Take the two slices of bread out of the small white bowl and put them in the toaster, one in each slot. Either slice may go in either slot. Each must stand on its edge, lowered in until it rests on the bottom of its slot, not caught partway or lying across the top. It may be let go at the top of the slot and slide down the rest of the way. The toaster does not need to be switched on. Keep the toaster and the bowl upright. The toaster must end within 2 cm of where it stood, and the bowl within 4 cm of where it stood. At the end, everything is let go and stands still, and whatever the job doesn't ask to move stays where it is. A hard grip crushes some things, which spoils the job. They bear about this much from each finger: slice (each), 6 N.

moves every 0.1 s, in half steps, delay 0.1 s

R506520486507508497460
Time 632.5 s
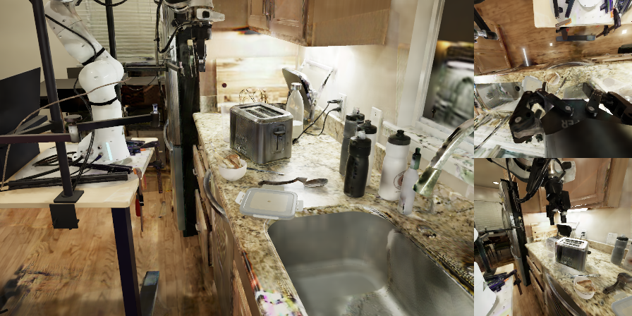C522 R468558589499598480494520598088e349483609

R513538472514514493460
R521560456523522489460
R526572448529528486466
R525570450527528487476
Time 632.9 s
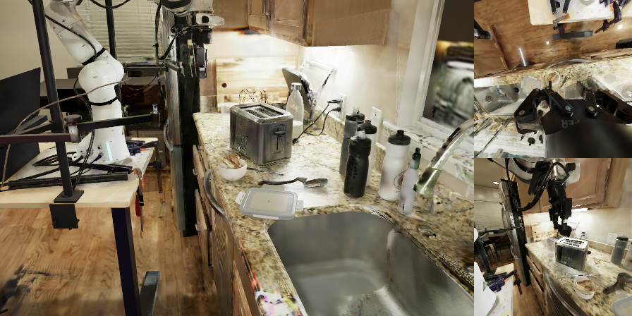C522 R470563585501599486500514599059e350483608

R525570450527528487486
R526570452528526484500
R526564457526524485500
R527566454526524485500
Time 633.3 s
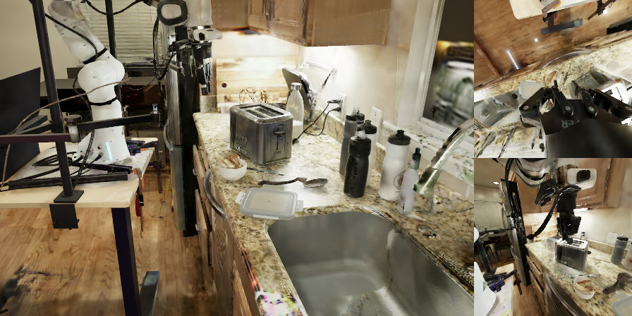C522 R474574577507600499516500599040e355482606

R528568453526524485500
R528566453524522486500
R531572454524520486485
R534576455524520486485
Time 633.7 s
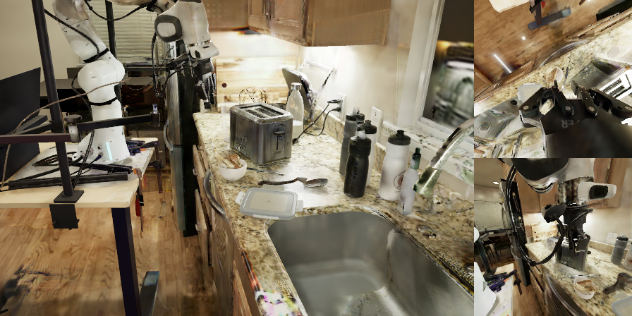C522 R477584570515598510528486595038e361481603

R538580455524522486488
R531560467518514491500
R534564475514512493500
R543566479514510491500
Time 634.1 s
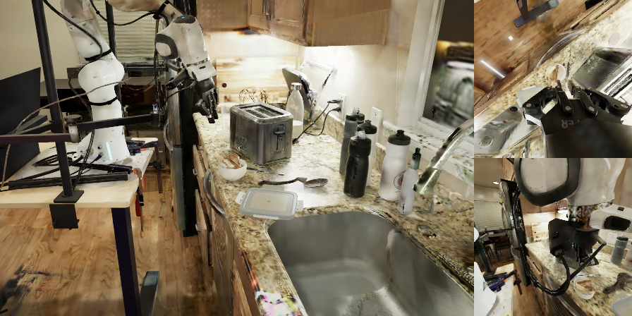C522 R480595564522596519537474589025e370481600

R552570479514512491500
R547562477510510493500
R545558478506506495500
R543550484
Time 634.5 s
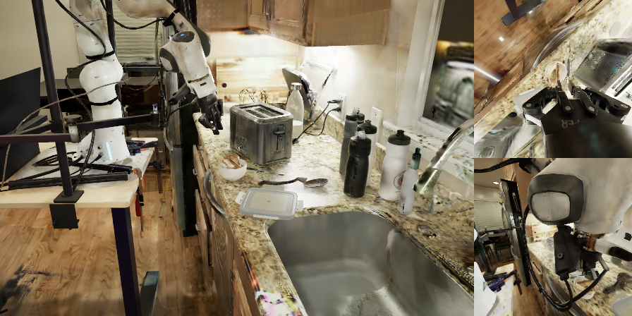C522 R485604563527593525542466584025e381481599

R541542489503502496500
R537536489
R533530491
R529524491
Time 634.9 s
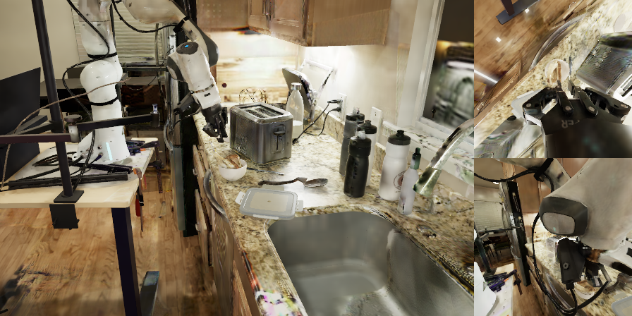C522 R489611563528593526543464583025e390483599

R527520491500500496500
R525518492
R525516492
R523516493
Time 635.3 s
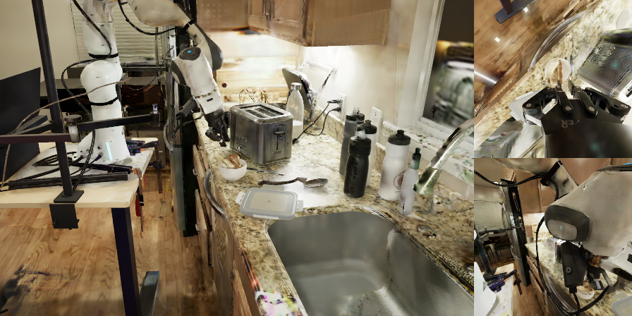C522 R491615562528592527543463582025e395484599

R522512494500500496500
R520508495
R517504494
R515500495
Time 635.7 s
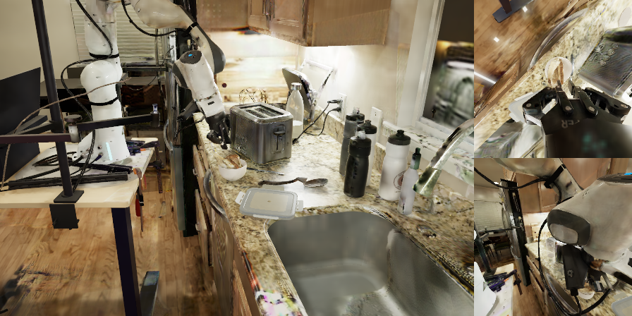C522 R492616562528592527544463582025e398485599

R515498495
R513498496
R512498497
R507500497
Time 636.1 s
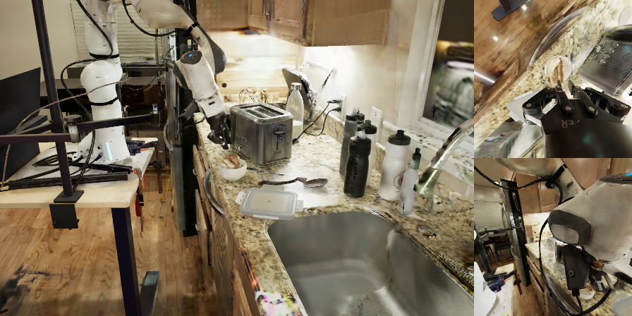C522 R493616562529592527543462582025e398485599

R504500498
hold
hold
hold
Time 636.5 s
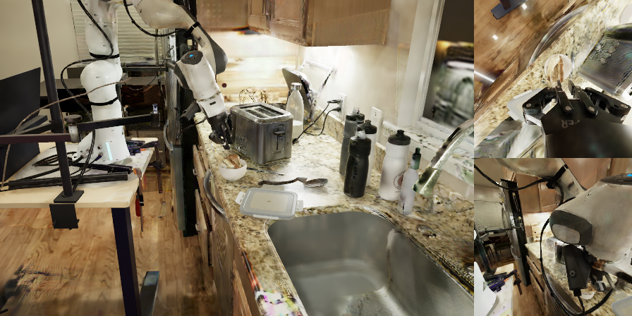C522 R494616561530592527543462582025e399485599

hold
R506518508500496500500
R511536514502492499500
R515550517502492499500
R516558515
R513544505
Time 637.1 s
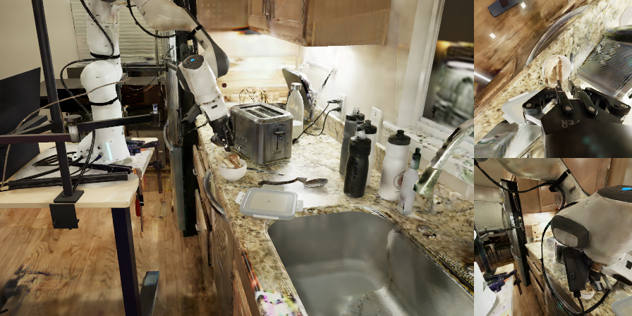C522 R495620564530591529540461583025e402486600

R512536501
R512528501
R509518500
R509518500
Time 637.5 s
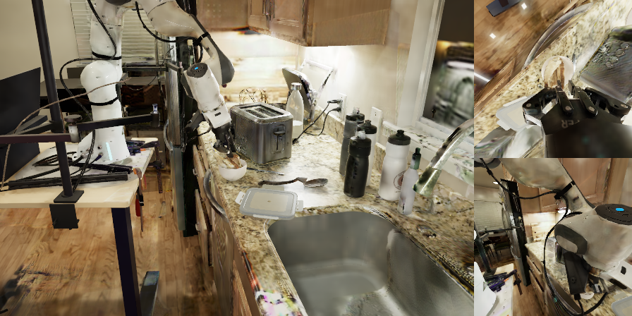C522 R497626566529591529539461583025e408489601

R508518498
R505514497
R505516497
R505516497
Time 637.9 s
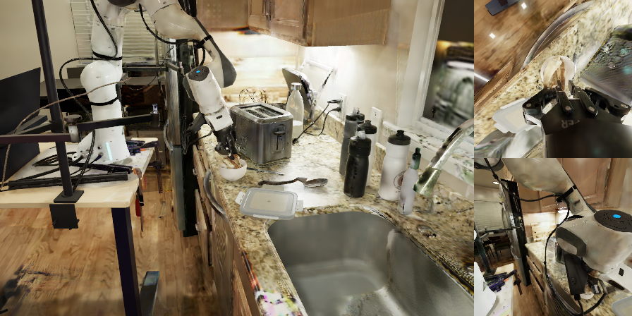C522 R497629566529591529539461583025e411490601

R504512498
R504510498
R504510498
R505510497
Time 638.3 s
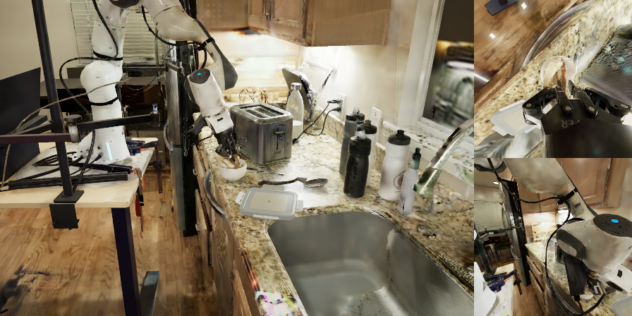C522 R498631567529591529539461584025e412491601

R504508498
R503506496
R502504495
R502502495
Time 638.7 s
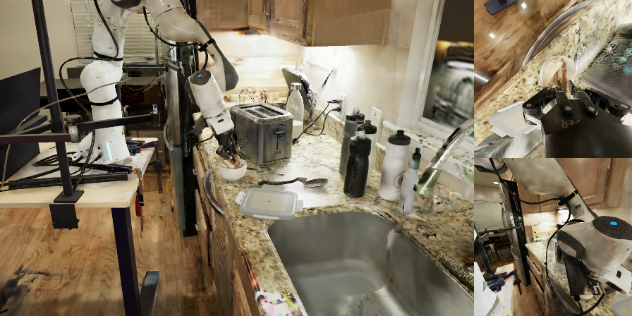C522 R498632567529591529539461584025e413492601

R500500496
R500500496
hold
hold
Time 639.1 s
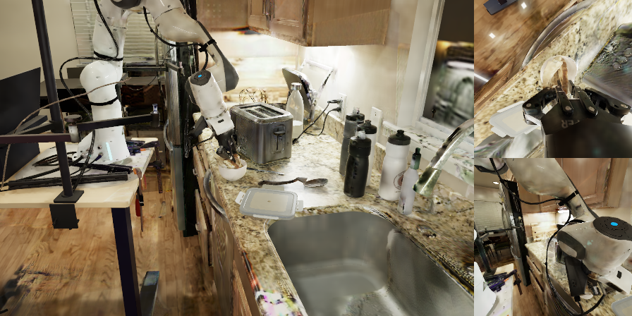C522 R499632567529591529539461583025e413492601

hold
hold
hold
hold
R500500500498500501485
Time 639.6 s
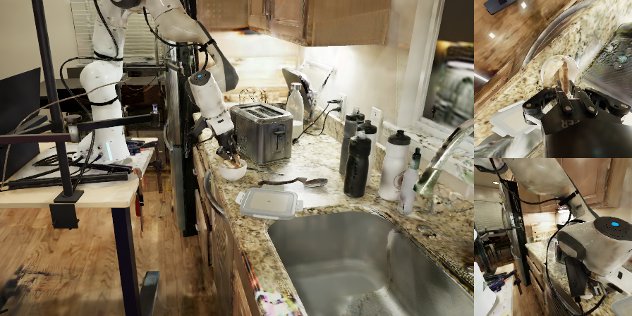C522 R499632566529591529539461583025e413492601

R500500500498500501485
R501500502500500500488
hold
hold
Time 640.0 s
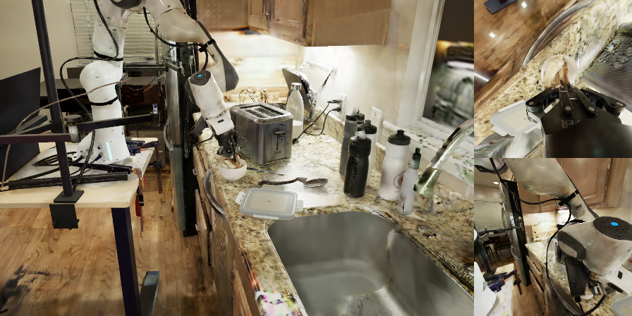C522 R499632566530591528539462584010e413492601

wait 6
R497486499
R496470497
R495448494
R491426491
R490408494501502502500
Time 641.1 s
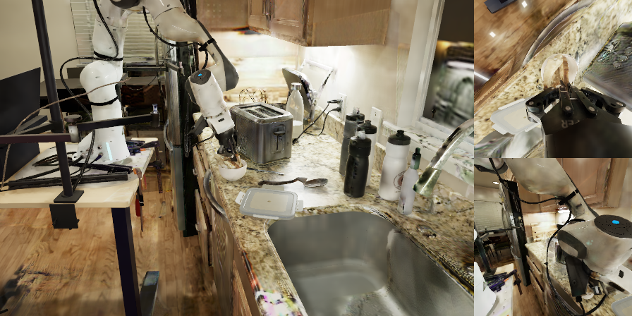C522 R499630565530591527539462584010e412491601

R487398502502504504500
R487390515503508505500
R485386525502512508500
R485372538498518510500
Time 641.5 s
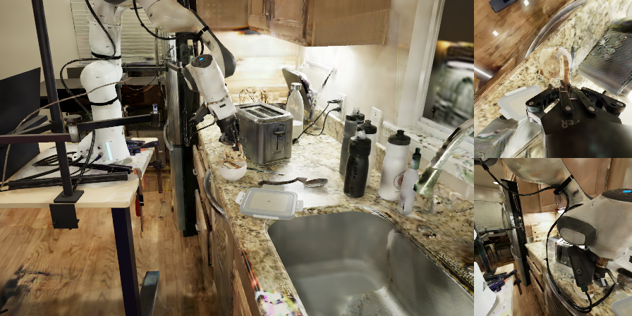C522 R501618563530592525540464584010e404487600

R485362547497522512500
R481394543500518509500
R474432533503512505500
R468470520503508505500
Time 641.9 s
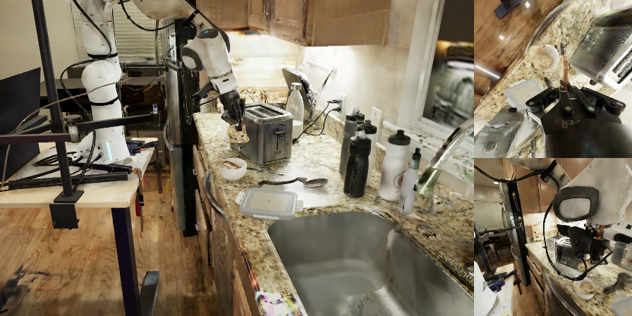C522 R504601567529594519548468582010e393483601

R468494511503504507500
R471500509502502508500
R475498508501502506500
R478494506
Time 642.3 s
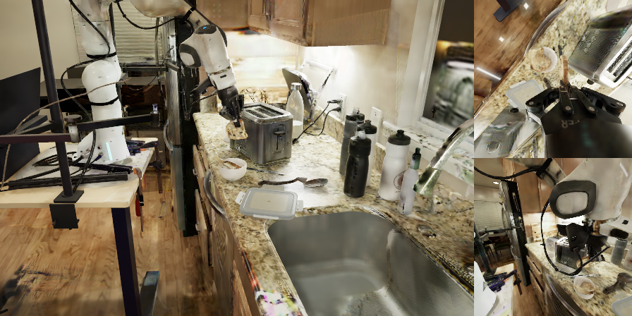C522 R502599568529594519550468580010e389482601

R485492505
R491492504
R496494502
hold
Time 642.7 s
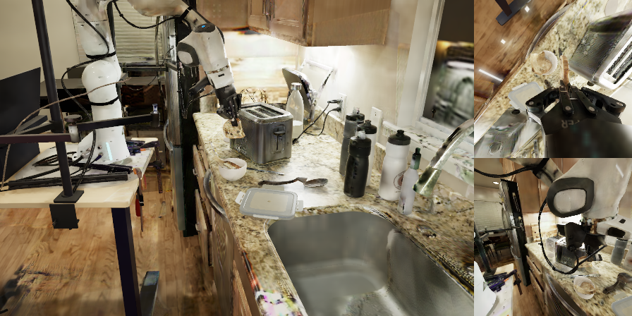C522 R500598569527594520551468580010e387482600

hold
R502504499
R502504499
R504504498
R504502498
R504502498
R504502498
R504502498
R503502496
R508478507497506504500
R512454516494512505500
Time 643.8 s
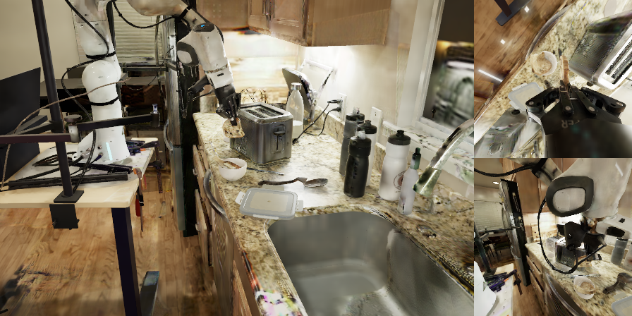C522 R499598569527594520551469580010e386482600

R524418535491522509500
R529388555492528511500
R534392570492528511500
R536410578494526510500
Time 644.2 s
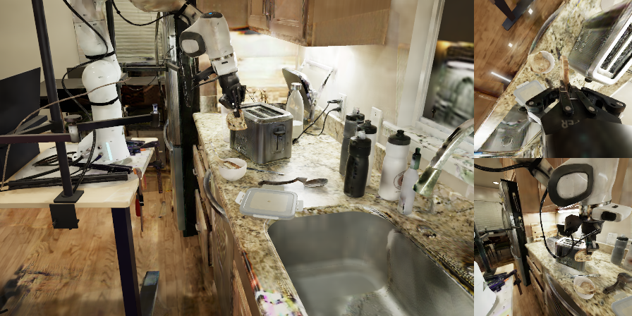C522 R503589574524596512561476576010e383481601

R534436575494524510500
R537466577494522510500
R541482580494520510500
R544494581494518510500
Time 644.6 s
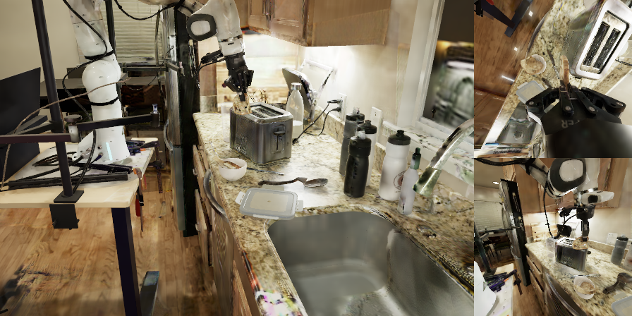C522 R508579585521598506570481569010e382481603

R549500583494516510500
R554502585494516510500
R555502582494516510500
R556502584494516510500
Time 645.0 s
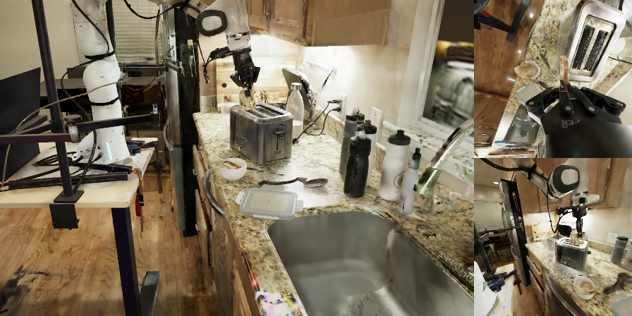C522 R514579599518598500577486562010e387482606

R559504585494516510500
R556504584494516510500
R557506586494514510500
R557508586495514509500
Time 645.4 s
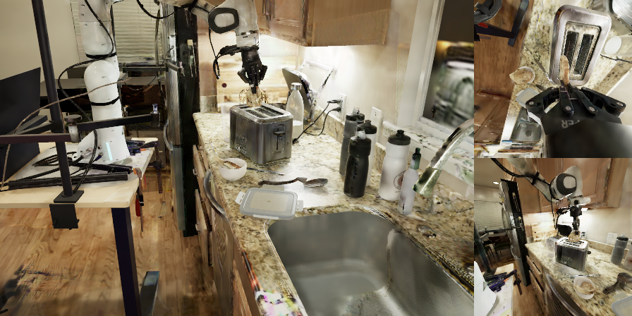C522 R519579610515599497581490557010e393483609

R555508582495512509500
R546508562496510506500
R541508553496508506500
R535508545498506505500
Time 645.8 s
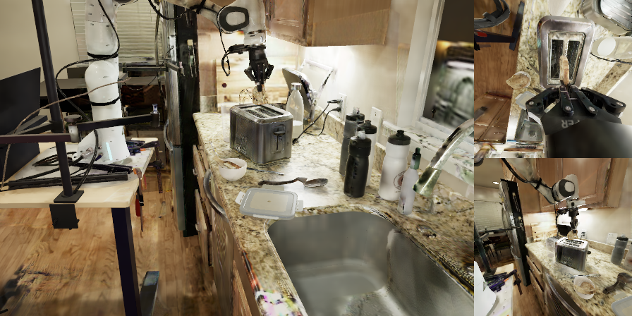C522 R525579621512599493585493552010e401485612

R532506544498506505500
R529506542498504505500
R525506539498504505500
R521506534
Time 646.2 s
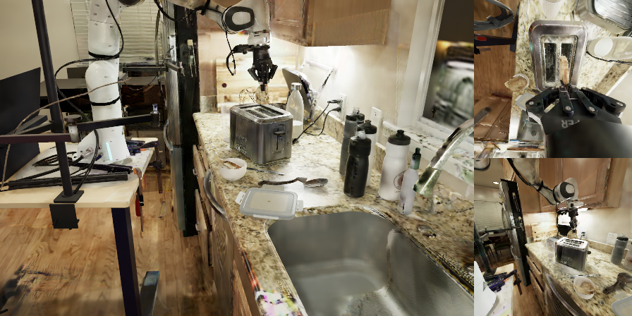C522 R529580626510599492587495550010e405487614

R519506531
R518506529
R517506530500502504500
R516504528
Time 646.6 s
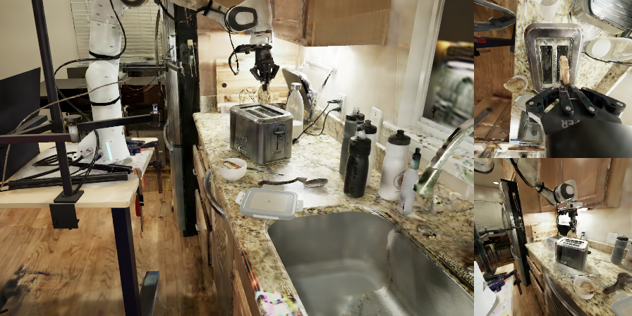C522 R531581629510599491587496549010e408489616

R514504524
R511504519
R507504514
R506504513
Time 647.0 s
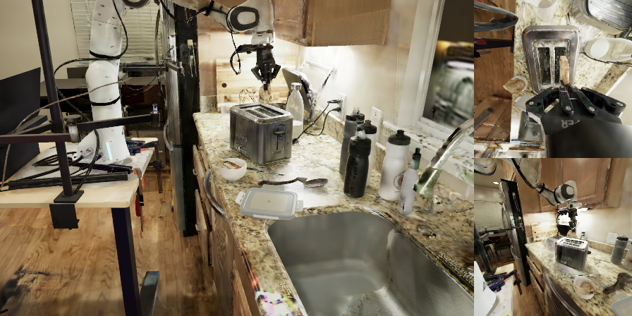C522 R532581630509599491588496548010e409490616

R504504513
R504504513
R505504511
R503502507
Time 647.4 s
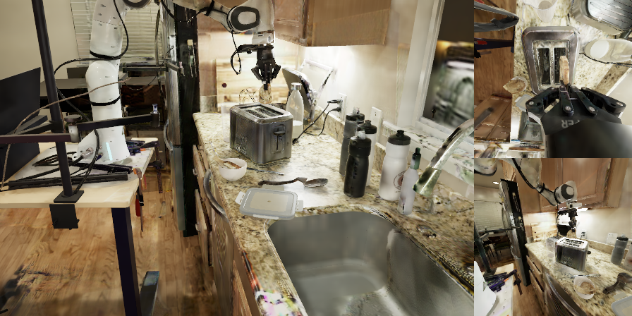C522 R532581631508599491588497548010e410490617

R504502503
hold
hold
hold
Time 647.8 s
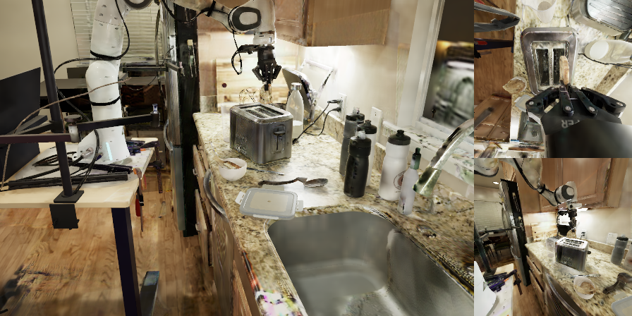C522 R533581632508599491588498548010e411491617

hold
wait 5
R495520489
R494540478499498498500
R494562478
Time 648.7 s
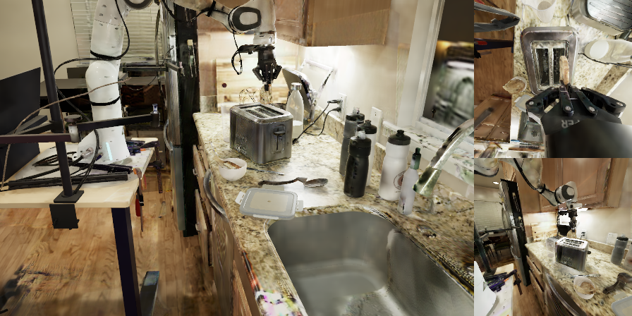C522 R532582631507599491588498548010e411491617

R498576483
R504580489500496496500
R506572495499496494500
R507560497499496494500
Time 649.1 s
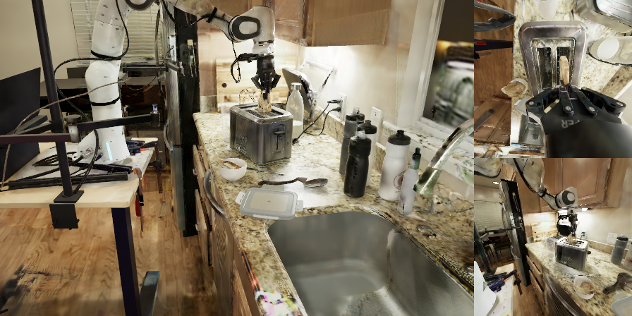C522 R531591629506599491588499547010e413492617

R507540497499496494500
R507530497499496494500
R506526495499496494500
R506526495499496494500
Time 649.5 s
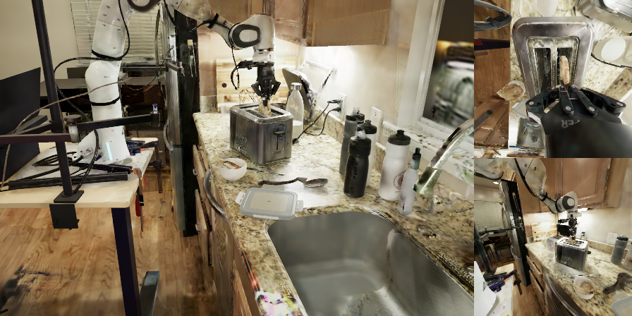C522 R532597629506599491588499548010e415493617

R505528496499498494500
R505524496499498494500
R505524496499498494500
R506524495499498494500
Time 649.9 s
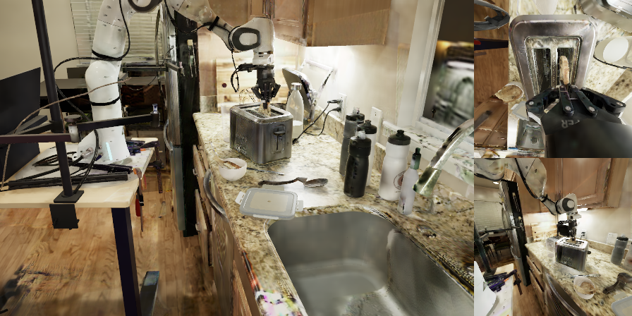C522 R532600630506599491588499548010e416493617

R506522495499498494500
R506516495
R506512495
R505508496
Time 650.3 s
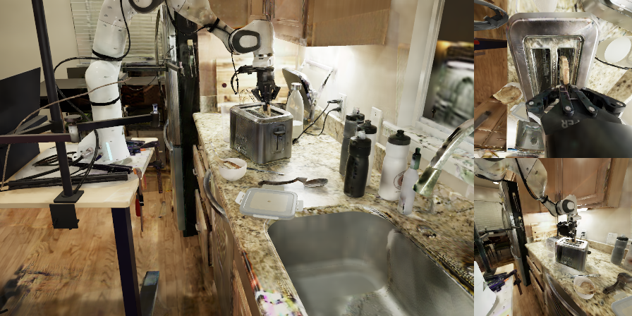C522 R532602630506599491588499548010e416494618

R505506496
R505506496
R502506495
R499504494
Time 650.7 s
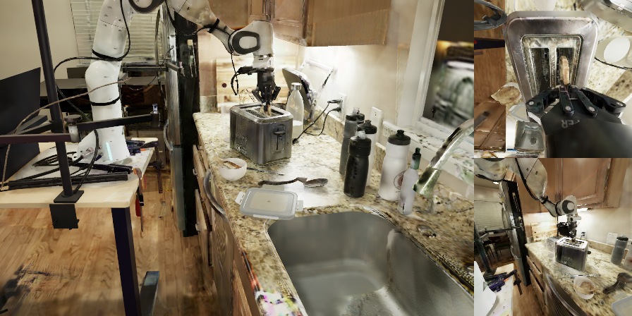C522 R532603630508599491587497548010e416494618

R499500494
R498498496
R497496499
R498494501
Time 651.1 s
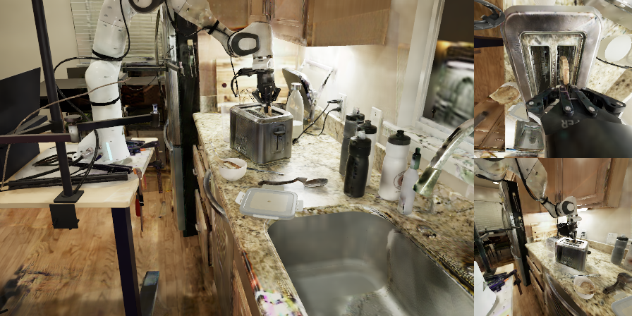C522 R533604629509599491587497549010e416494617

R496494502
R496494502
R496496502
R496498502
hold
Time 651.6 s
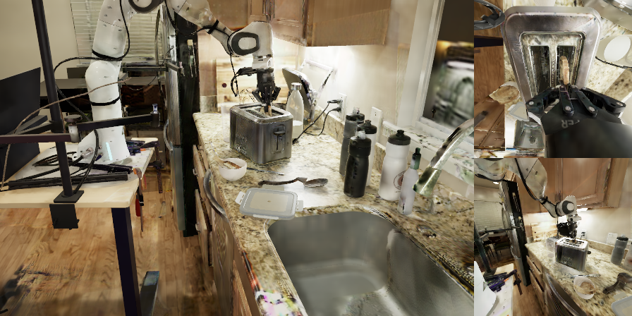C522 R533603629510599491587496549010e416494617

hold
hold
R499500498499500503522
R500500500499500503522
R500500500499500503519
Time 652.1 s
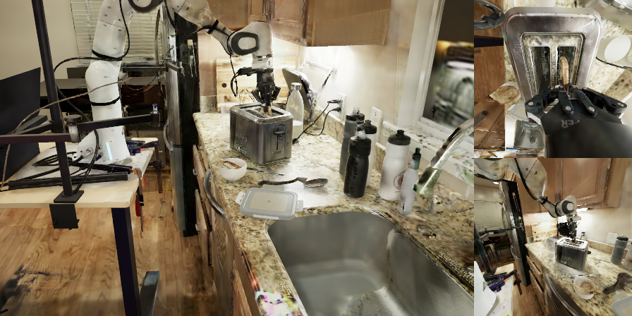C522 R532603629509599491587497549018e416493617

R500500500500500500508
R507500505
R507500505
R506502504
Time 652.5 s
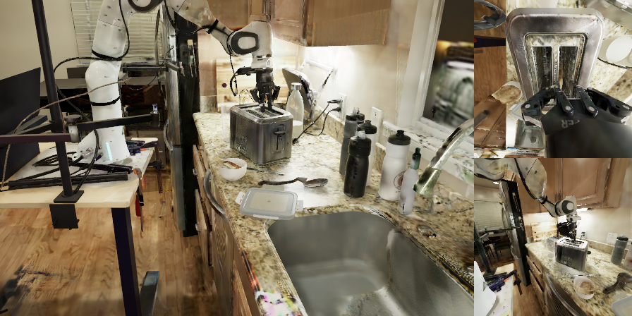C522 R531603629508599490587498549031e415493617

R506502504
R506502504
R506502504
R506502504
R505470502502498499500
R505440502505496497500
R491432476509492496500
R469436449513488496500
R449450427517484498500
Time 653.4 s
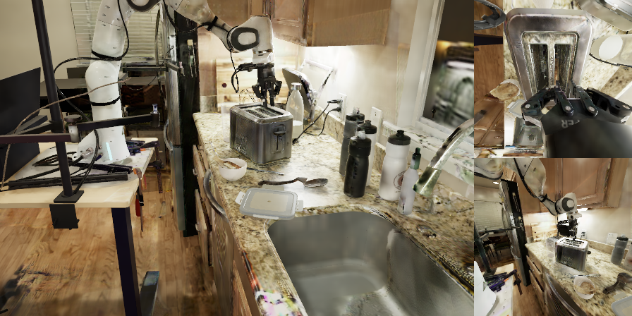C522 R534595627513599492586493551031e413491616

R433472412519484498500
R425488409519482498500
R423498413519482498500
R432502437515486499500
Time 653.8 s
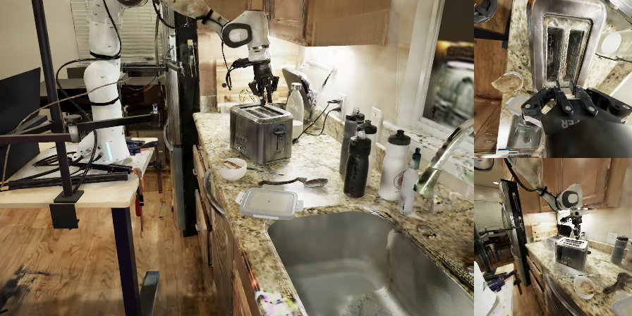C522 R529592615515599499583488555031e406488612

R433502439515486499500
R435500438516484497500
R432500428518484496500
R440500440516486497500
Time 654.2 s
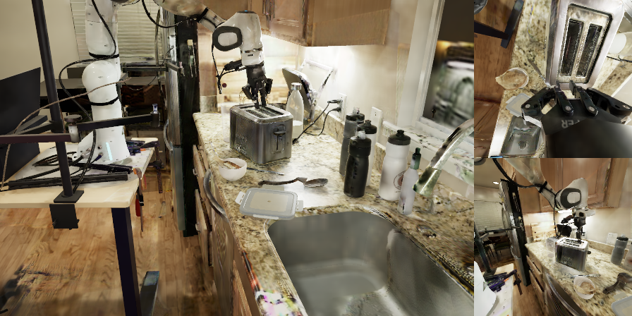C522 R523593605517598505579483559031e401485608

R438498437516486497500
R439498438518484496500
R436500431519484493500
R444498443515486495500
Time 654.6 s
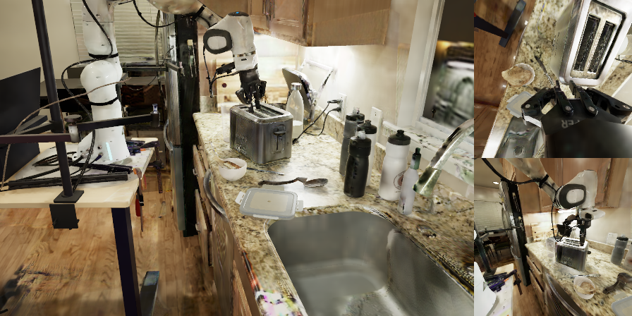C522 R517593594518598512575478562031e396484606

R443498441515486495500
R442498444517484494500
R438498437520482495500
R443498450518486496500
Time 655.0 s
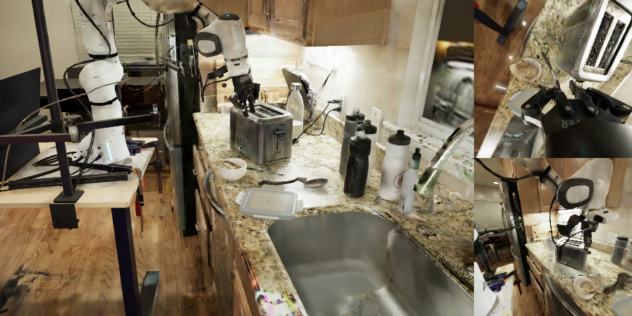C522 R511593583521596518571473565031e393483603

R442498448520484495500
R440498449522484494500
R437500444522482496500
R445498455521484497500
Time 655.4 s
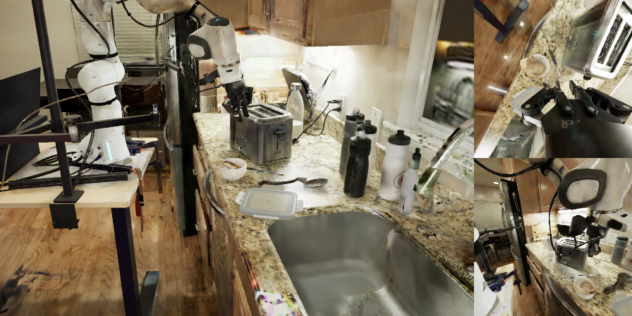C522 R505595572522594524567467567031e392483601

R450508455522482494500
R454518456523480493500
R452530447525480492500
R463528456522482494500
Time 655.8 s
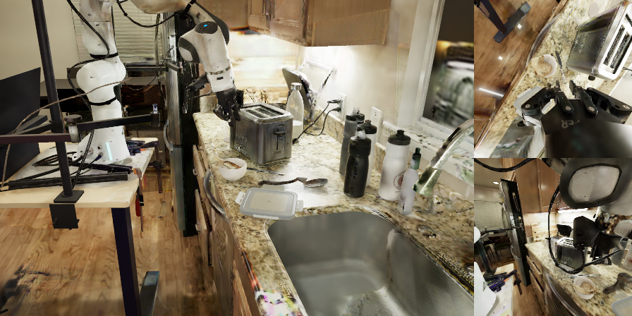C522 R498596563523592532561461569031e392483599

R474542459522482494500
R481554465522480491500
R483564466522480491500
R488556470521484492500
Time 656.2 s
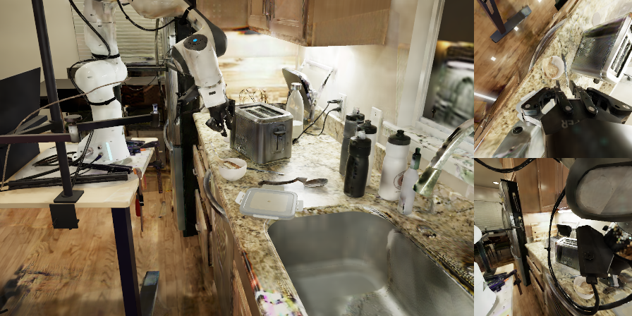C522 R492603555523589540555454570031e397485595

R491552473519484493500
R496544482519486493500
R500536487516488492500
R501530488516490492500
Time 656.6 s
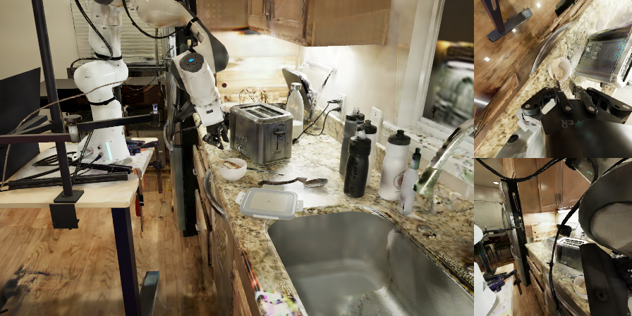C522 R489612551521586546550450570031e404489592

R502524490516490492500
R501516493514492493500
R504512494514492493500
R503510496513492494500
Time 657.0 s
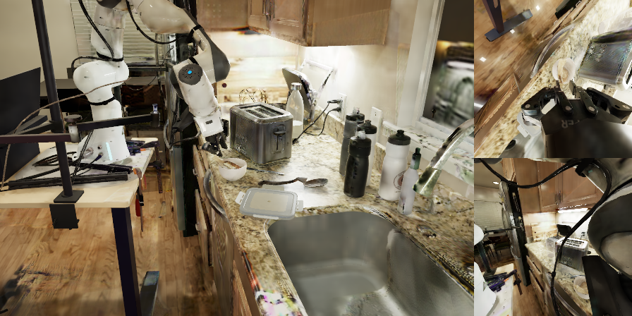C522 R488617549521584550548447570031e409492589

R505508497512494492500
R505510497512494492500
R504504500512494492500
R505500502513496494500
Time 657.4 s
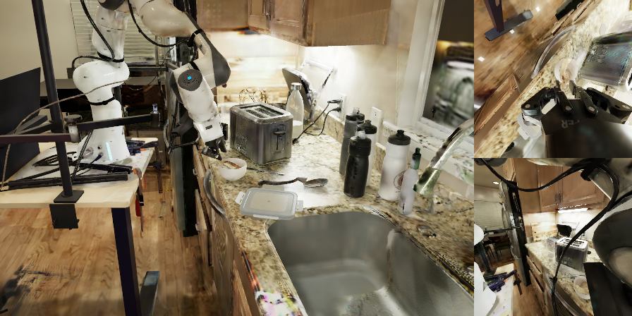C522 R487620548520584551546446570031e411493588

R507494505513496494500
R510492506510498493500
R510490506510498493500
R510490506510498493500
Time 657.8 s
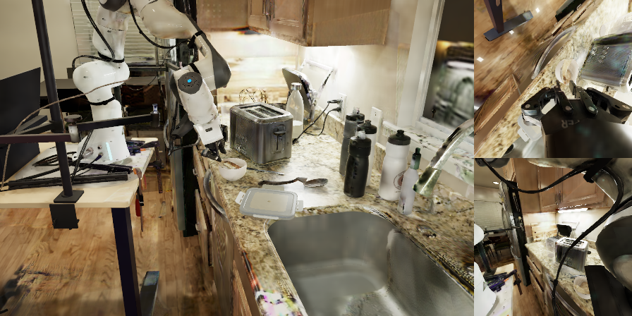C522 R487620548520583552545445570031e412494587

R506492504508498494500
R503496501505498497500
hold
hold
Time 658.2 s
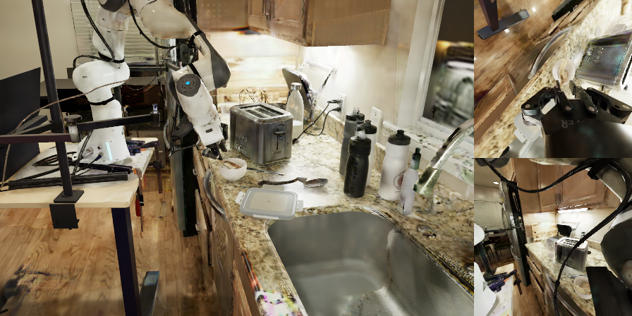C522 R488619548522580556543441568031e412494586

hold
hold
hold
hold
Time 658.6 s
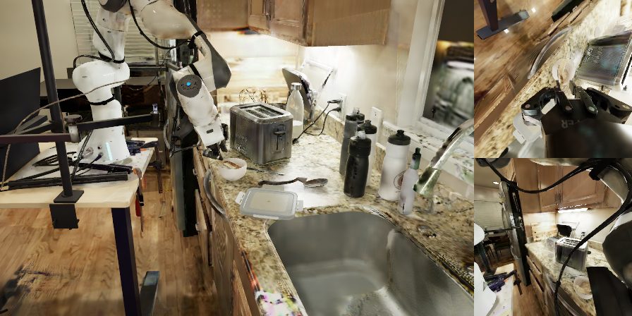C522 R488619548521580556543441568031e413495586

hold
R502510513496504500500
R504522527491508500500
R508534534491508500500
R506544539492506502500
R501532530492504502500
R501530520494504501500
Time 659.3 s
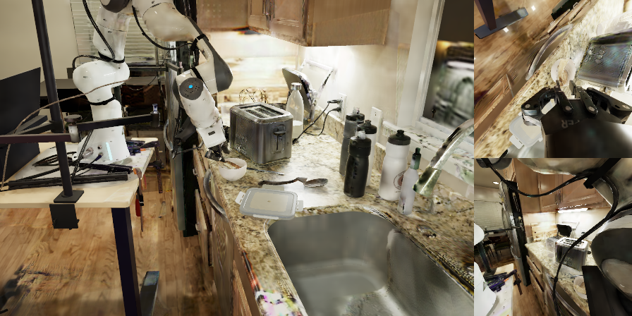C522 R490623553522581555544442568031e413495587

R501530515494504501500
R500524509494504501500
R500526509494504501500
R500526509494502501500
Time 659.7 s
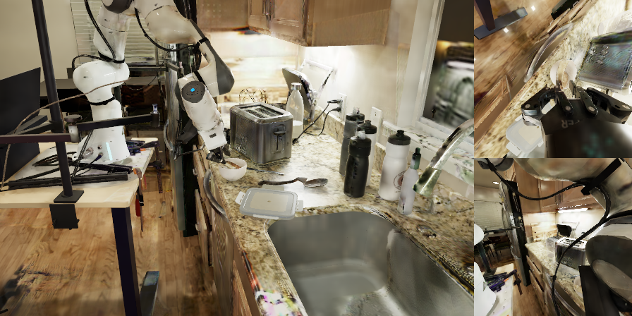C522 R491626555522581555545442568031e415495587

R499524507493502499500
R499524507493502499500
R500524509493502499500
R498520505493502499500
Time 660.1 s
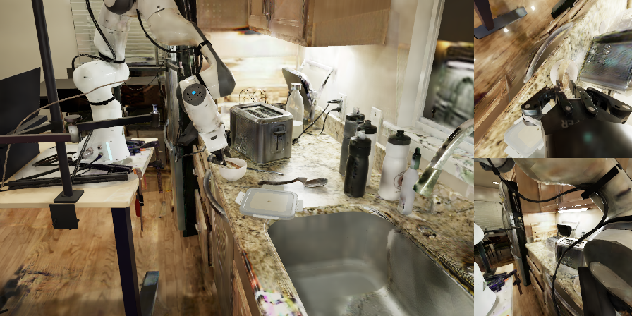C522 R491628556522581554545442568031e416496587

R498520505494502501500
R498520505494502501500
R498518505493502499500
R498518505493502499500
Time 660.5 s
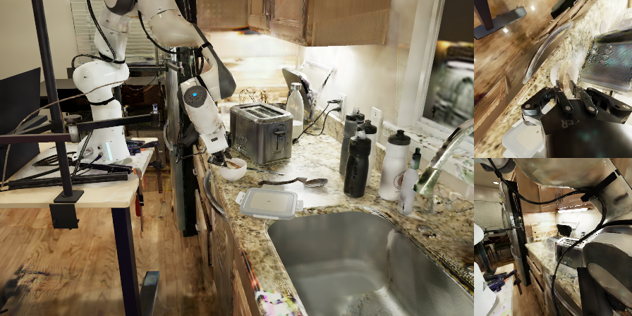C522 R492630557522581555545442568031e417497587

R497516504493502499500
R496512502493500499500
R496510500493500499500
R496510500493502499500
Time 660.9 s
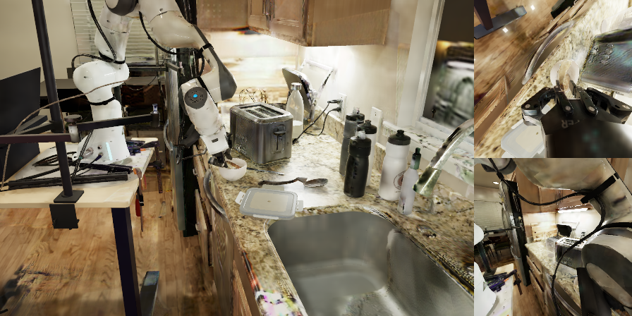C522 R492631558522581554545442568031e417497587

R496510500494502501500
R494508501
R495502503
hold
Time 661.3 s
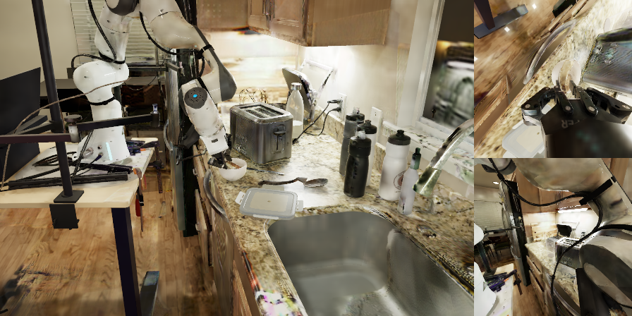C522 R492632558522582552546444569031e417497588

R497496499
R497494499
R498492501
R498492501
R498494501
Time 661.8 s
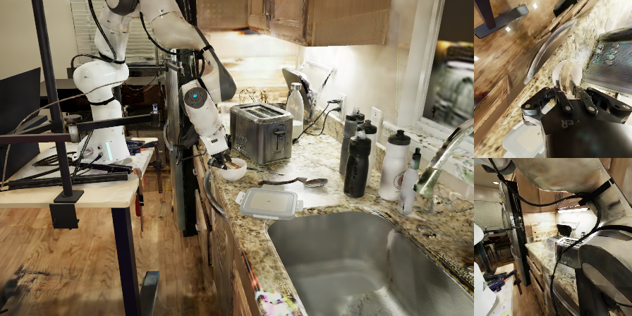C522 R492633558522582552546444569031e417497588

R498496501
hold
hold
hold
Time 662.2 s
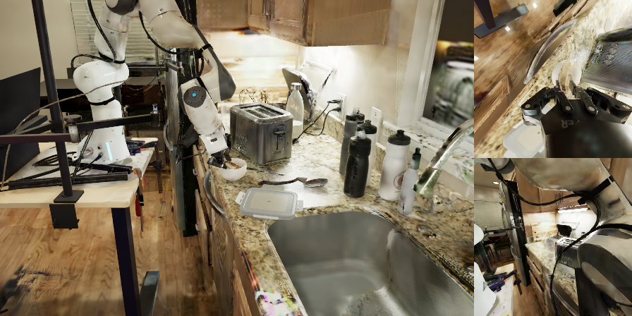C522 R491632558523582552546444569031e417497588

hold
R500500500500500500481
R502500499500500500481
R502500499500500500484
R502500499500500500495
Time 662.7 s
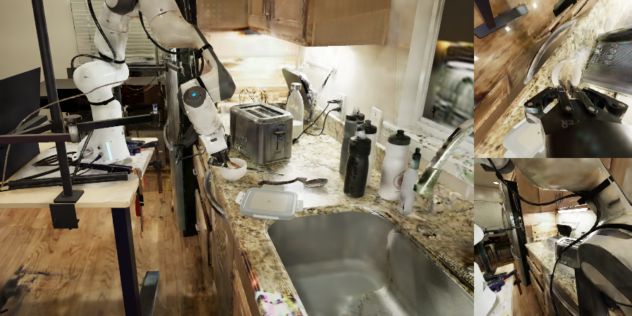C522 R491632558523582552546444569014e417496588

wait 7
R500486496
R498474492
R496452487
R490436485
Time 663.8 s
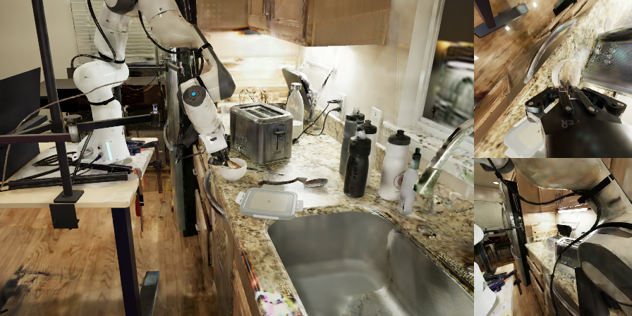C522 R492631557524582551546444569012e416496588

R487424486501494502500
R482418491499490503500
R484412499495480503500
R485410505489474501500
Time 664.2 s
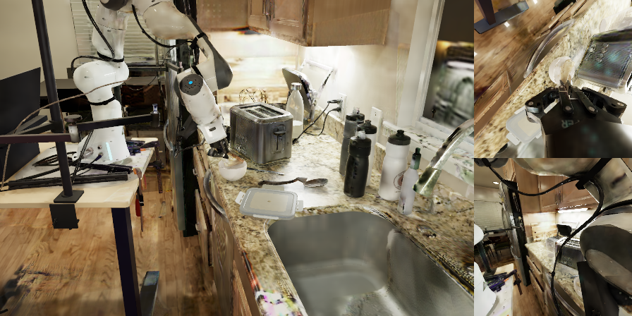C522 R492621554525582551542444571012e411493590

R487410511487466500500
R490412516484460499500
R490414516481456498500
R492416515480452496500
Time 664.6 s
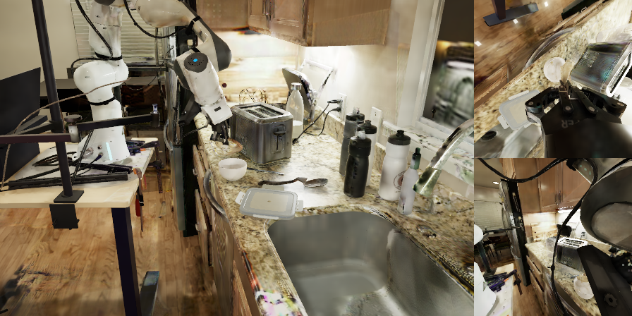C522 R492609556520585548529448580012e403488592

R491418513480450494500
R490420511480450494500
R488444508484462499500
R487466504489476501500
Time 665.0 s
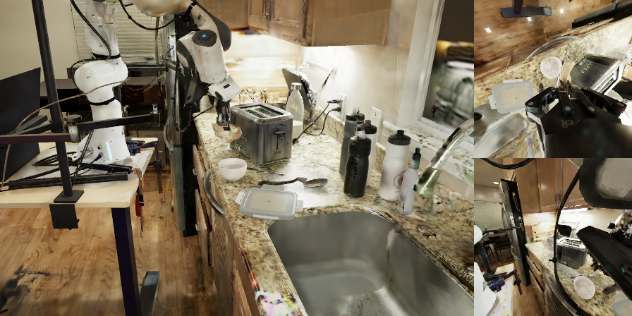C522 R492597558515589543508456589012e397485595

R487486500495486504500
R485498496498490505500
R485502496498492505500
R484502494498492505500
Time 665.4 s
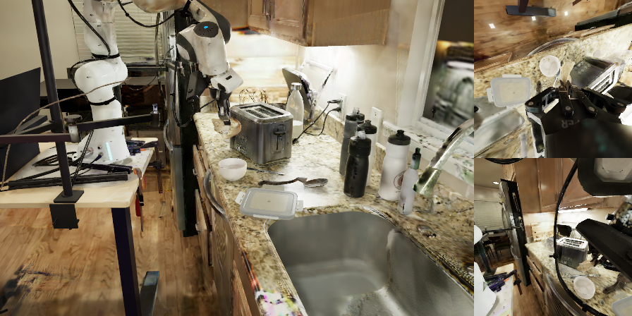C522 R492594559514590542503458591012e395484596

R488502494498494505500
R493500495
R500498496
R503498496
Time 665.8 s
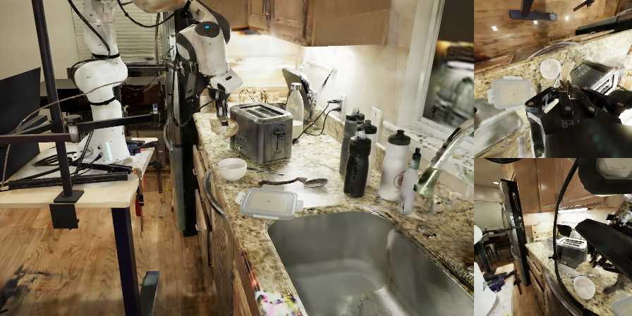C522 R490594558511590541501458591012e395484596

R504500498
hold
R502504499
R502504499
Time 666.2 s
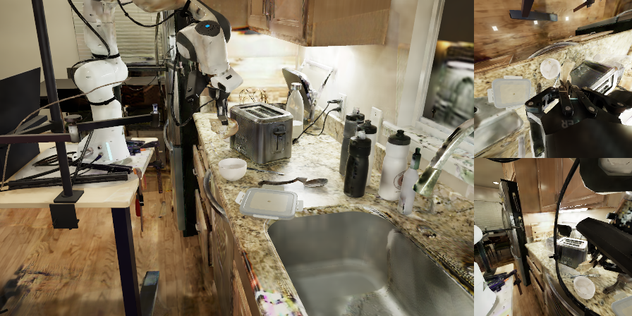C522 R490593558510591541501458591012e395484596

R502504499
hold
hold
hold
hold
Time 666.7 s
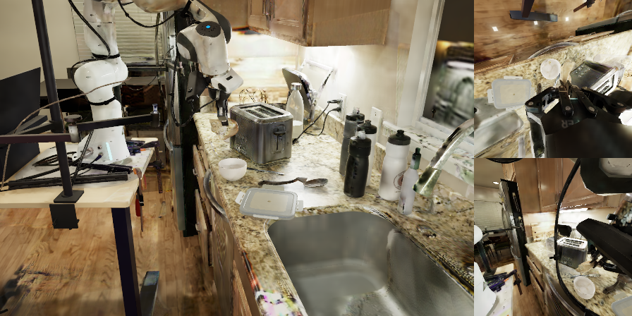C522 R491594558510591541501459591012e395485596

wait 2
R502488504496492497500
R504478509491482495500
R505462515485468492500
R504450522481458489500
R502438528481452487500
R500434531481448487500
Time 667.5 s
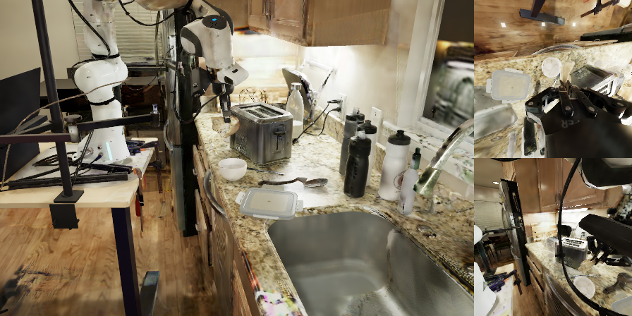C522 R492591559507593536487465593012e395484597

R499434534480448485500
R499438534480448485500
R500444538480448485500
R502448541480446485500
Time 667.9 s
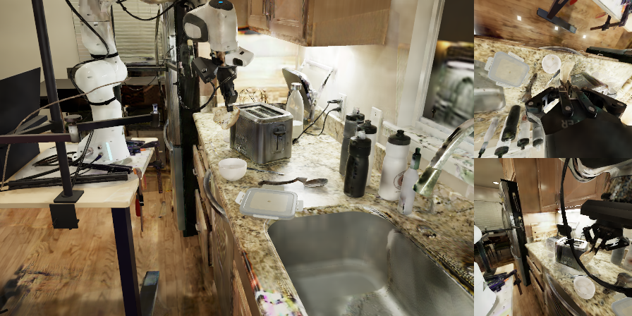C522 R494582563505596527462477589012e390483599

R506454548480446485500
R508460554480446485500
R512468561480446485500
R514476566479448484500
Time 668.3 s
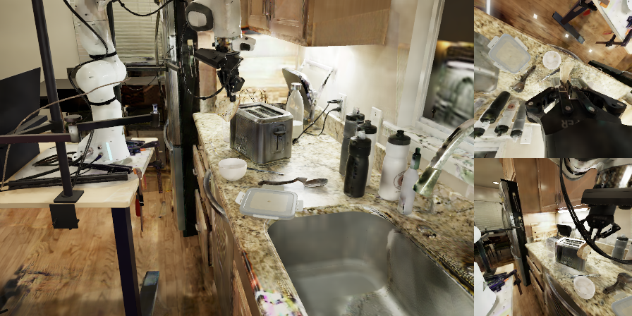C522 R496576569503598518439488578012e386482602

R519486575479448484500
R521494581478448482500
R522500587478446482500
R522502587478446482500
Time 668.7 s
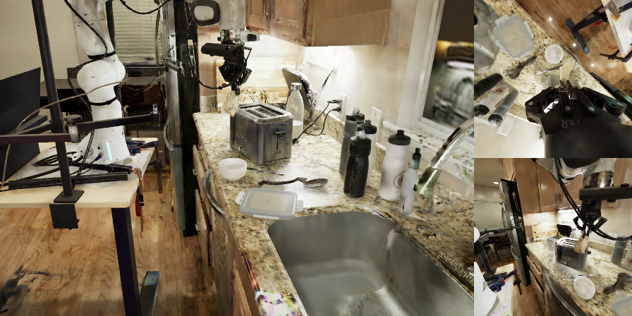C522 R500573579505599509421498561012e384481604

R520502588478446482500
R520500588480446481500
R520498588480446481500
R522498587480446481500
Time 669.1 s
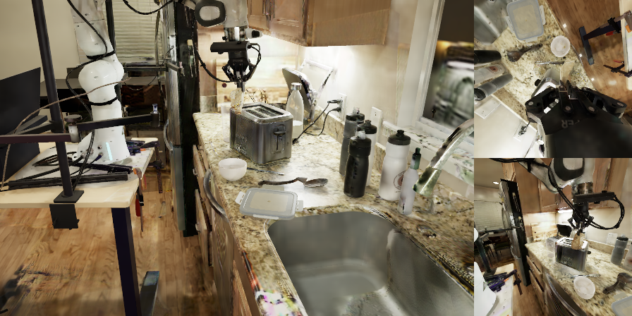C522 R505573592509600500408509538012e383481606

R522498587480446481500
R522500587480446481500
R521502590480446481500
R523504593481446483500
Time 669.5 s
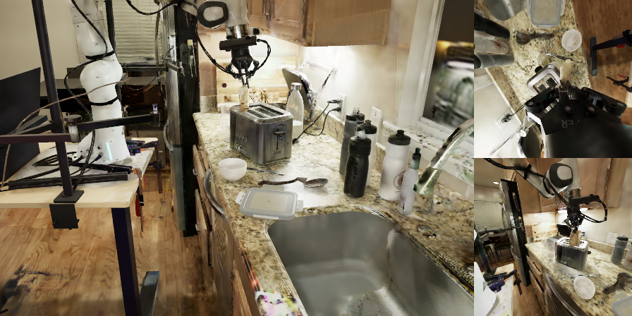C522 R510573604517598492402517512012e382481608

R513504569487460486500
R517506567487462486500
R520510564488464488500
R522512565488464488500
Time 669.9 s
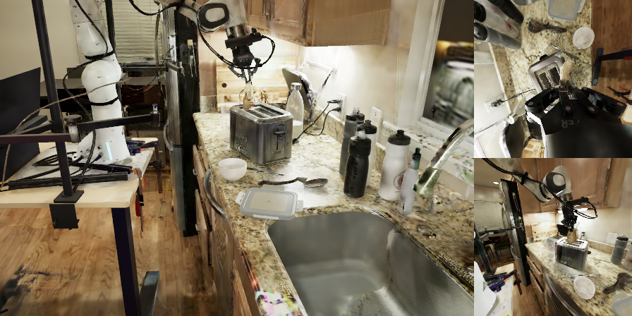C522 R513573615523596488403522491012e383481610

R521514566490468489500
R519514558493472490500
R516512548496476491500
R515510540496480491500
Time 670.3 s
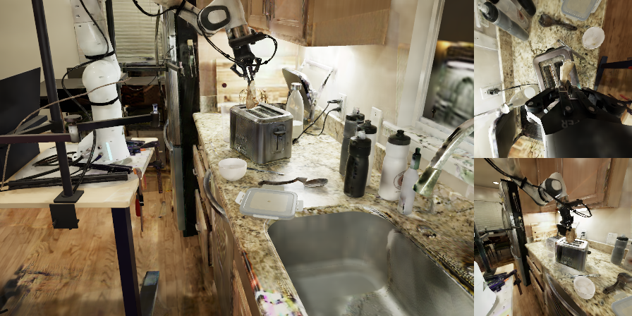C522 R515575623528595486406524476012e384481611

R512508534497482493500
R510506531497484493500
R510506531499486494500
R510506531499486494500
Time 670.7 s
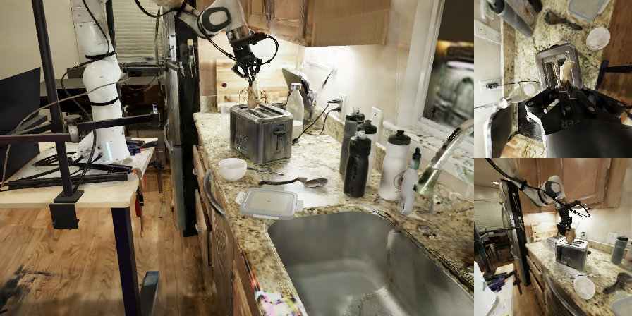C522 R517576627530594485408525469012e385481612

R510506531499486494500
R510504526499488494500
R509502522499490494500
R508502516500492496500
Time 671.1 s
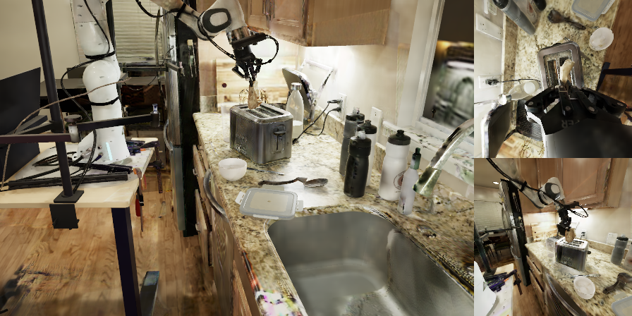C522 R517576629531594485409525466012e386481612

R507500514502494495500
R507500514502494495500
R507500514502494495500
R503502512503494496500
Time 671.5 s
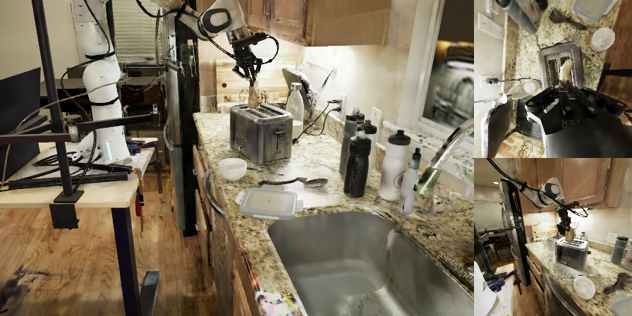C522 R518576629533593485410526465012e386481612

R499502507
R496504502
R496502500
R495502498
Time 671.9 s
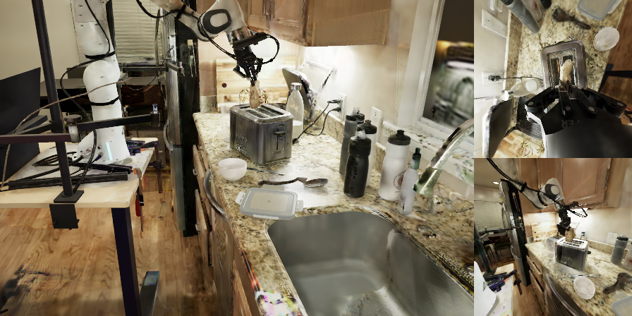C522 R519576631534593487411527463012e387481612

R496500500
R496498500
R496498502
R496498502
R496498502
R496498502
R496498502
R495512498498502496500
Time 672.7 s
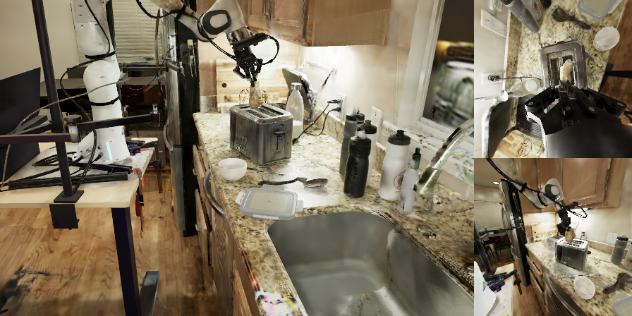C522 R519577631534593487411527463012e387481612

R495526494496504495500
R494540492492506493500
R496546487491508491500
R498548486492508493500
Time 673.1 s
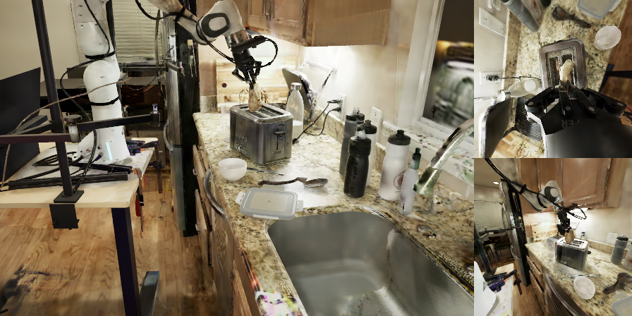C522 R517580631535593486412528462012e386481612

R498550487495506494500
R504552489494506496500
R508554489495506498500
R512556492494504501500
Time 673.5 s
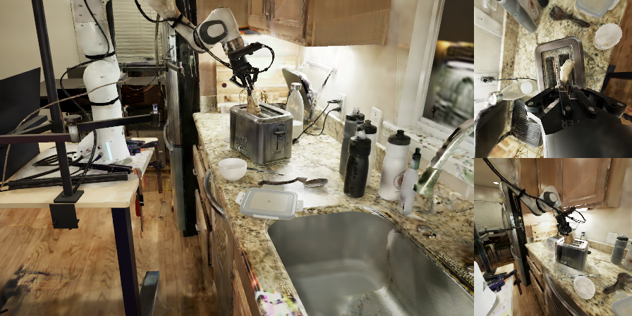C522 R515586630537592484412529463012e387482612

R517558494495502503500
R518544496
R520540495495502503500
R520536495
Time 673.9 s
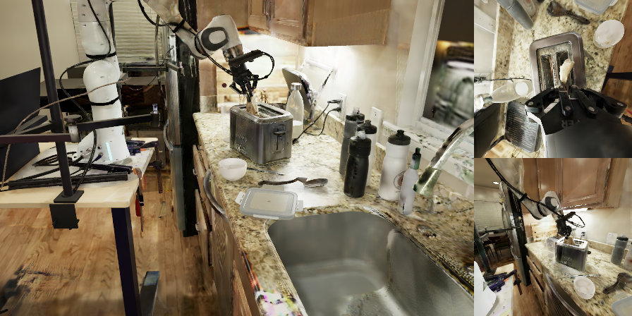C522 R515593630535592484411526462012e391482612

R520534495
R522528494496502500500
R522526494
R521526492
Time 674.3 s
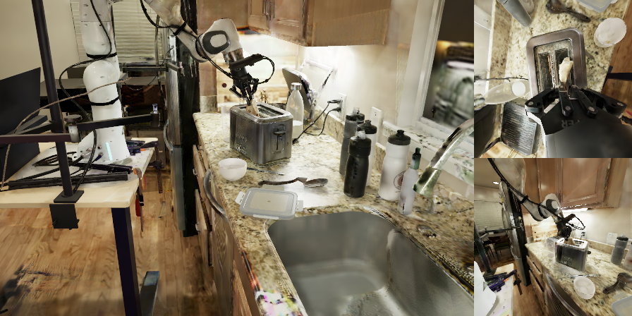C522 R515597630533593483411525461012e393483613

R521526492494502501500
R521524492494502501500
R522524494496504500500
R522522494495504498500
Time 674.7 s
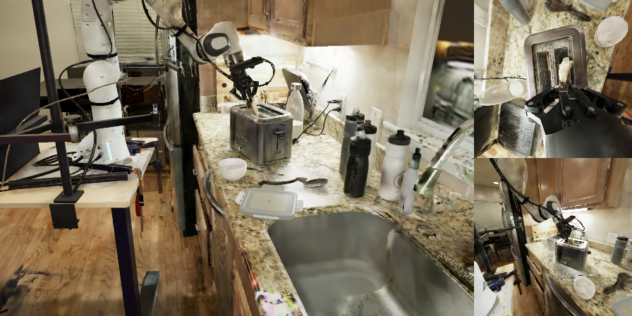C522 R515599630533593483411524460012e395483613

R522518494496504497500
R522514494496504497500
R521512492496504497500
R519510493496504497500
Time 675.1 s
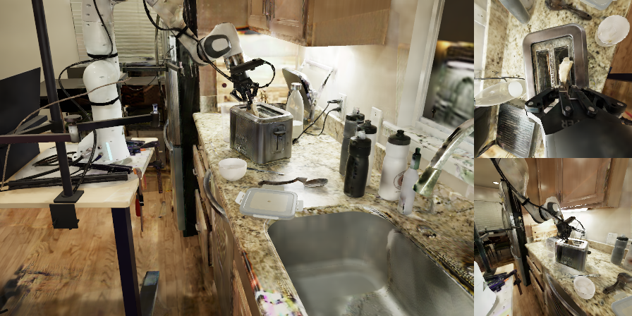C522 R515601630532593483412524460012e396484613

R519508493496504497500
R519508493496504497500
R518508496
R514506498
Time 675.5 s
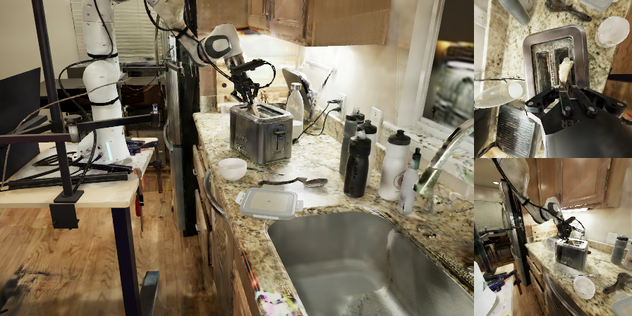C522 R516601629533593482411524460012e397484613

R510502502
R504500503
R502498504
R498496501
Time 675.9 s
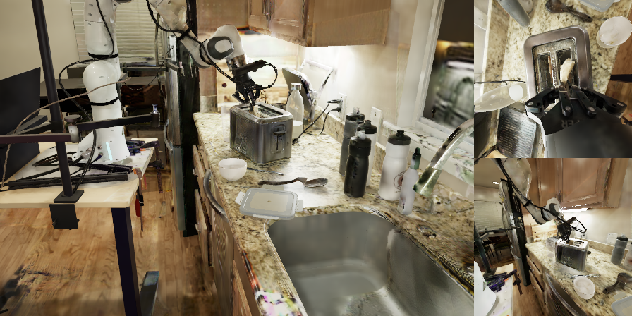C522 R518602629533592481411524461012e399485613

R497496499
R497498499
R496498500
R496498500
R496498500
R496498497
R496498497
R496498497500500500515
R496498497500500500515
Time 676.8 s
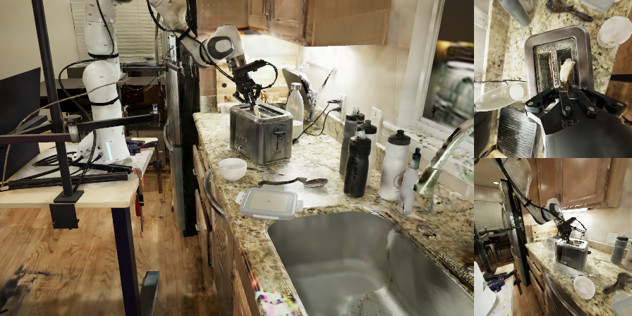C522 R518602629533592481411524461014e399485613

R495498498500500500512
R495498498
R496498500
R496498500
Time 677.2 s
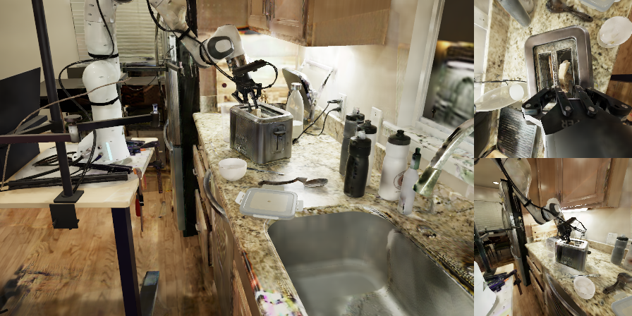C522 R518602629533592481411524461027e399485613

R496500500
R495500498
R495500498
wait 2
R500474500
R500446500
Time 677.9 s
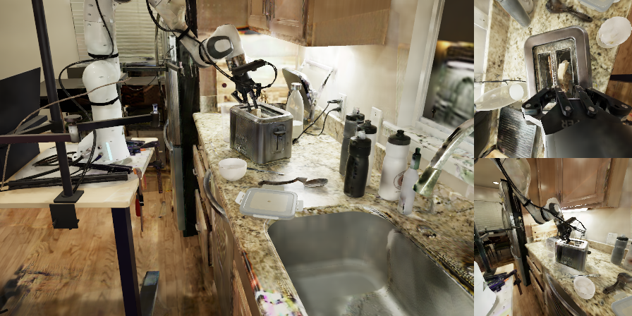C522 R517602629534592481411524461027e398484613

R497408493499500503540
R491376486499500503540
R486360476502500504540
R480354468502498504540
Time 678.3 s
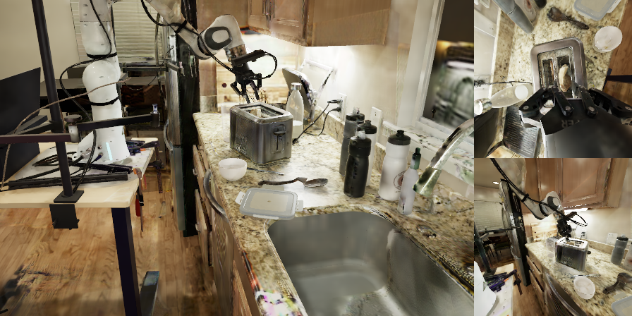C522 R517590627534592480411525462045e391483612

R483398475502498504538
R489444486502498504529
R496484500503496505519
R501506506503496507509
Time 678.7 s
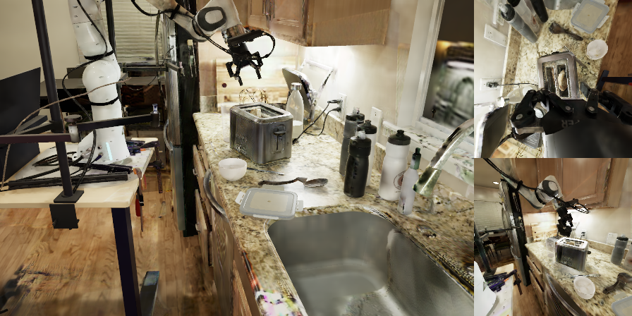C522 R515573623536591479411526462084e381481611

R502512508503496507500
R503510507503498507500
R505508506503498505500
R507506505
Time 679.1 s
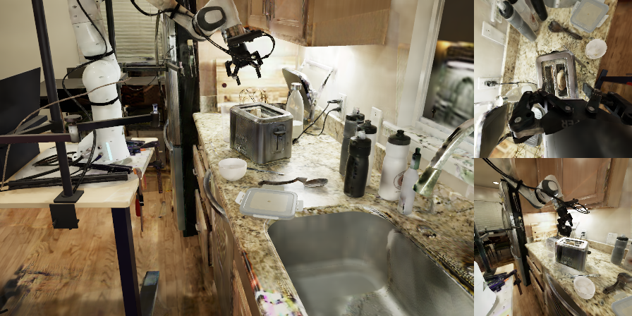C522 R514574623534592480411525461089e381481611

R511502504
R510498502
R507496501
R503496501
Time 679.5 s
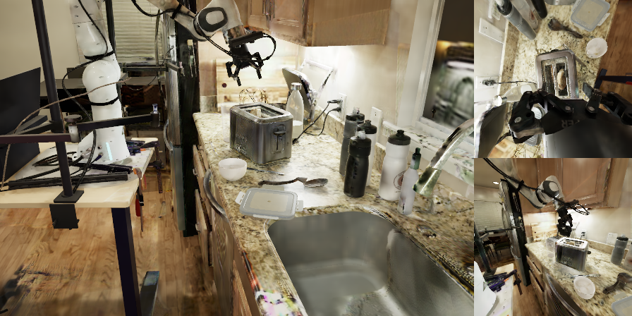C522 R515575623533592481411524461089e382481611

hold
hold
hold
hold
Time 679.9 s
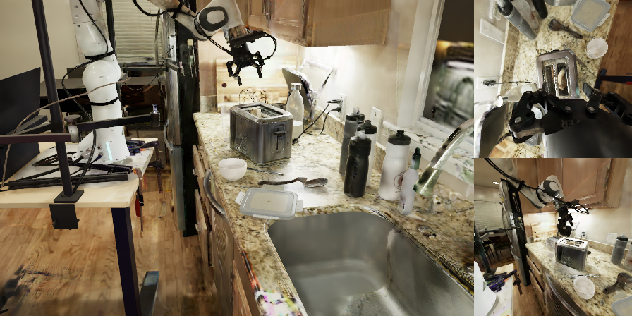C522 R515574623533592481411524461089e383481611

hold
hold
hold
hold
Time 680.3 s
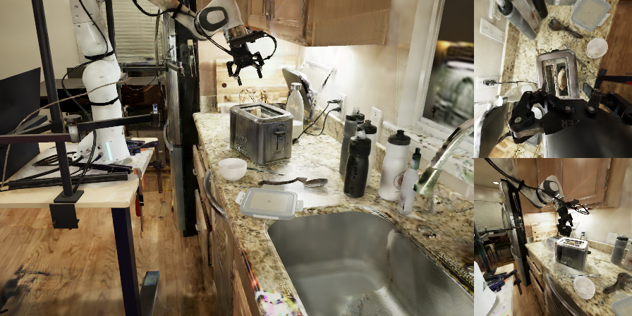C522 R515574623533592481411524461089e383481611

hold
hold
hold
hold
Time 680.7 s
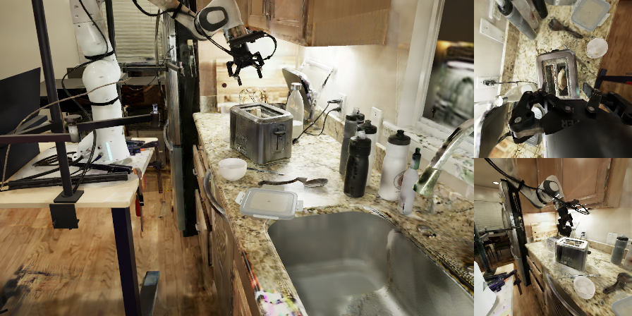C522 R515574623533592481411524461089e383481611

hold
hold
hold
hold
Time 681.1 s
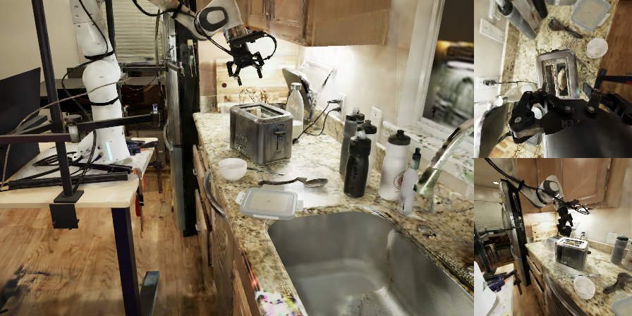C522 R515574623533592481411524461089e383481611

done
